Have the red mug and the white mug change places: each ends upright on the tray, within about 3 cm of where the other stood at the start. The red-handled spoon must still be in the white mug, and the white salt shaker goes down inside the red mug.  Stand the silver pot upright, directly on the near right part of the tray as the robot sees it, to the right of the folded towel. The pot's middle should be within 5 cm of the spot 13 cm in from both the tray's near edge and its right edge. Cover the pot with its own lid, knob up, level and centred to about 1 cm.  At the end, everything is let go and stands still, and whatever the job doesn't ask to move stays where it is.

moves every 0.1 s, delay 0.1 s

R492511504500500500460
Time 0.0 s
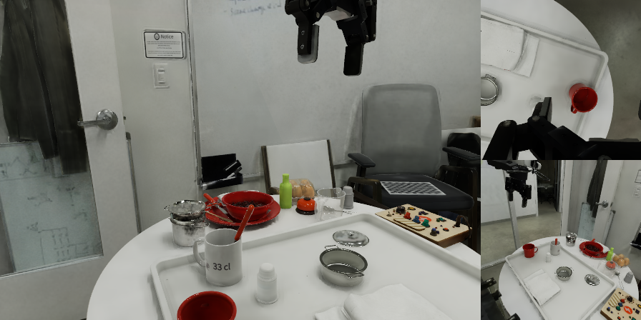C515 R525500345492598484426484435088e614394282

R484522508500500500460
R473542513501499501460
R463558517501499501462
R457571520501498501471
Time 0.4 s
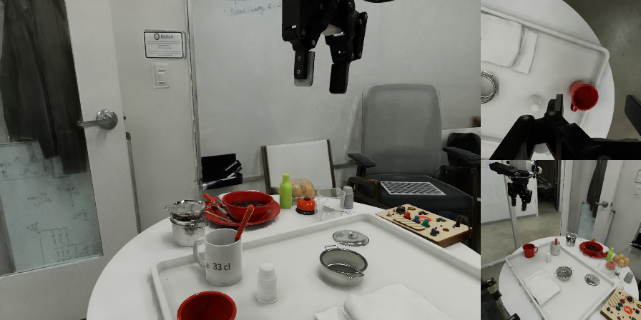C515 R521509347491598485426483435057e609395288

R454579523500498500481
R453583525501498500490
R453585526501498501500
R454586525501498501500
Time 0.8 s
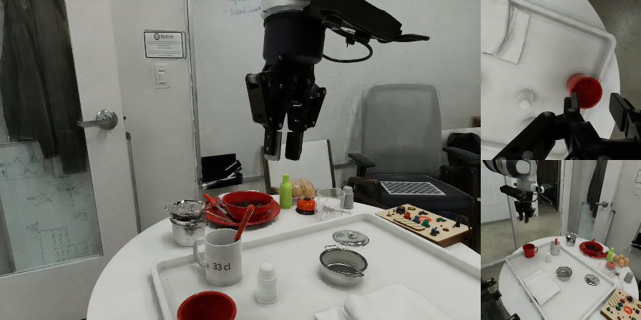C515 R509532352490598486427483434038e595403302

R455586524502498501500
R456585524502498501500
R457584524502498501500
R462578523
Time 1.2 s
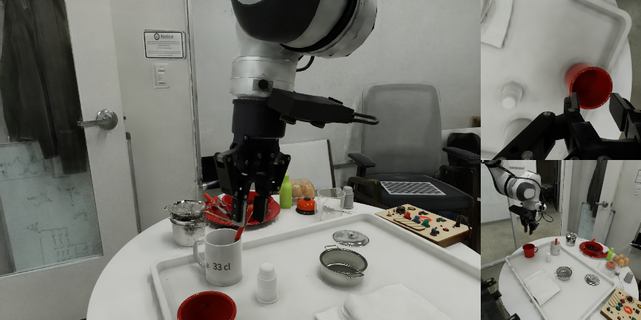C515 R498556357488598486429482432038e581416315

R467573522502499500500
R475564519
R482556515
R489546512
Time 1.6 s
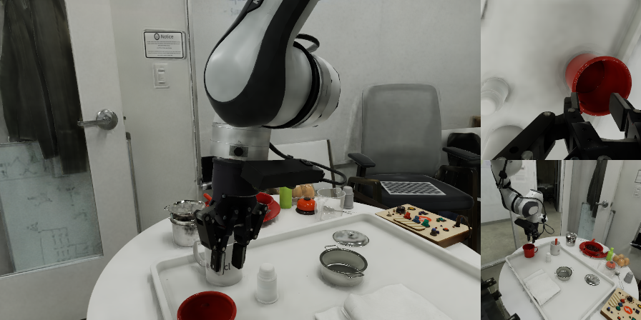C515 R491576360488598486429482432038e571431323

R494539509
R497532508
R499527507
R499522506502498500500
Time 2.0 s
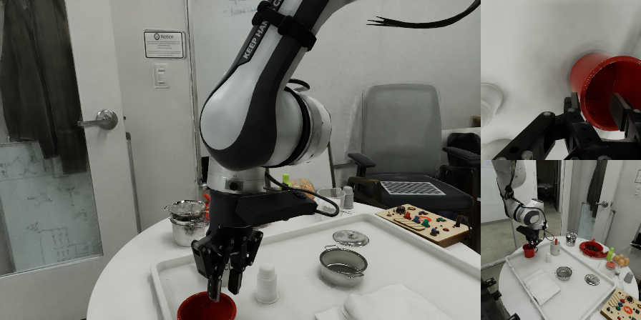C515 R490586360488598486428482433038e567439326

R500519506502498500500
R500517505502498500500
R501515505502497499500
R501511505502497499500
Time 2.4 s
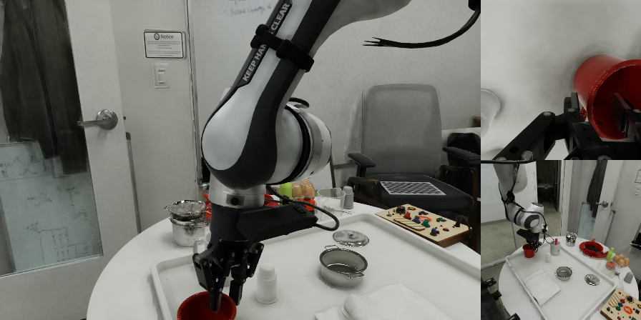C515 R490591360487598487428481433038e566443327

R500507506502497499500
R500504506502498500500
R500503506502498500500
R501503505502498499500
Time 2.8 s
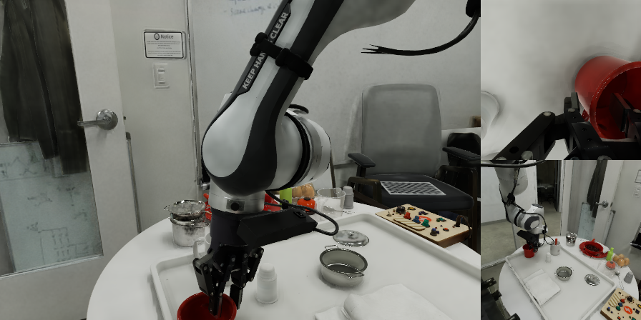C515 R490592361487598487429482433038e566444328

R501503505
R501503504
R500502502
hold
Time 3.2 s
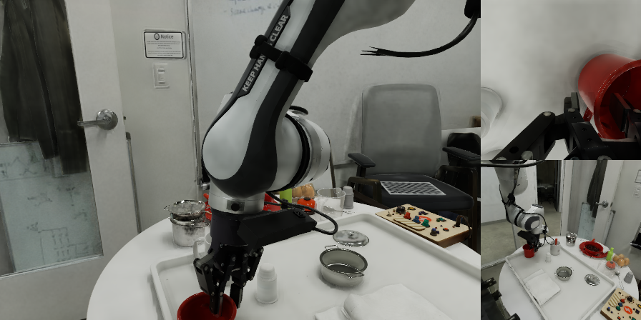C515 R490592362488599488429483431038e565444327

hold
hold
hold
hold
R501499500500500500462
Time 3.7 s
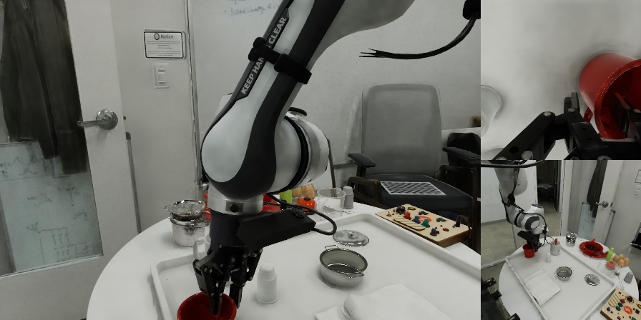C515 R490593362488599488430483431038e565445327

R501499499500500500462
R501499499500500500464
R501499499500500500474
R501499499500500500484
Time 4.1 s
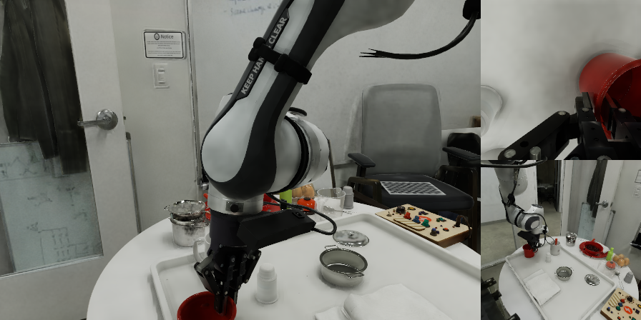C515 R490593362488599488430483431008e565445327

R501499499500500500492
R502490499499500500493
R502479499499500500493
R516471501
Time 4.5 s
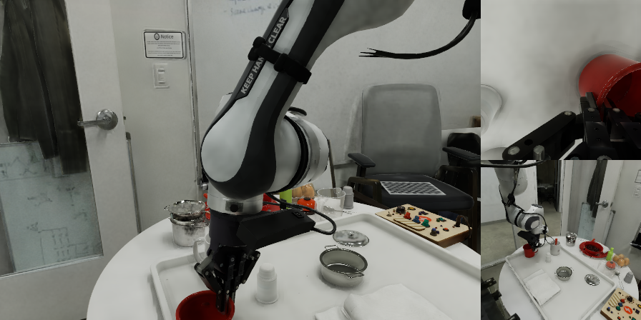C515 R490592362488599489430483431007e566444327

R530464502
R546468502
R556475501
R558482499
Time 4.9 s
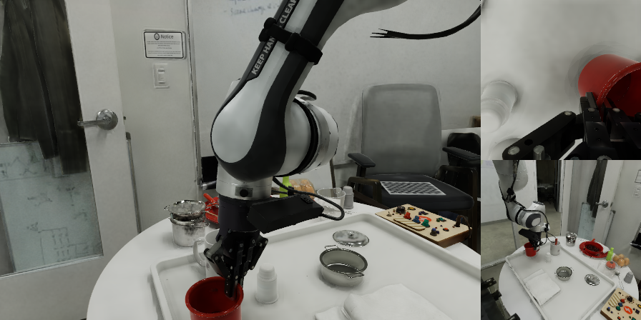C515 R498587365489599489430484431007e570439328

R555488497
R548491496
R540493495
R526491494
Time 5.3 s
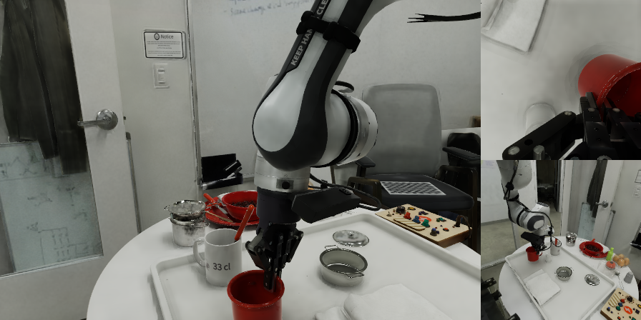C515 R513587367490599488430485431007e575434330

R516496493
R508500493
R504503493
R502505495500501503493
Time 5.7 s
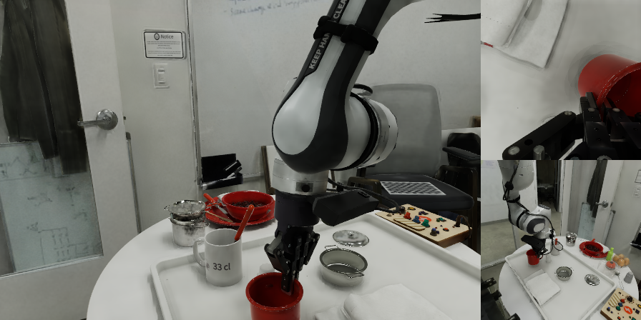C515 R518588367491599488430485430007e578433332

R501506496500501503493
R500507497500501503493
R499507498500501503493
R498507498500501503493
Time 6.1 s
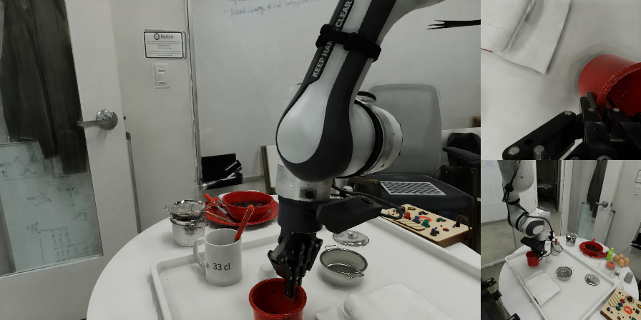C515 R519591366490599488430485430007e577434332

R498507499500501503493
R497504500
R497502500
R497502500
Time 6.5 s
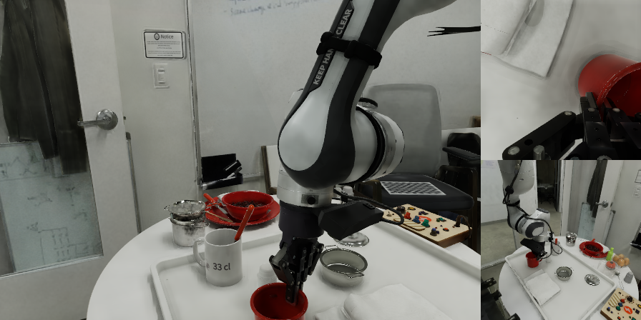C515 R519592366490599488430485430007e577435333

R497502500
R497502500
R497502500
R497502499
R498501499
R498501498
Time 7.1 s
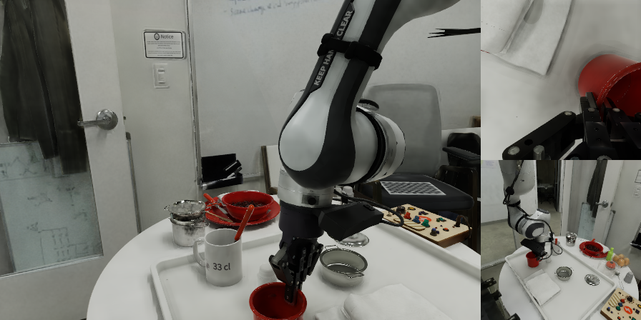C515 R518592366488599488430483430007e578436333

R499500498
R499500498
hold
hold
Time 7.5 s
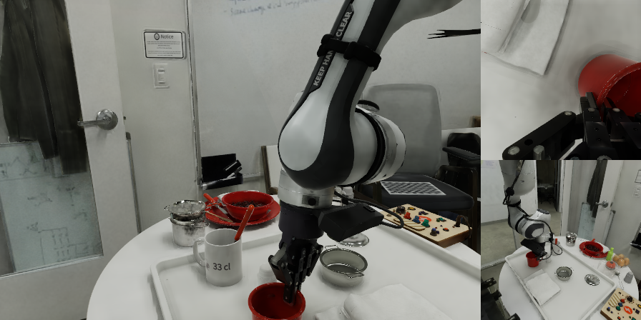C515 R518593366487599488430483431007e578436334

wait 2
R501500499500500499527
R501500499500500499527
R501499499500500499526
R500498500500500500517
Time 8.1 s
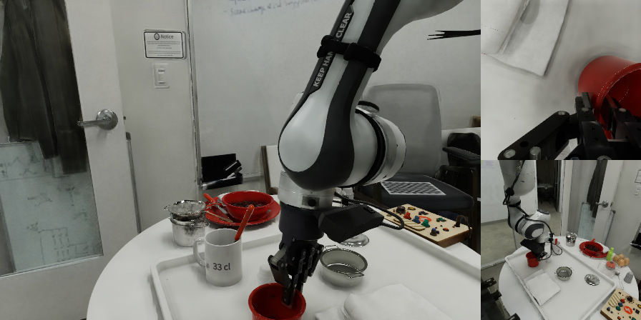C515 R518593366488599488430483431025e578436334

R500483501500500500508
R500469501
R496455505501499499500
R493444507500498498500
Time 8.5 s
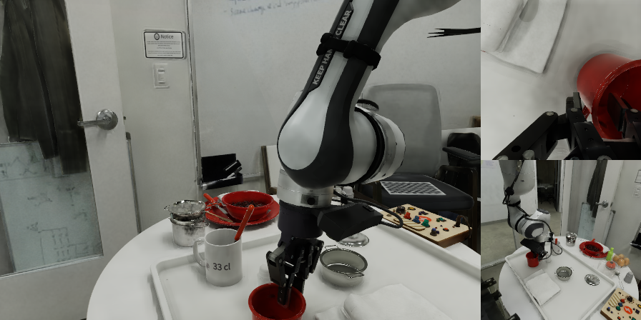C515 R517590367487599489430483430034e578434332

R479447520502495496500
R466453532503492495500
R452465547506489493500
R442476558508486491500
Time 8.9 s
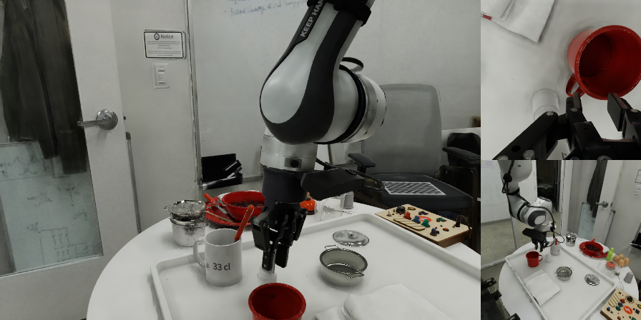C515 R507575373489599490436485425034e577430328

R438488564509486490500
R436498567509487490500
R445511561507491492500
R454519556506494493500
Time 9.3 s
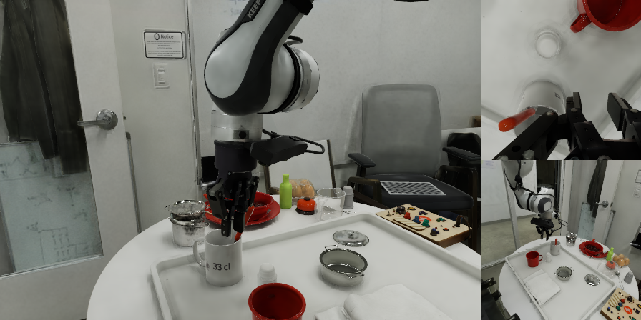C515 R489569387495600496447494415034e570438328

R473520542504497494500
R486516531504498495500
R496510522503499496500
R500503516503499496500
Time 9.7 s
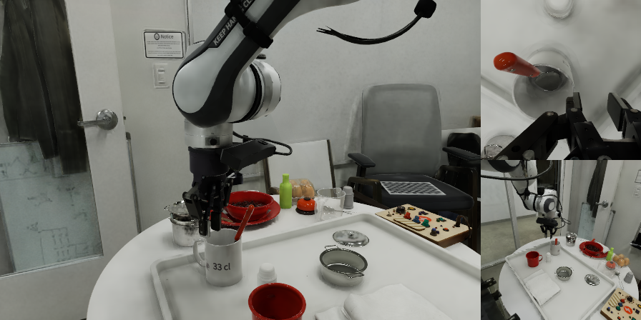C515 R481574394497600498449496414034e565450330

R503499513502500496500
R504498511502500496500
R504499509502500497500
R503501506
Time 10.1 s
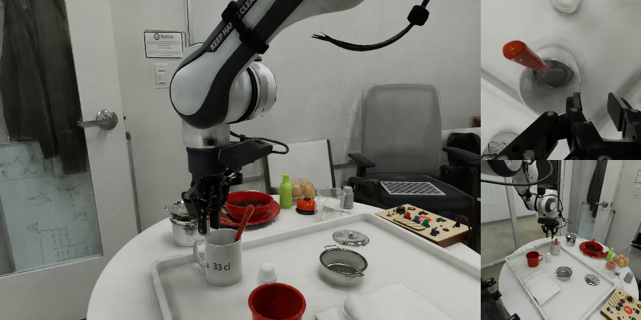C515 R482574397499600499450499413034e564453330

R502503502
R501502500
hold
hold
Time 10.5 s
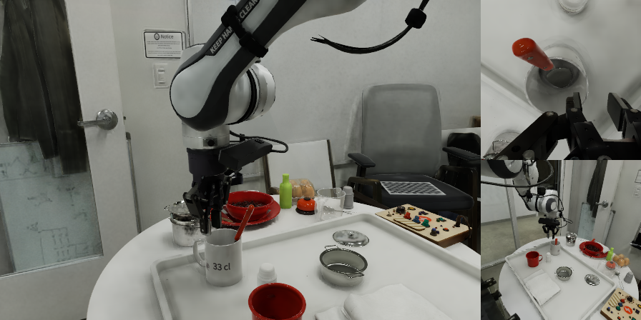C515 R482574397500600500450500413034e564454330

hold
hold
hold
R501509500
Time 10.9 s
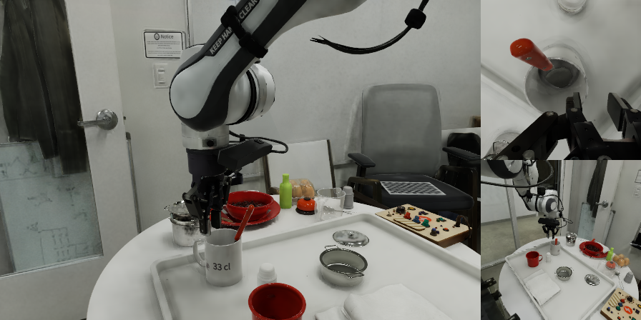C515 R482574397500600500449500414034e564455330

R502518501
R502529502
R500536502
R498536504
R495534505
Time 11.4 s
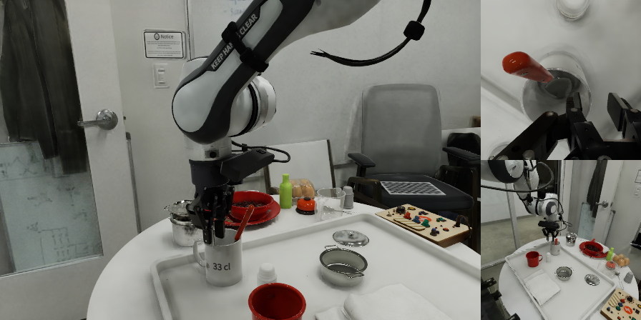C515 R484582396502600498449500414034e563458331

R494527505
R494520506502500502500
R494512505502500502500
R494507505502500502500
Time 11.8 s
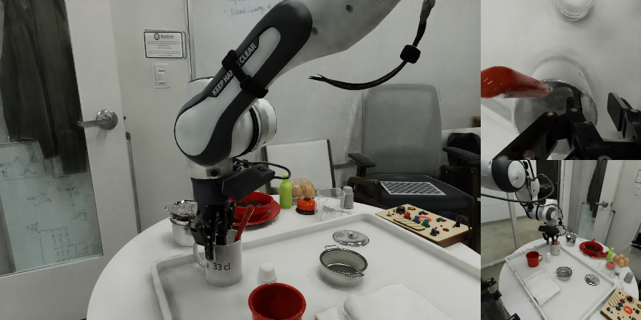C515 R484589397502600498449500414034e562464332

R494503505502500502500
R495502504
R496502504
R496503503
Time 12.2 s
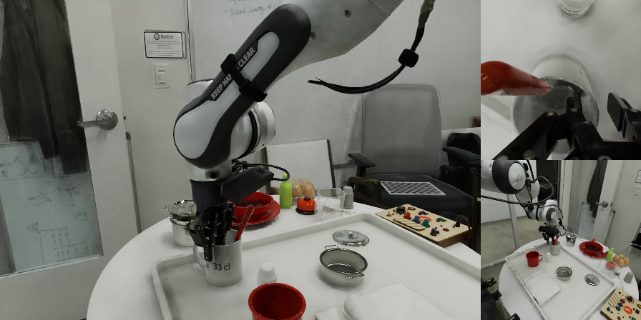C515 R483589397502600499449500414034e562465332

R497503503
R498503502
R499502501
hold
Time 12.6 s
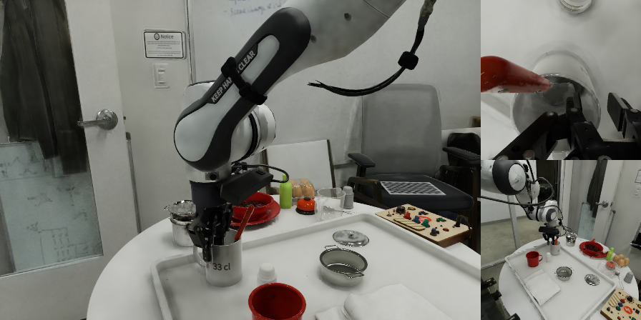C515 R483590398501600500449500414034e562466332

hold
hold
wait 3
R500499499500500500466
R500499499500500500466
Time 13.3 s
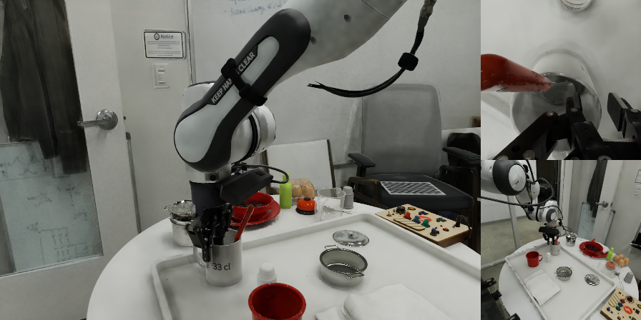C515 R482590398500600500449500414031e562466332

R500499499500500500469
R501499500500500500478
R501499500500500500488
R501499500500500500494
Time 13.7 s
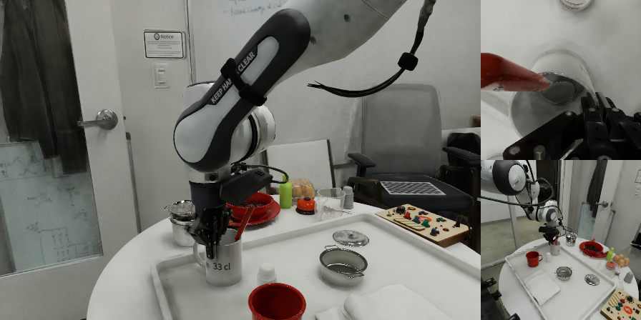C515 R482590398500600500449501414006e562466332

R501489499499500500494
R501479499499500500494
R495466489499503500494
R489454479499505500494
R485456465499507500494
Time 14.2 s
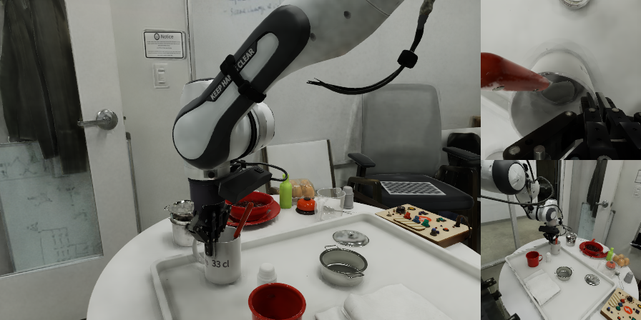C515 R480586398499600501447501415006e561463330

R485463453498508499494
R490473452498507499494
R495482449498508499494
R498487450498509499494
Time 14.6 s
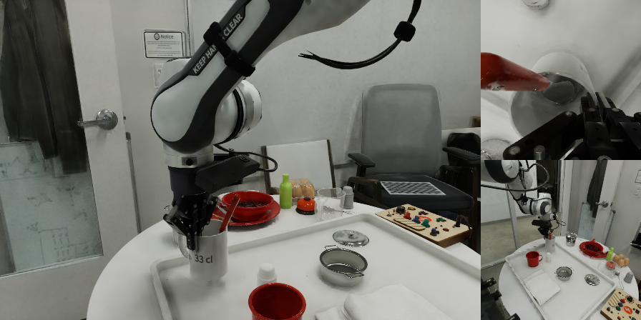C515 R473579386500600501442501419006e559456326

R501489455498509499494
R504488453498509500494
R506487451499510500494
R508486454499509501494
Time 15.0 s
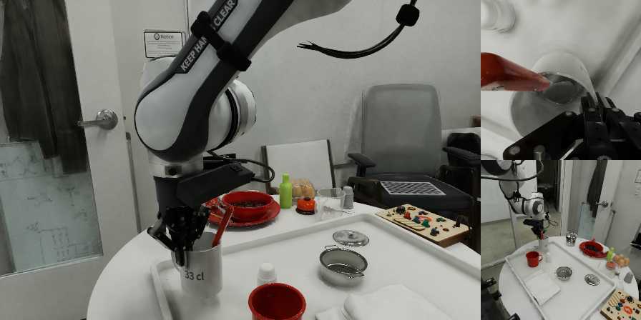C515 R472580373500600501435501424006e557451320

R513486452498509500494
R517486450498510500494
R519487454498509500494
R522493456499508501494
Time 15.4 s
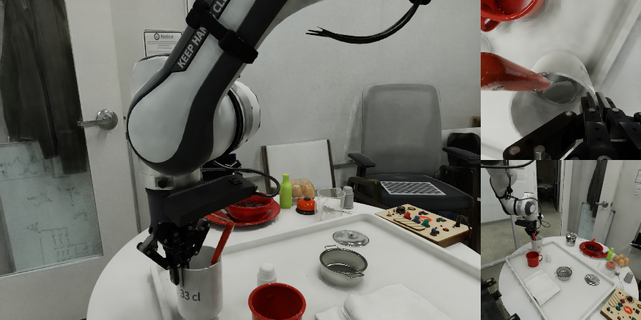C515 R473581361501600501429501430006e556446315

R522498460499507501494
R522502465499507501494
R518498475498505500494
R513500483498504500494
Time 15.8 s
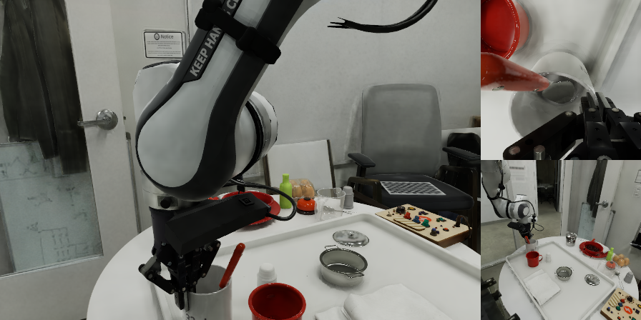C515 R478584351501600501425501434006e556442312

R509500490499503500494
R506502493499503501494
R504503494
R502504493
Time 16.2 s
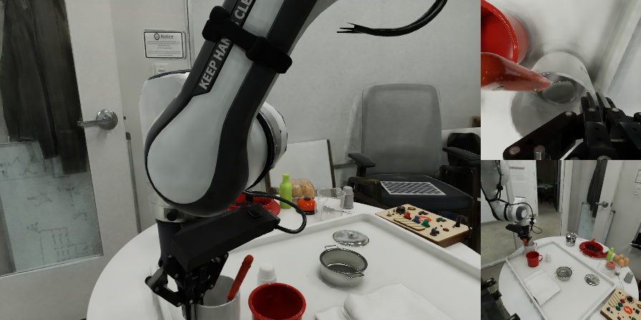C515 R480586350501600501424502435006e556442311

R501505494
R500506495
R500506495
R499505496
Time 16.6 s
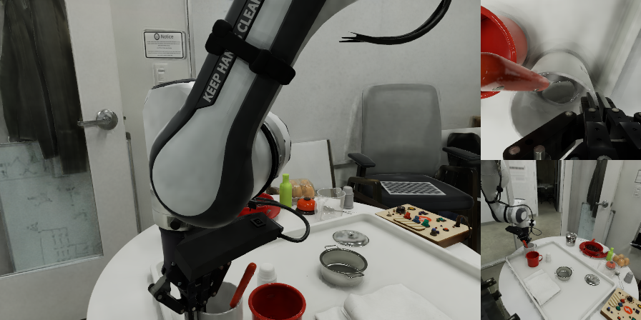C515 R481589349501600501424501436006e555443311

R498502497
R497500497
R497500497
R497500497
R497500497
R497500497
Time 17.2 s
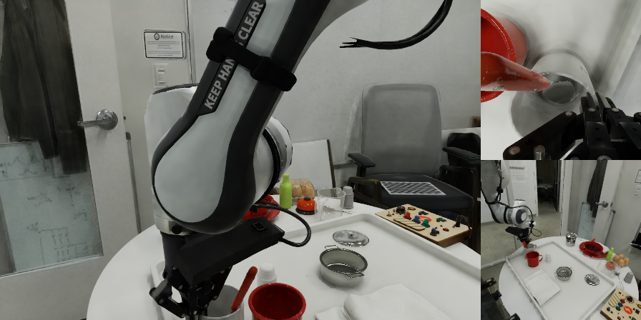C515 R481590349501600501423501436006e555444311

R497500497
R498500497
R498500497
R499500498
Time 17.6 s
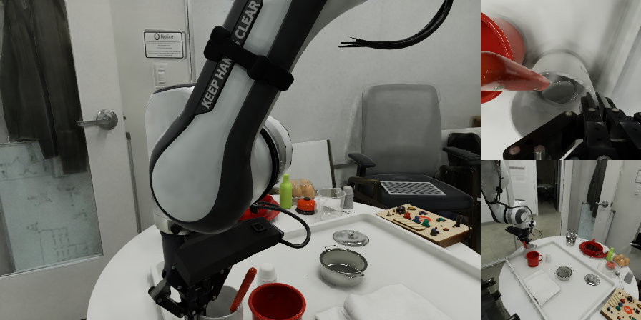C515 R480590349500600501422501437006e555444311

hold
hold
hold
hold
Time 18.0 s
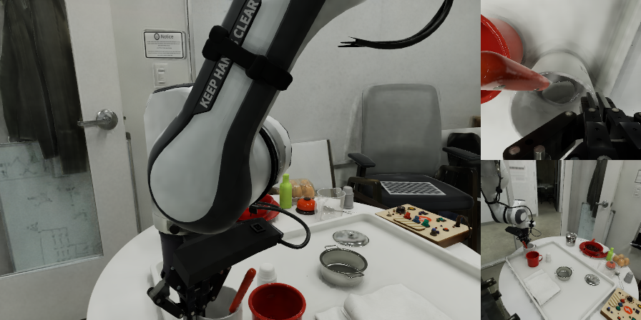C515 R480590348500600500422500437006e555444311

R500500499499499500532
R500500499500499500532
R500500500500499500531
R501500500500500500522
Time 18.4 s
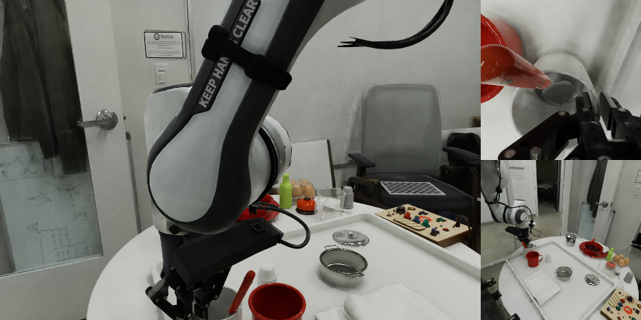C515 R480590348500600500423500436025e555444311

R501487501500500500513
R501474501
R504460504
R508450506499500500500
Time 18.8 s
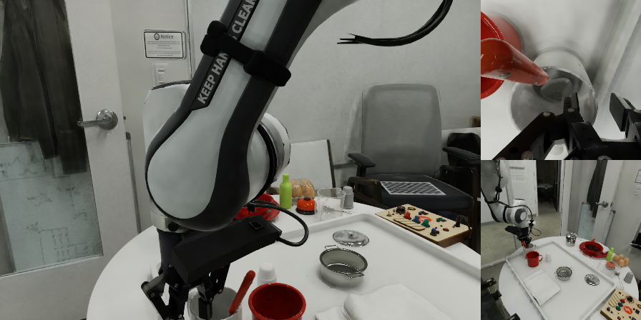C515 R478587349498600501423499436038e556442311

R526455519497500500500
R542463531496501501500
R564476539494501503500
R579485541492500504500
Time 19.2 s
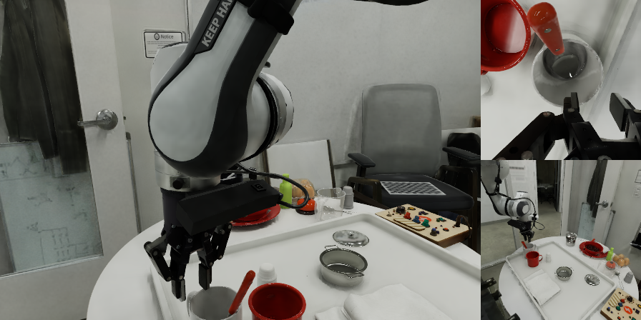C515 R483576358496600500423497436038e562435314

R587492528492500506500
R589495515493500507500
R582499498494500506500
R574501486496499505500
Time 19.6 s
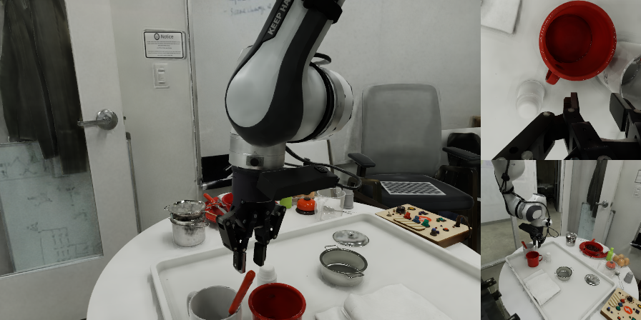C515 R507578369490599492423487438038e573430324

R551509482497499504500
R531516483499499503500
R514520486
R504523490
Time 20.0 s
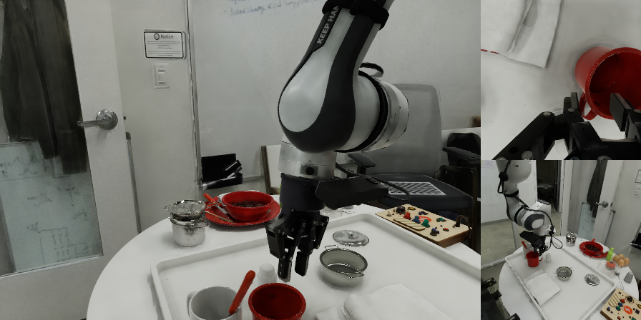C515 R520582367488599489424484437038e580428329

R499523493
R498523497
R497520500
R495517502
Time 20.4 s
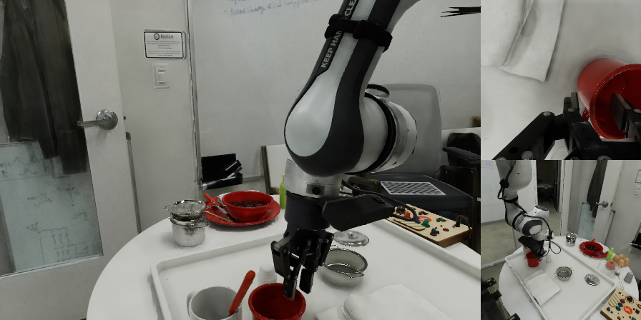C515 R520589364488599489424484437038e579432331

R494514503
R494512503
R494508502
R495505502
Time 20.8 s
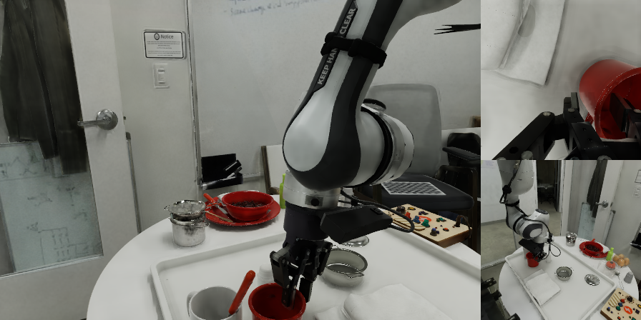C515 R520593365487599489424483437038e578435333

R496502501
R496501501
R497500501
R497500501
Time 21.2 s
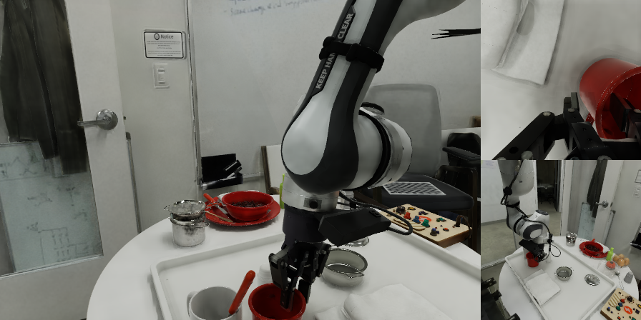C515 R519593365487599489424483437038e577436333

hold
hold
hold
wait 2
R501500500500500500461
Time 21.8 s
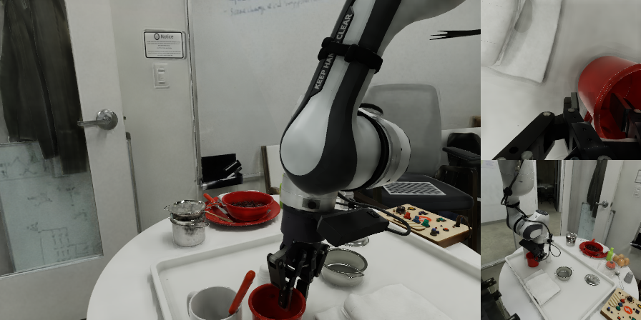C515 R518593365487599489424483437038e577436333

R501500500500500500461
R501500500500500500464
R501500500500500500474
R501500500500500500483
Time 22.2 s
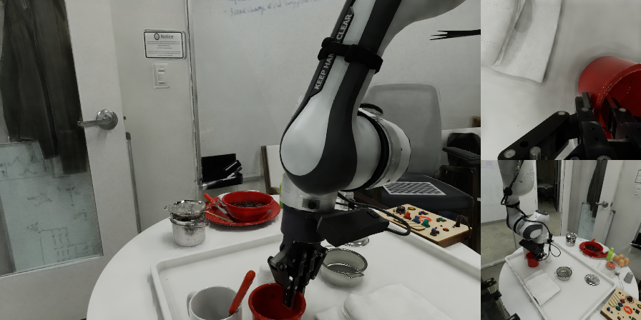C515 R518593365487599490424483437007e577436333

R501500500500500500493
R501489500500500500493
R501479500500500500493
R503461506
R506444512
R511436526
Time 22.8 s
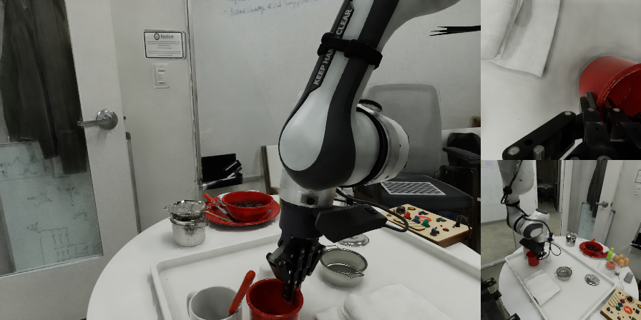C515 R517589368486599491424483437007e579433332

R516433536
R512445541497500498493
R505459543498499498493
R497472543498499498493
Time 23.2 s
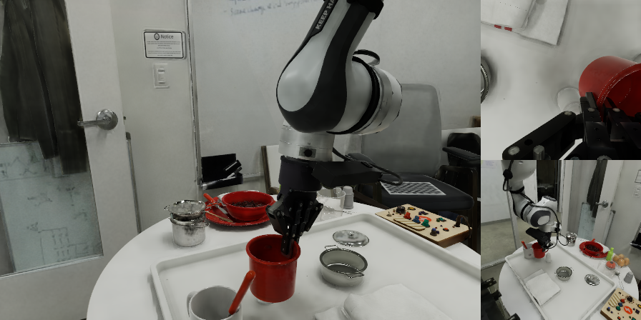C515 R518573380485598491423483438007e584426331

R487484540498498498493
R479492538498498498493
R473498539
R469504539
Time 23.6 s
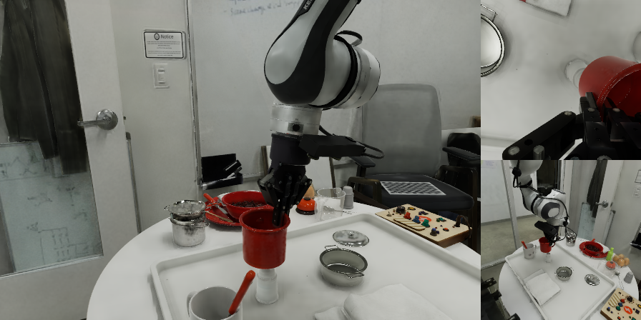C515 R513568391485598490424482438007e584429333

R466509539
R464511538
R465517538
R466522538499501497493
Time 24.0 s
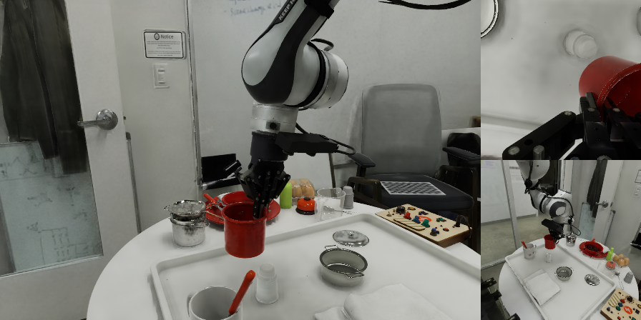C515 R504570401485598489425481436007e580439337

R469526537499501497493
R475534533500502497493
R481537528500502497493
R486537522500502497493
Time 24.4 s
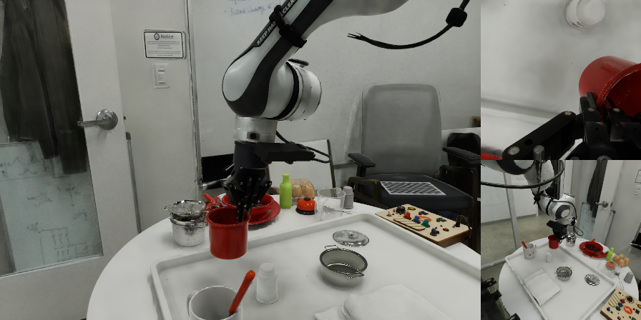C515 R497578409485598489425481437007e576453340

R491526516500501497493
R493521511
R496516508
R497513505500501497493
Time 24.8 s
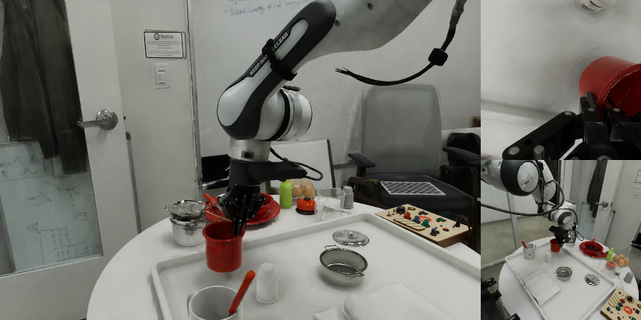C515 R495587412485598489425481437007e573464342

R499512504499501497493
R499510503499501497493
R500509503500501497493
R500508502500501497493
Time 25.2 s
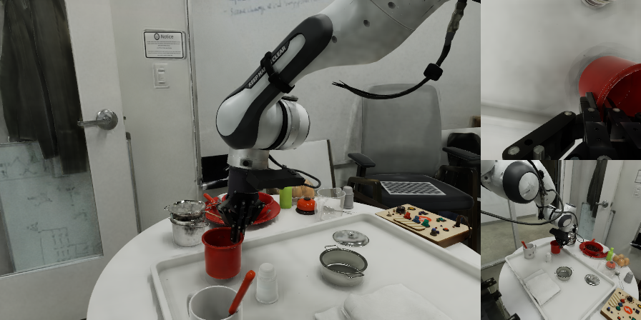C515 R494591413485598489425481437007e573468342

R500508502500501497493
R500507502
R501504502
R501502502500501497493
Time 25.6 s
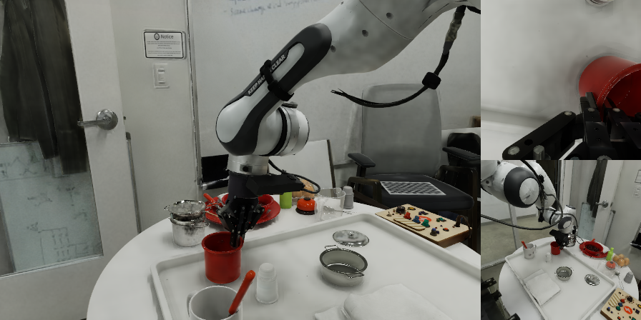C515 R494593413484598489425481437007e573471342

R501501501500500497493
R502501500500500497493
R502501500500500497493
R502501500500500497493
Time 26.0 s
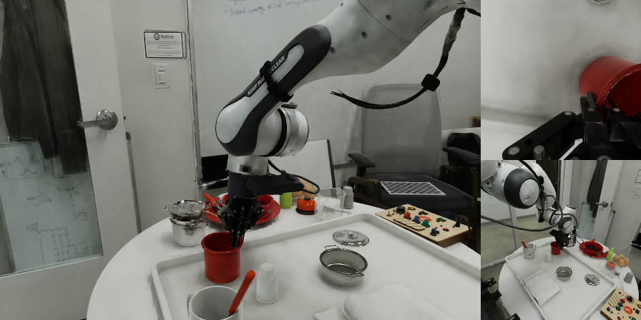C515 R494593413485598489425481437007e573472342

R502501500500501497493
R502501500
R502501500
R502501500
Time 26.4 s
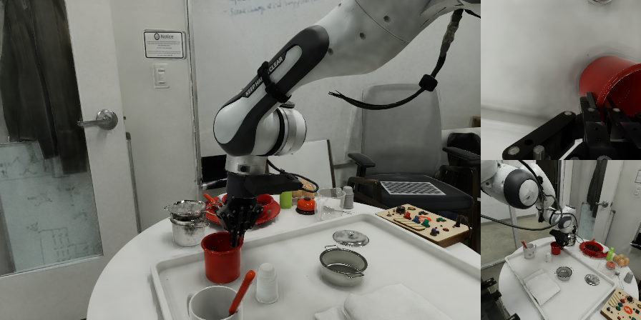C515 R494593413487599489424483437007e572472342

R502501500
R502501500
hold
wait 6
R501501500500499500540
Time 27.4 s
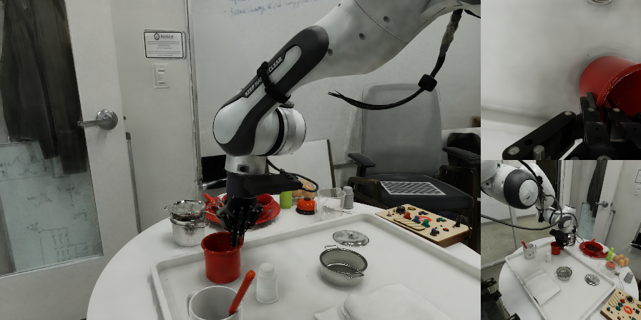C515 R494593413487599489424483438007e572472341

R501500500500499500540
R501500500500500500540
R497497499499500501540
R495482499499500501531
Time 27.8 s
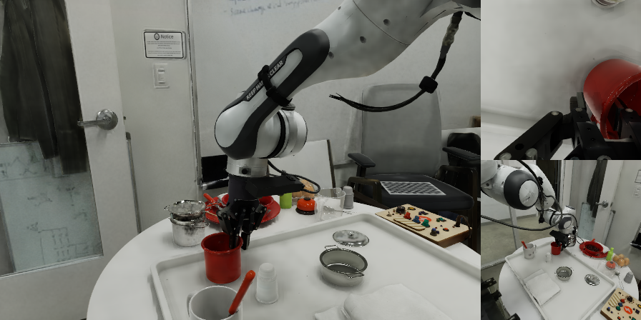C515 R495595414488599490424484437035e572472341

R495469499499500501522
R497456497500500501513
R500446492
R511454474500500497500
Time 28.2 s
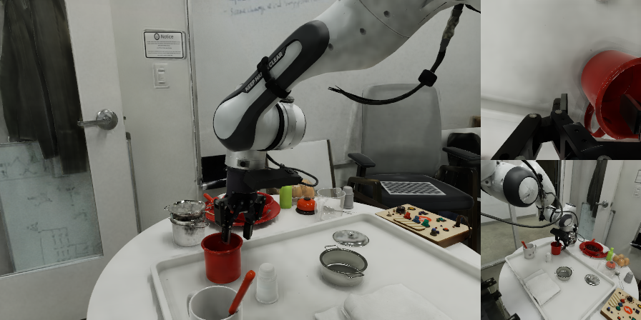C515 R493588416487599491424485437058e572468341

R522465456501500495500
R533478438503501492500
R541487428506501491500
R544491427506501491500
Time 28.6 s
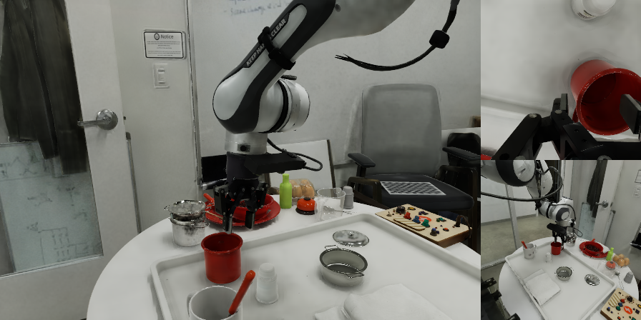C515 R497582406492599493424489436058e572454337

R545490430506501492500
R538496446505501494500
R531503460505501496500
R521509476503501498500
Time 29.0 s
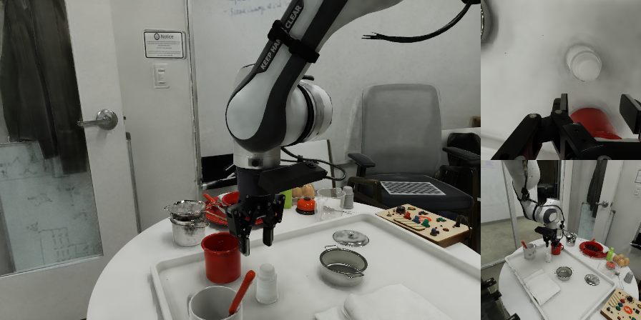C515 R507584390499600498423498436058e570442331

R513514487
R506514495
R501515500
R498515502
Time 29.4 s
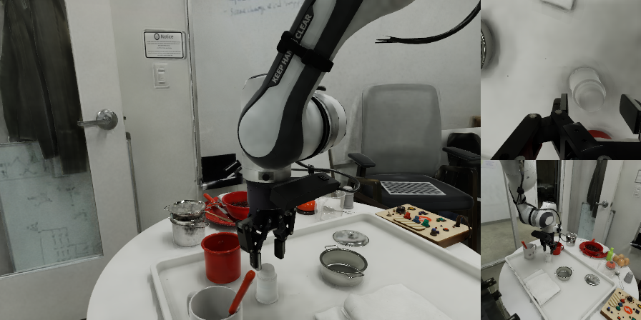C515 R511588387501600498423500436058e569442330

R496514503
R494512504
R493511505
R492507505
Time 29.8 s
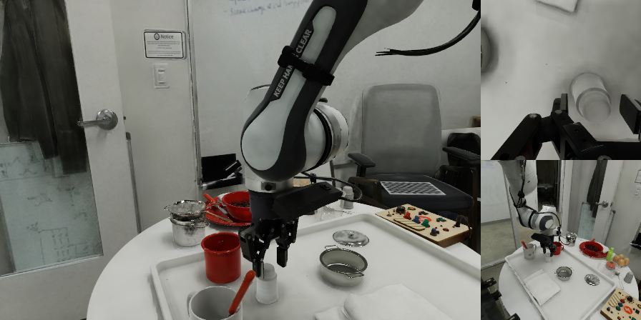C515 R511592386501600498423500436058e569444331

R493504504
R493502504
R493500504
R493500504
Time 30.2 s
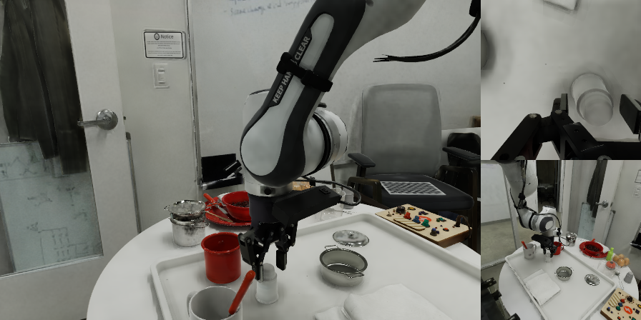C515 R511593387501600498423500436058e568445331

R494500503
R495500502
R496501501
R498500500
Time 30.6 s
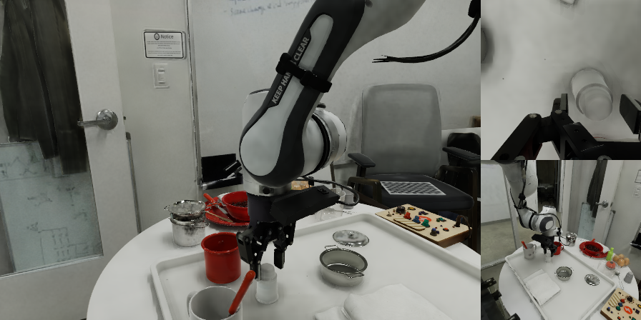C515 R510593387500600499423500437058e568446331

hold
hold
hold
hold
R501500500500500500460
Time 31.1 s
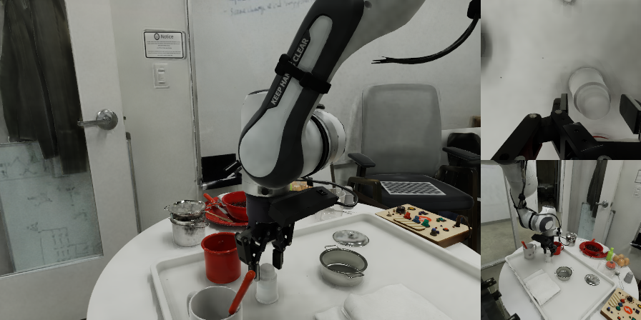C515 R509593387500600499423500437058e568446331

R501499500500500500460
R501500500500500500460
R501500500500500500460
R500500500500500500463
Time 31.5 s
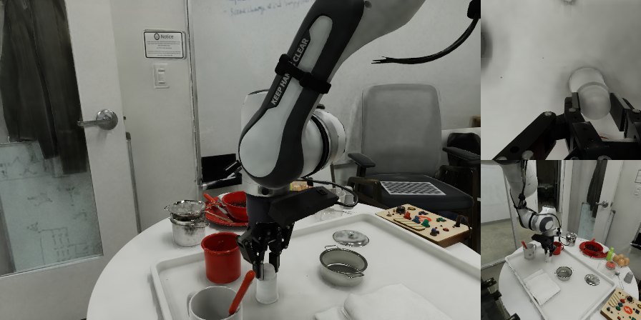C515 R509593387500600500423500437035e568446331

R500500500500500500465
R500490499500500500465
R500480499500500500465
R499461501500504500490
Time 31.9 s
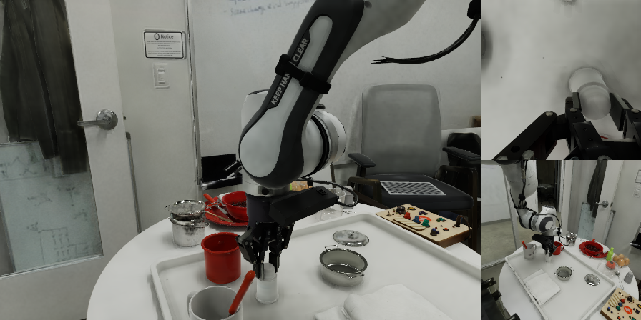C515 R509593388500600500423500437035e568445330

R498444501500507499490
R494430504499511498490
R491423505498515498490
R479434514498517498490
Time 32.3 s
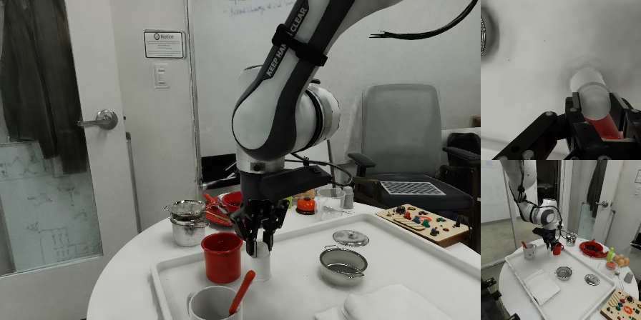C515 R505578392499600502417501444035e569439328

R468449523497518499490
R459472531497517499490
R453490536496516500490
R457509532497513500490
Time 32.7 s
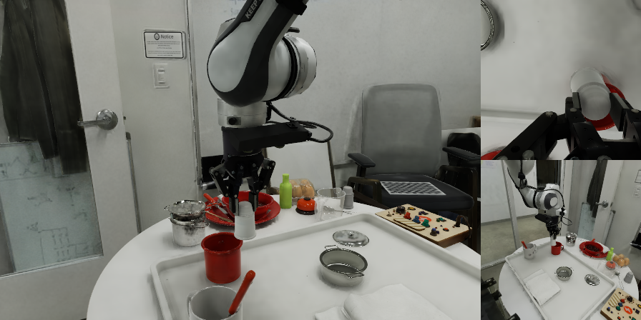C515 R496563400501600503409502459035e568438327

R462522528497510500490
R474523517497506500490
R482517509497503500490
R489509503497502501490
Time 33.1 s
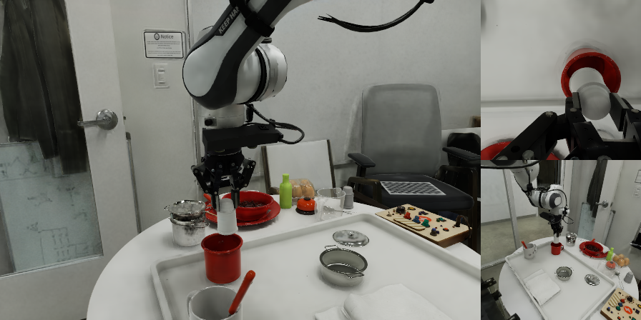C515 R489568407501600503406502466035e565449329

R493502499496501501490
R495498497496501501490
R497498496496501500490
R498499497
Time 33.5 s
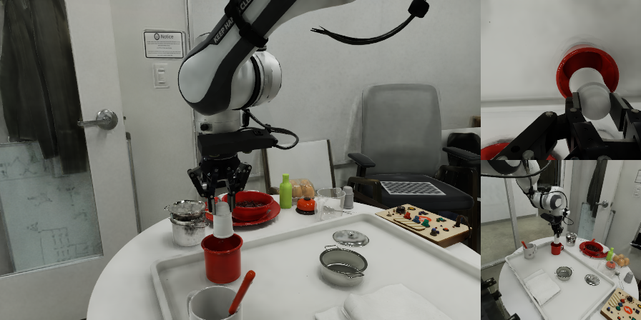C515 R487568408501600501406501467035e564453330

R499501498
R500502499
R500502499
hold
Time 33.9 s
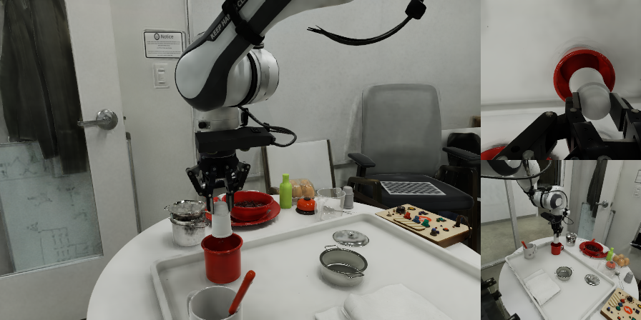C515 R487568407501600500405501468035e564454330

hold
hold
hold
hold
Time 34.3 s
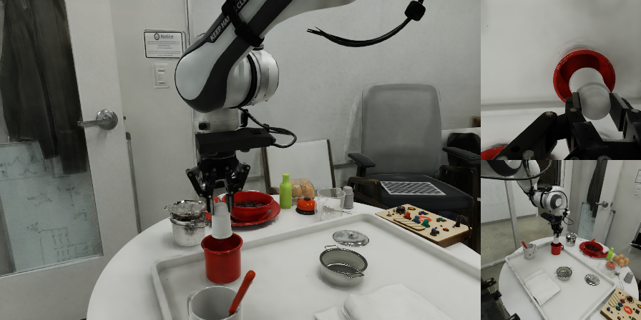C515 R487569407501600500406501467035e563454330

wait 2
R500510501
R500521502
R500533502
R499542503
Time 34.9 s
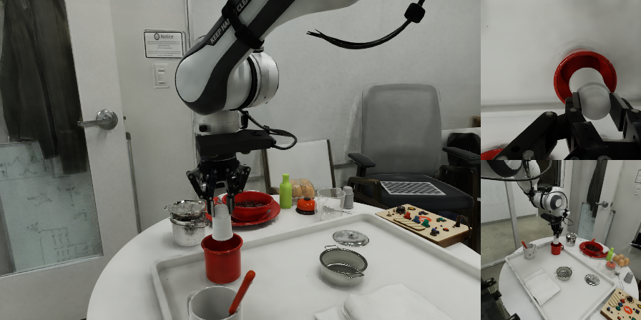C515 R487572407502600499406501467035e563456330

R498534504
R496532506
R495528507502500503490
R494526508502500503490
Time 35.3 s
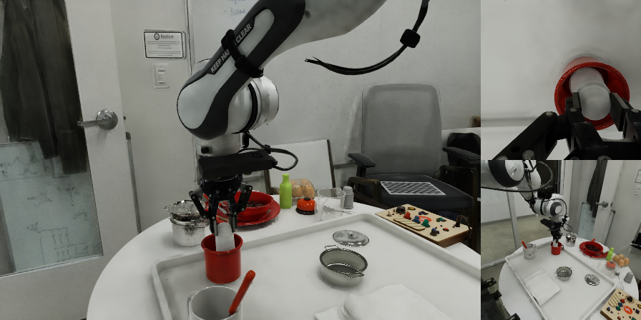C515 R488582406503600498406502466035e562463331

R495519508502500503490
R495517508502501503490
R495515507502501503490
R496515507
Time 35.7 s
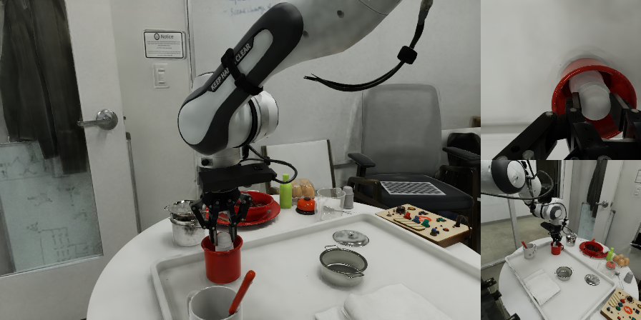C515 R488587406503600499406502466035e562467332

R496515507
R497513507
R497512507
R497512507
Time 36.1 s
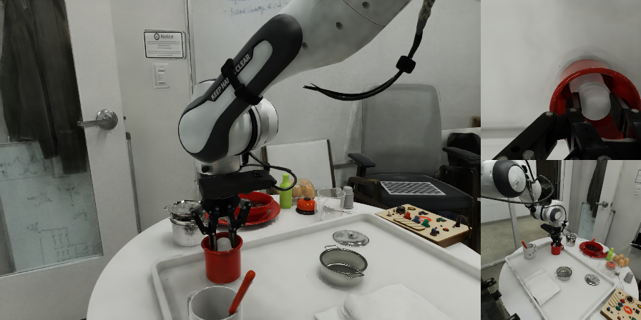C515 R487590406503600499406502466035e562470332

R497512507
R497510506
R497507506
R497505506
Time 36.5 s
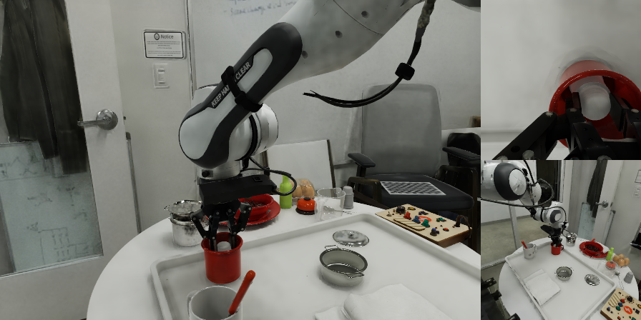C515 R487592406502600499406502466035e562472332

R497503506
R497503506
R497503506
R498503505
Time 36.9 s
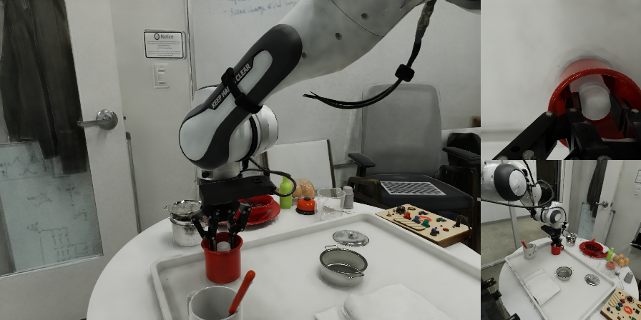C515 R487592407502600500406501466035e562472332

R498503503
R498502501
R498500499
R498499498
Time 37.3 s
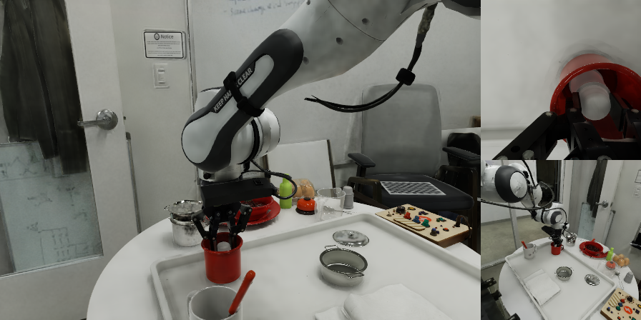C515 R487593408500600501406501467035e562473332

R499499498
hold
hold
hold
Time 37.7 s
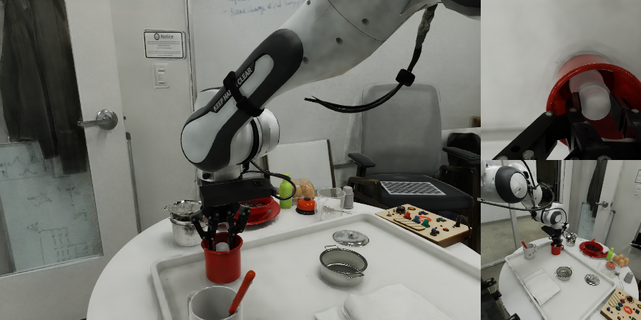C515 R486593408500600500406500467035e562473332

hold
R501499500500500499514
R501499500500500499507
R501499500500500499507
hold
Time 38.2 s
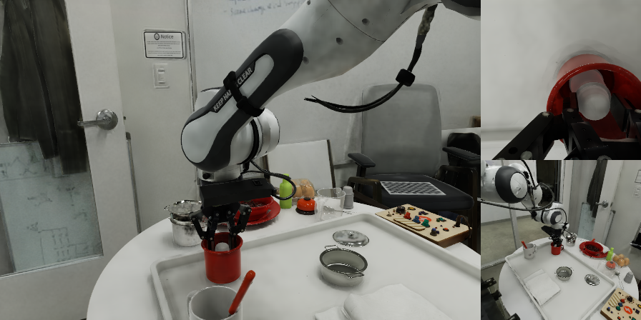C515 R486593408500600500406500467041e562473332

R501485499
R501472499
R507462499
R516456497
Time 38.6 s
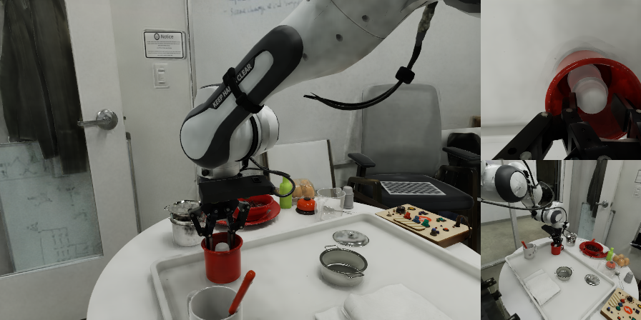C515 R485589409498600502406499467041e563470333

R541464493498500499500
R562474490497499499500
R584485489497499501500
R597491485496498503500
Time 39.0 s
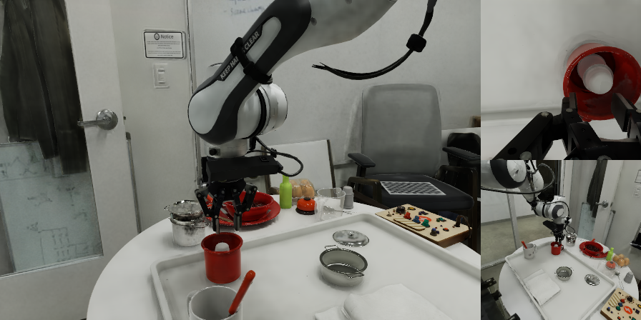C515 R495581412498600502405499468041e566458334

R602495481496498505500
R602495478496498506500
R600495476496498506500
R597495476496498506500
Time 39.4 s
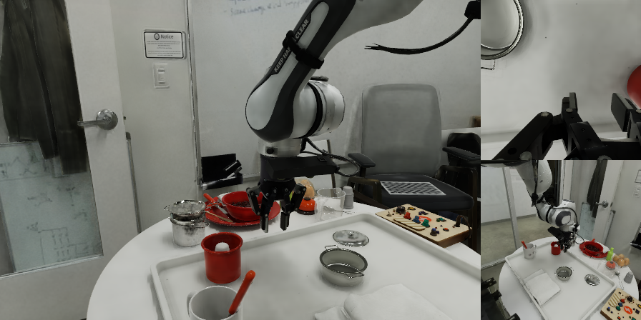C515 R523583413494600498405494468041e578445339

R594497477497498506500
R591499479498498506500
R581503481499498506500
R573506483499498505500
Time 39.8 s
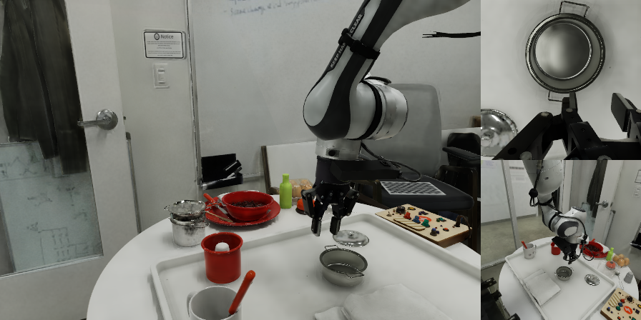C515 R550586411489599495406488469041e592438343

R550513485500498504500
R531520488500498502500
R513523490
R501527493
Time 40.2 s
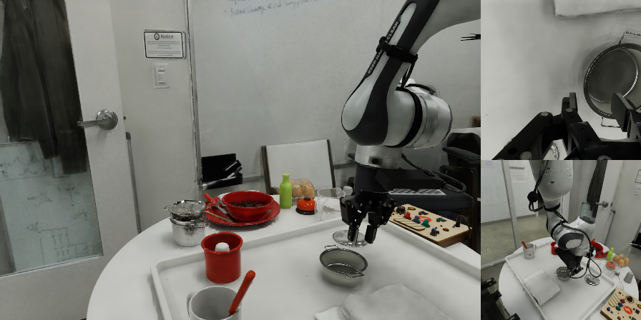C515 R564591409487599494406485469041e600437346

R497527495
R497526499
R497523502
R498520505
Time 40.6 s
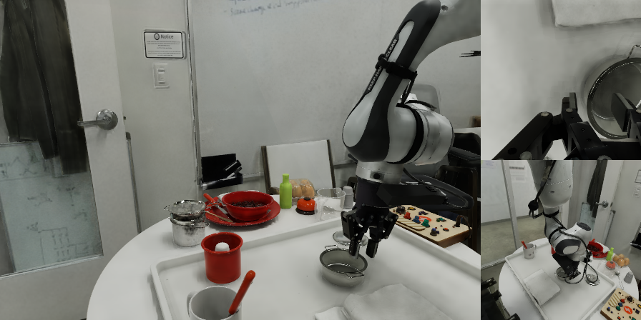C515 R563598406486599493406485468041e600442348

R498517505
R498514505
R498510504
R499507504
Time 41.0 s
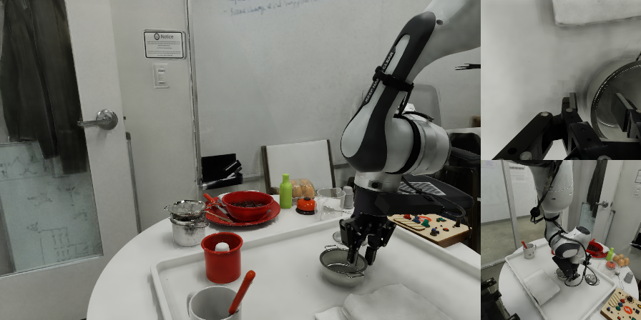C515 R562602406486599493406485469041e599445350

R500504504
R500503503
R500502503
R501502503
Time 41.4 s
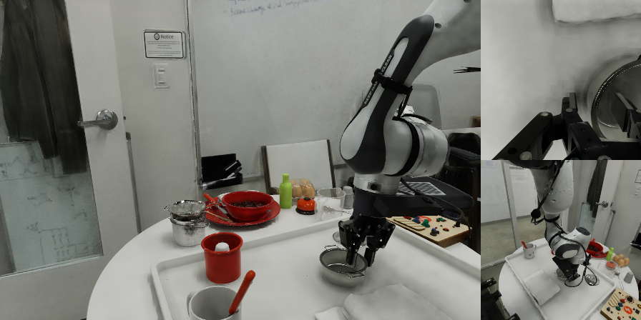C515 R562602407486599493406484468041e599446350

R501502502
R501502501
R501502501
R502501501
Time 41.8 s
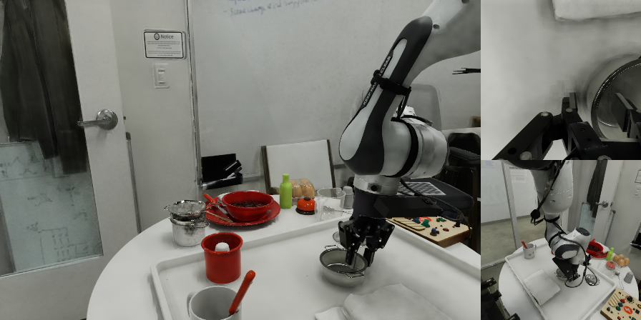C515 R561603407485599494407484467041e599446350

R502500501
R502500501
hold
hold
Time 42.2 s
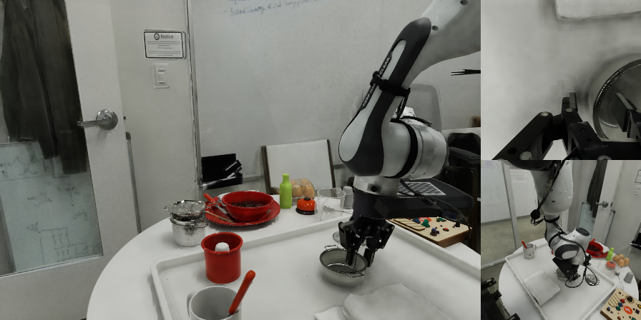C515 R562603407486599495407485467041e598446350

hold
hold
R500499499500500500460
R500499499500500500460
R500499499500500500461
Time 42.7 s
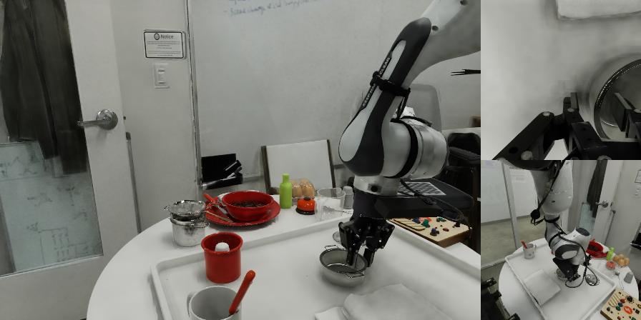C515 R562603407486599495407485467029e598446350

R500500499500500500471
R500500499500500500480
R500499499500500500489
R500489499500500500491
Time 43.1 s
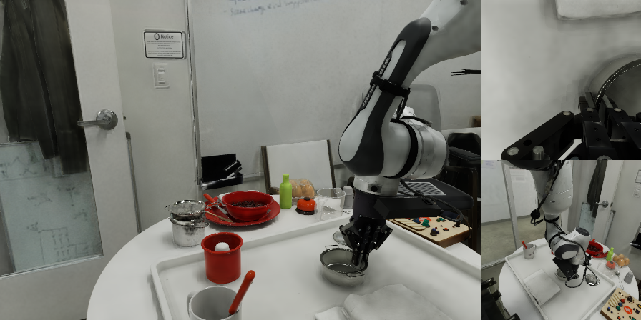C515 R562603407486599495407485467009e598446350

R501479499500500500491
R511466496500500500491
R522454491
R537457484
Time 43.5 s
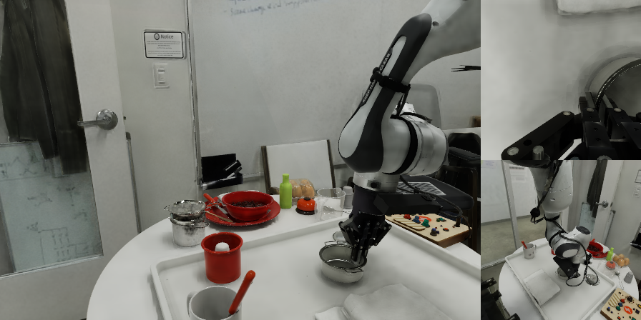C515 R563599409486599496407485467009e600443349

R547465478
R553474474
R554482472
R551487473
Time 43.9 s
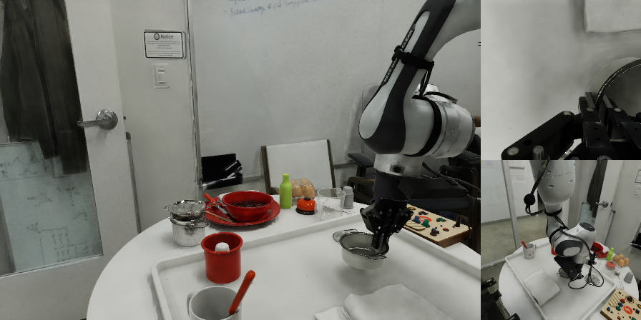C515 R577592406487599495407486467009e606436347

R547489474
R545489476
R544489477
R543489478
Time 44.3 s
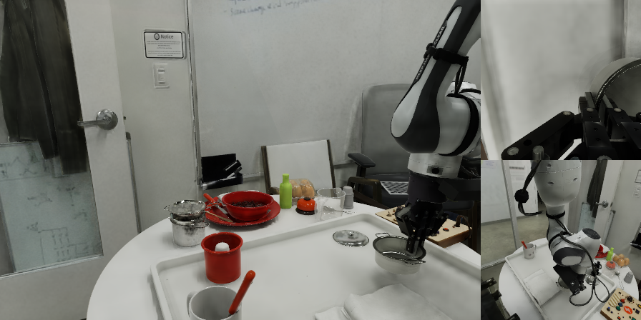C515 R592593401487599495406486467009e614432347

R540496479
R534502481
R527505483
R515503488
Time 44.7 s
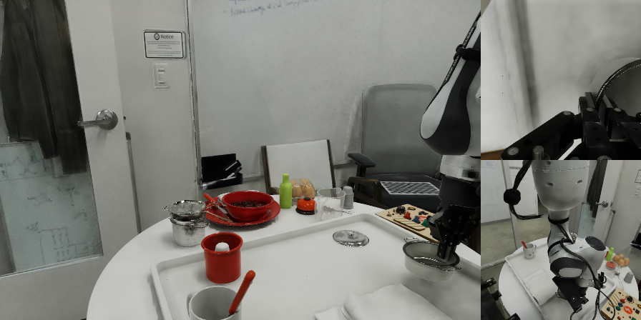C515 R605594396487599494406486468009e621432347

R505508492
R499511496
R497514497
R497515498
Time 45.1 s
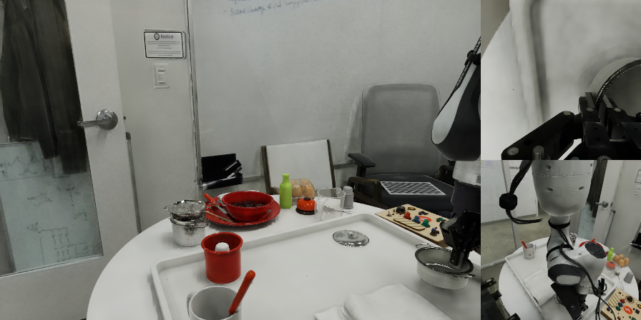C515 R607597394487599494406486468009e623433348

R497513501
R497511503
R497510505501499503491
R497510505501499503491
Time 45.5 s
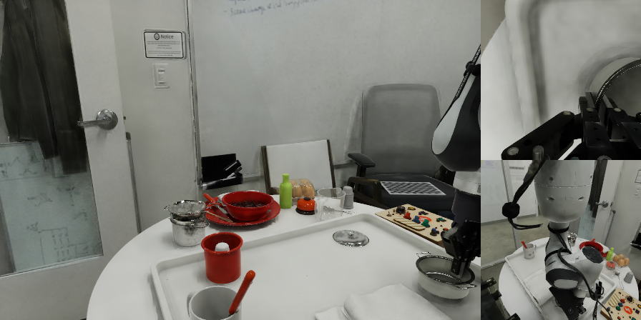C515 R608601393488599494406486467009e623436349

R497510505
R497507505
R496504505
R495502505
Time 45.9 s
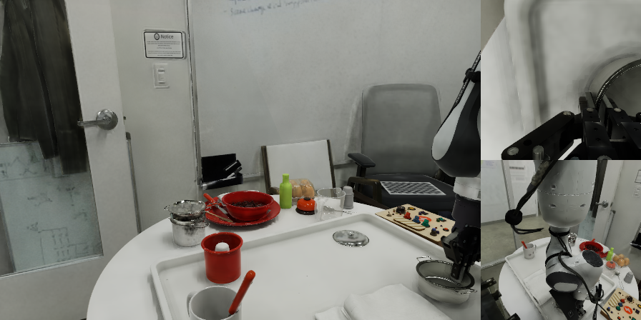C515 R608603393487599494407486467009e624438350

R495500504
R497500503
hold
hold
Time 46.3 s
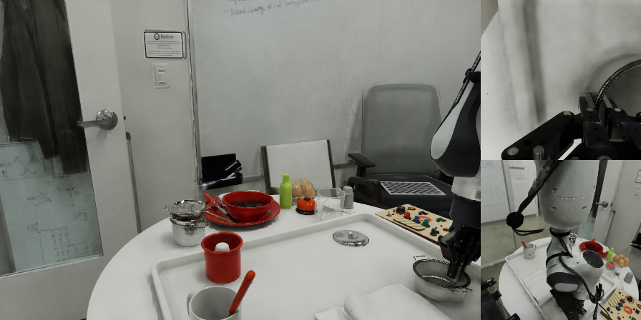C515 R607603394485599495407484467009e625439351

hold
hold
hold
hold
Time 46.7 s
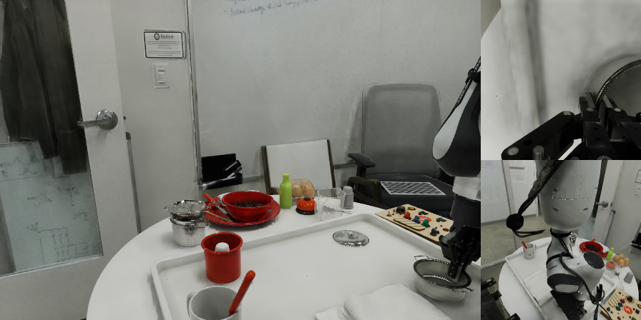C515 R607603394485599495407484466009e626439351

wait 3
R500500499500500499529
R500500499500500499529
R500500499500500499528
R500499499500500499519
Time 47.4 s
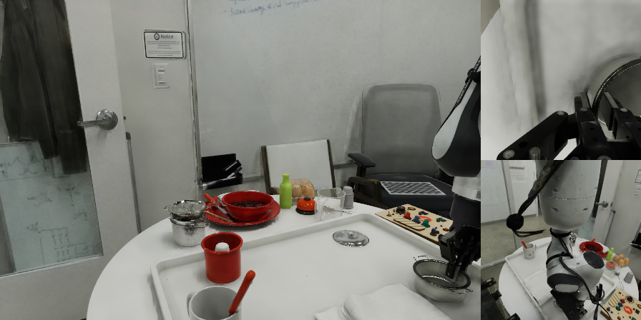C515 R607603395485599495407484466027e626439351

R500487499500501499510
R501474499
R499462503
R497452505
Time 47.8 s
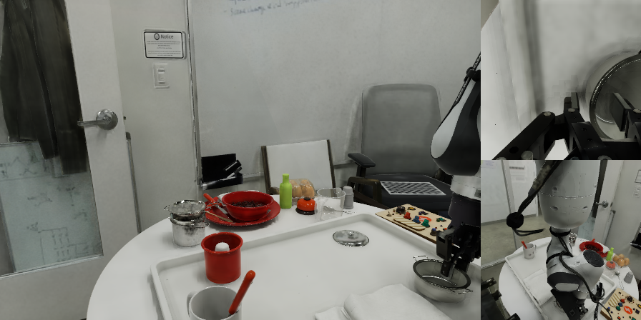C515 R606601396485599496407485465038e625437349

R485456516498501498500
R474463527498501497500
R462474543498501495500
R454484556499502494500
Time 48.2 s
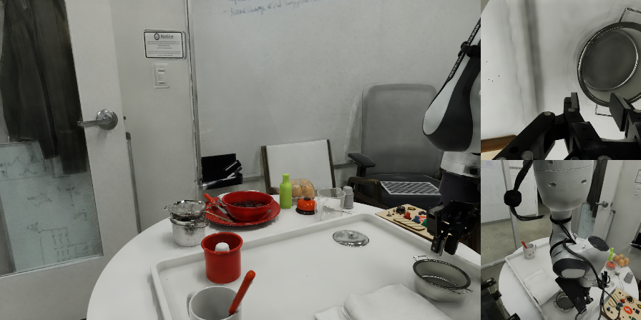C515 R600590404487599497407487465038e619432346

R451493565500502493500
R452500569500502493500
R455508569500502493500
R459514569499502493500
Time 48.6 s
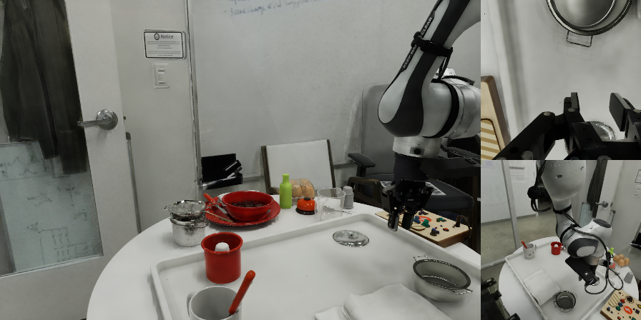C515 R584586422492600500407493465038e606436347

R464517564499502493500
R468519560499502494500
R473522551499502495500
R478524544499502496500
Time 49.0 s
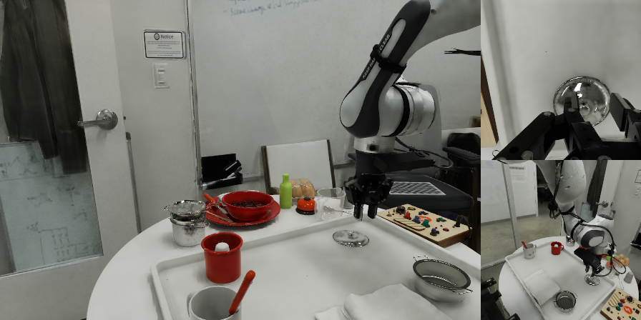C515 R572588438497600501406498465038e598448350

R488528530499502497500
R496531518498502497500
R502530509498502498500
R504527504498502498500
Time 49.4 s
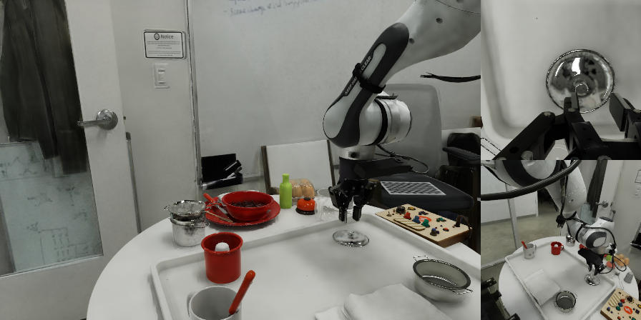C515 R568596444499600501406499465038e595459353

R504522502498502499500
R503518501
R503514501
R503513501
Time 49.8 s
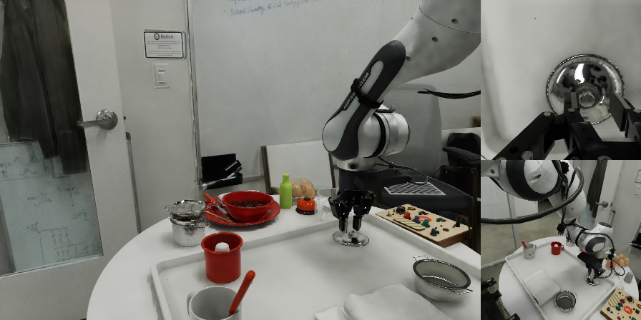C515 R569601444499600501407500464038e595464354

R503509502
R503506502
R503504503
R503503503
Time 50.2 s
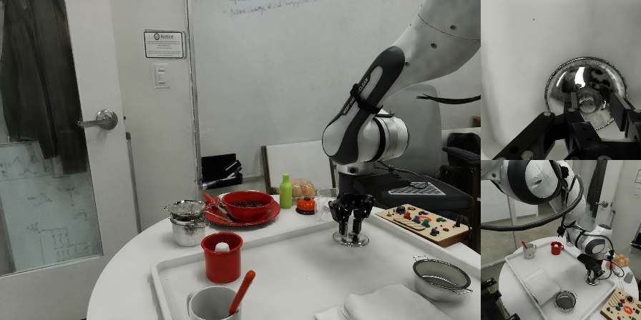C515 R569603444500600500407500464038e595466354

R503502502
R503503502
R503503501
R502502500
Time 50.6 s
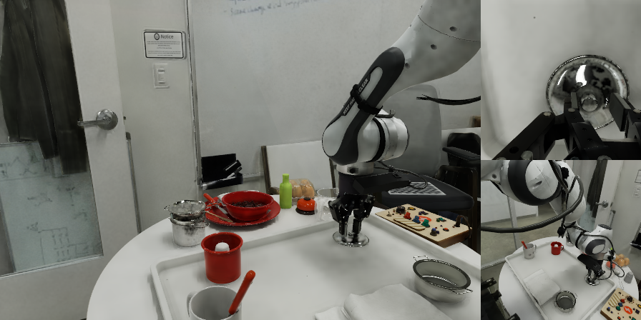C515 R569603445500600501406500466038e595467354

hold
hold
hold
hold
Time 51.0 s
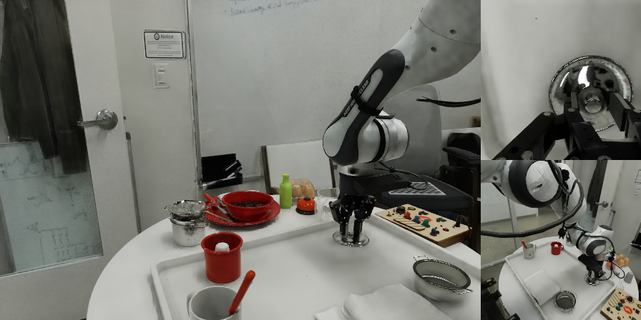C515 R570604445500600500406500466038e595468354

hold
hold
hold
R499500499500500500462
R499499499500500500462
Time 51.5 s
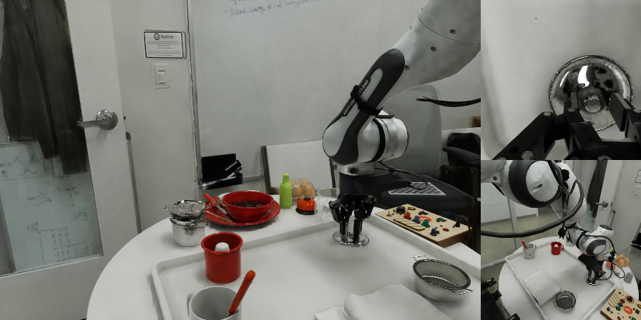C515 R570604445500600500406500466035e595468354

R499500499500500500465
R500500499500500500474
R500500498500500500484
R500500498500500500484
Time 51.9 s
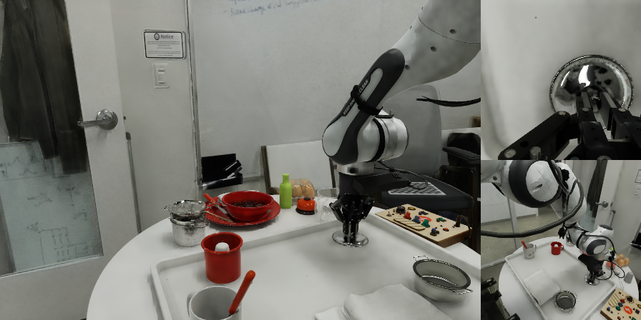C515 R570603445500600500406500466016e595467354

R500490498500500500484
R500481498
R503464493
R505449487
R514443468
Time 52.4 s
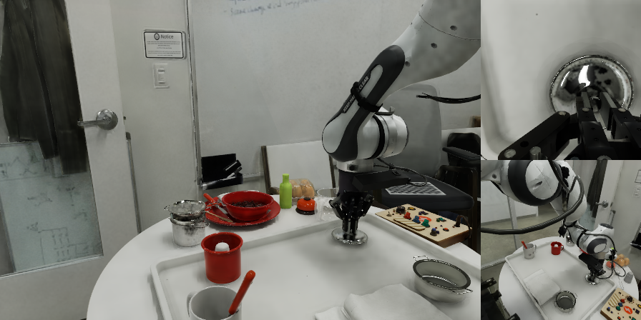C515 R569599446499600501406500467016e596462353

R523443450
R531455432
R537467421
R540478415
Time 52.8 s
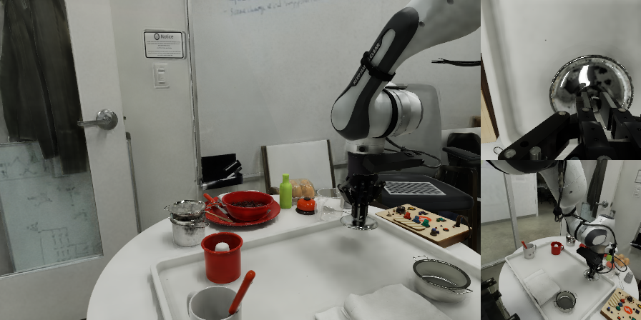C515 R575588435500600499405500468016e597447349

R542484413
R542485415
R541485417
R538484423502498501490
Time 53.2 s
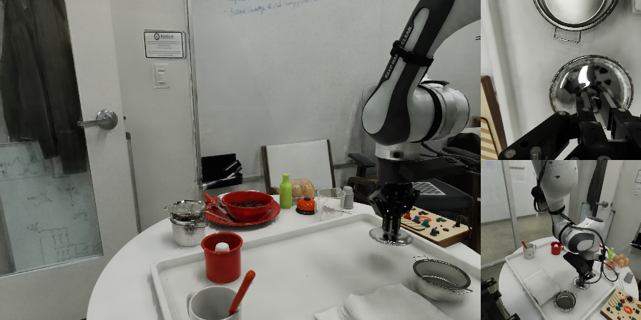C515 R586588412502600498405501468016e600433344

R534484429502498502490
R527489443502498502490
R521495456502498502490
R514495474503498502490
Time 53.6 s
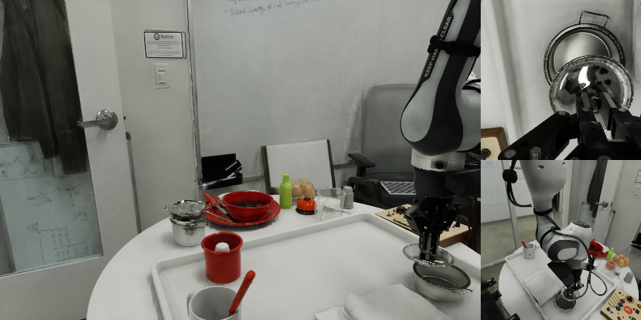C515 R595588394502600497405501468016e604427341

R508493487503498502490
R505491496503499502490
R503489501503499502490
R503489502503499502490
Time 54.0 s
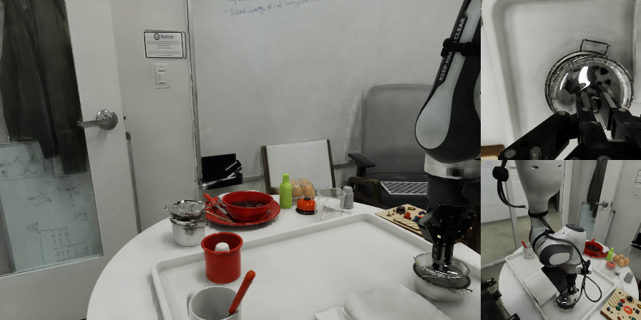C515 R596589390502600497406501467016e605425340

R503489502503499502490
R503490501
R503493499
R501496499
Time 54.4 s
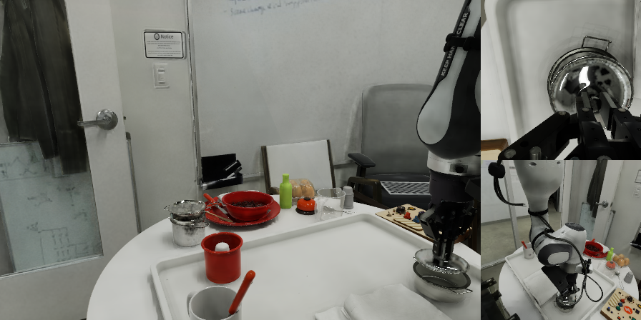C515 R597587391500600500406500467016e606424339

hold
hold
R499502501
R500502501
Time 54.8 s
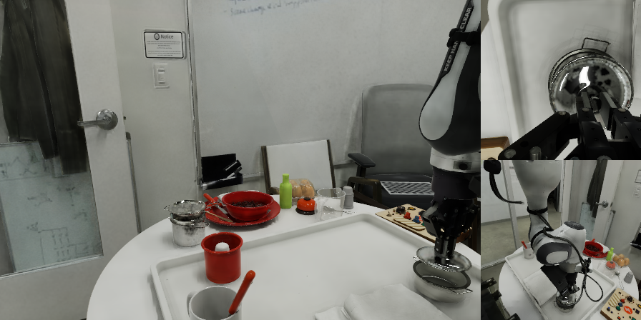C515 R597586391500600500406500466016e606423339

R500502501
R500502501
R500502501
R500502501
R500502501
R500502501
R500502501
R500502501
R500502501
R500502501
R500502501
R500502502
R500501502
R500501502
R500500502
hold
R501505501
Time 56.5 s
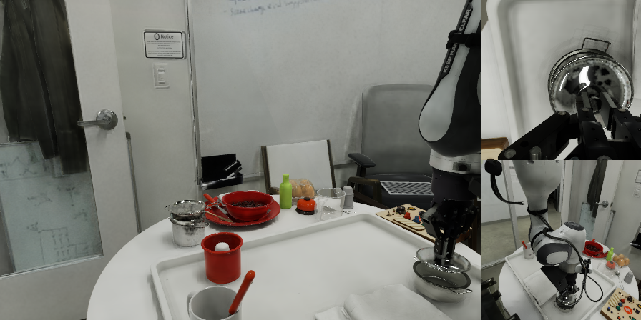C515 R597586391500600500406500466016e606424339

R502510501
R502512500
R502513500
R501512501
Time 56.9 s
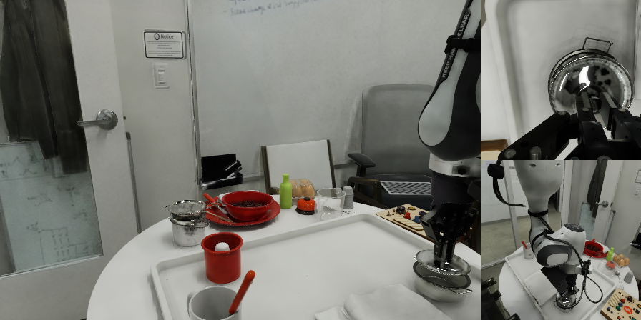C515 R597589391500600500406500466016e606425340

R501511501
R501509501
R500508501
R500508501
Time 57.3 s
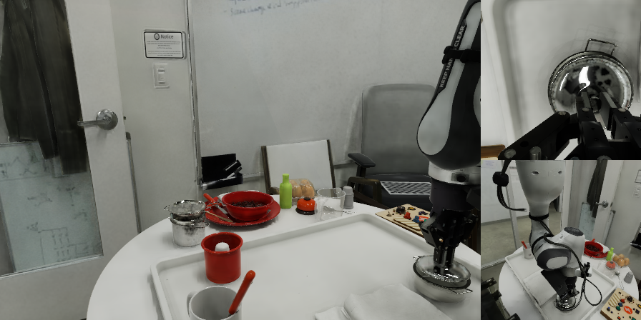C515 R597592391500600500406500466016e605428342

R500506501
R500504500
hold
hold
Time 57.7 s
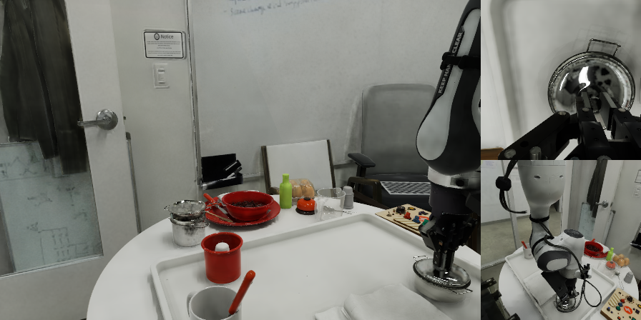C515 R597593391500600500406501466016e605429343

hold
hold
R500499500500500500518
R499499500500500500518
R499499500500500500518
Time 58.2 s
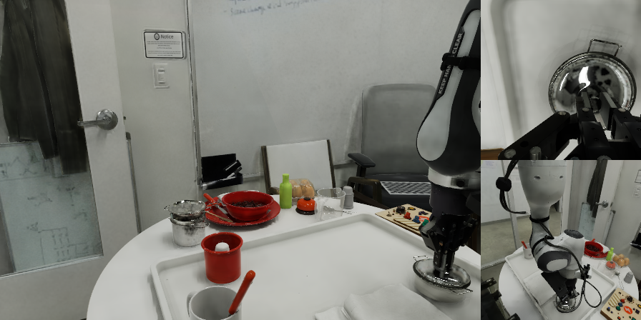C515 R598593391500600500406501467023e605429343

R499499500500500500511
R499488499
R499477499
R499458499
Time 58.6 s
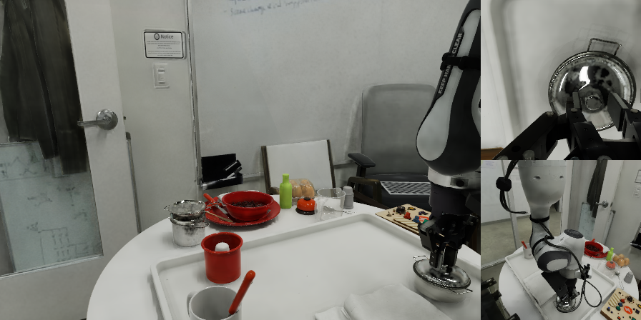C515 R597593392500600501406501467034e605428342

R500442497
R501435492
R503434488
R504445484
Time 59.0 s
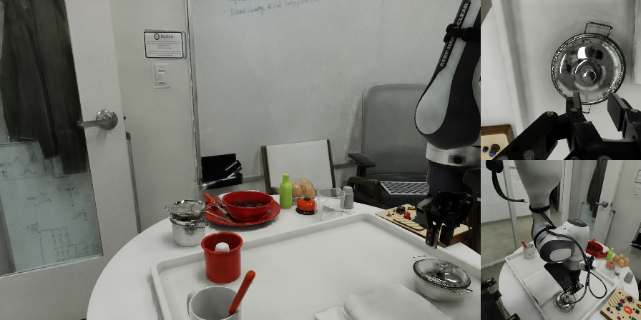C515 R596579395499600502406500467034e607420336

R504456483497500499500
R504472483497500499500
R504483484497500498500
R505491486498500498500
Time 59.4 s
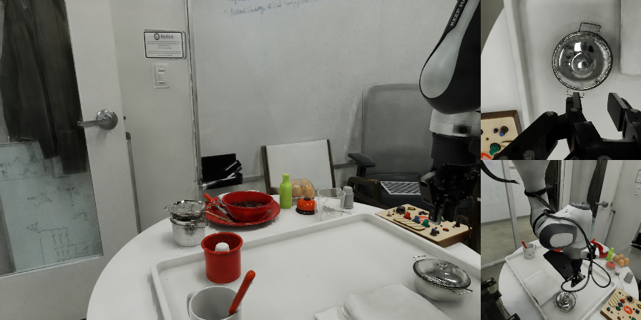C515 R596570394498600502406499467034e608413329

R504494487498500498500
R504494488
R504494490
R503494491
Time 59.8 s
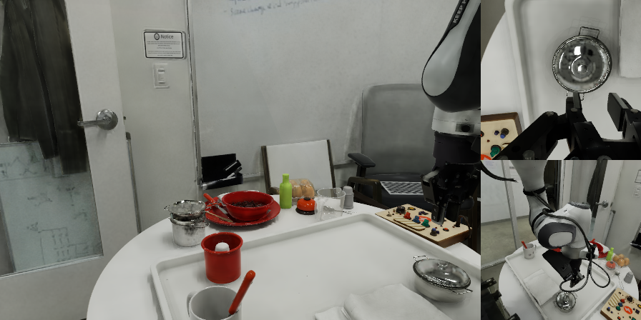C515 R597570393499600501406499466034e608412328

R502494494
R501496496
R500498499
hold
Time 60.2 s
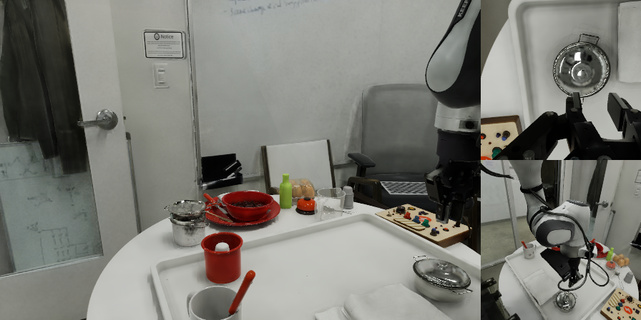C515 R597568391500600500406500466034e608411326

hold
R500502501
R500502501
R500502501
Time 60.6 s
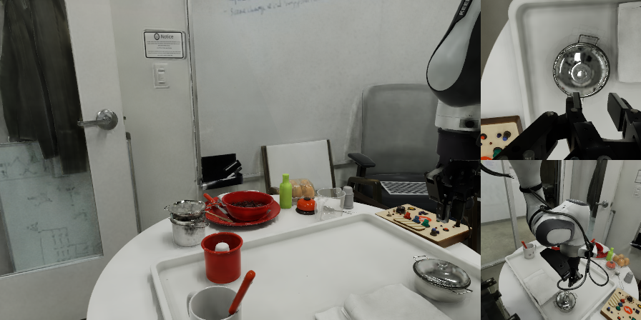C515 R597568391500600500406500467034e608411326

R500502501
R500502501
R500502501
R500502501
R500502501
R500502501
R500502501
R500502501
R500501502
R500501502
R500500502
R500500503
R500500503
R500500503
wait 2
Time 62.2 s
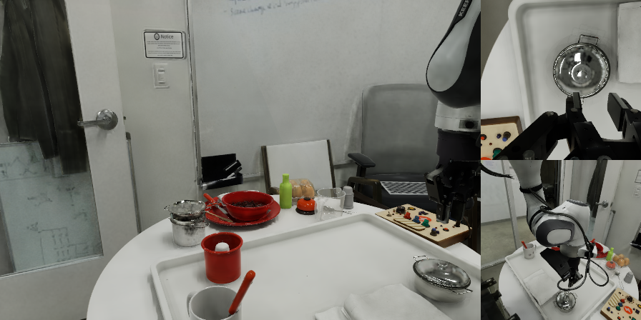C515 R597568391500600500406500467034e608411326

hold
hold
hold
hold
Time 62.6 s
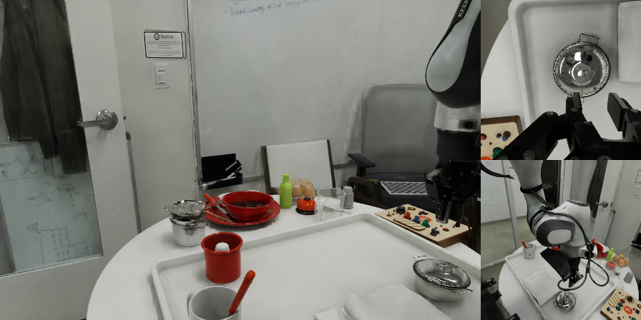C515 R597568391500600500406500467034e608411326

hold
hold
hold
hold
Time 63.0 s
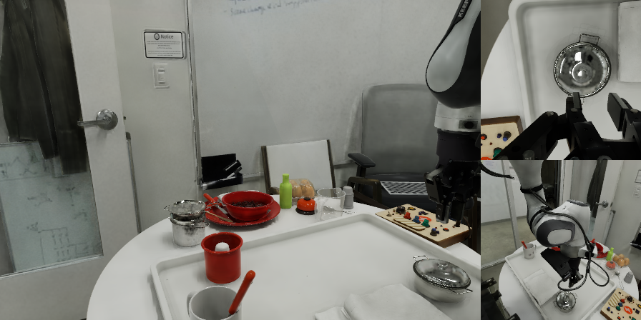C515 R597568391500600500406500467034e608411326

done
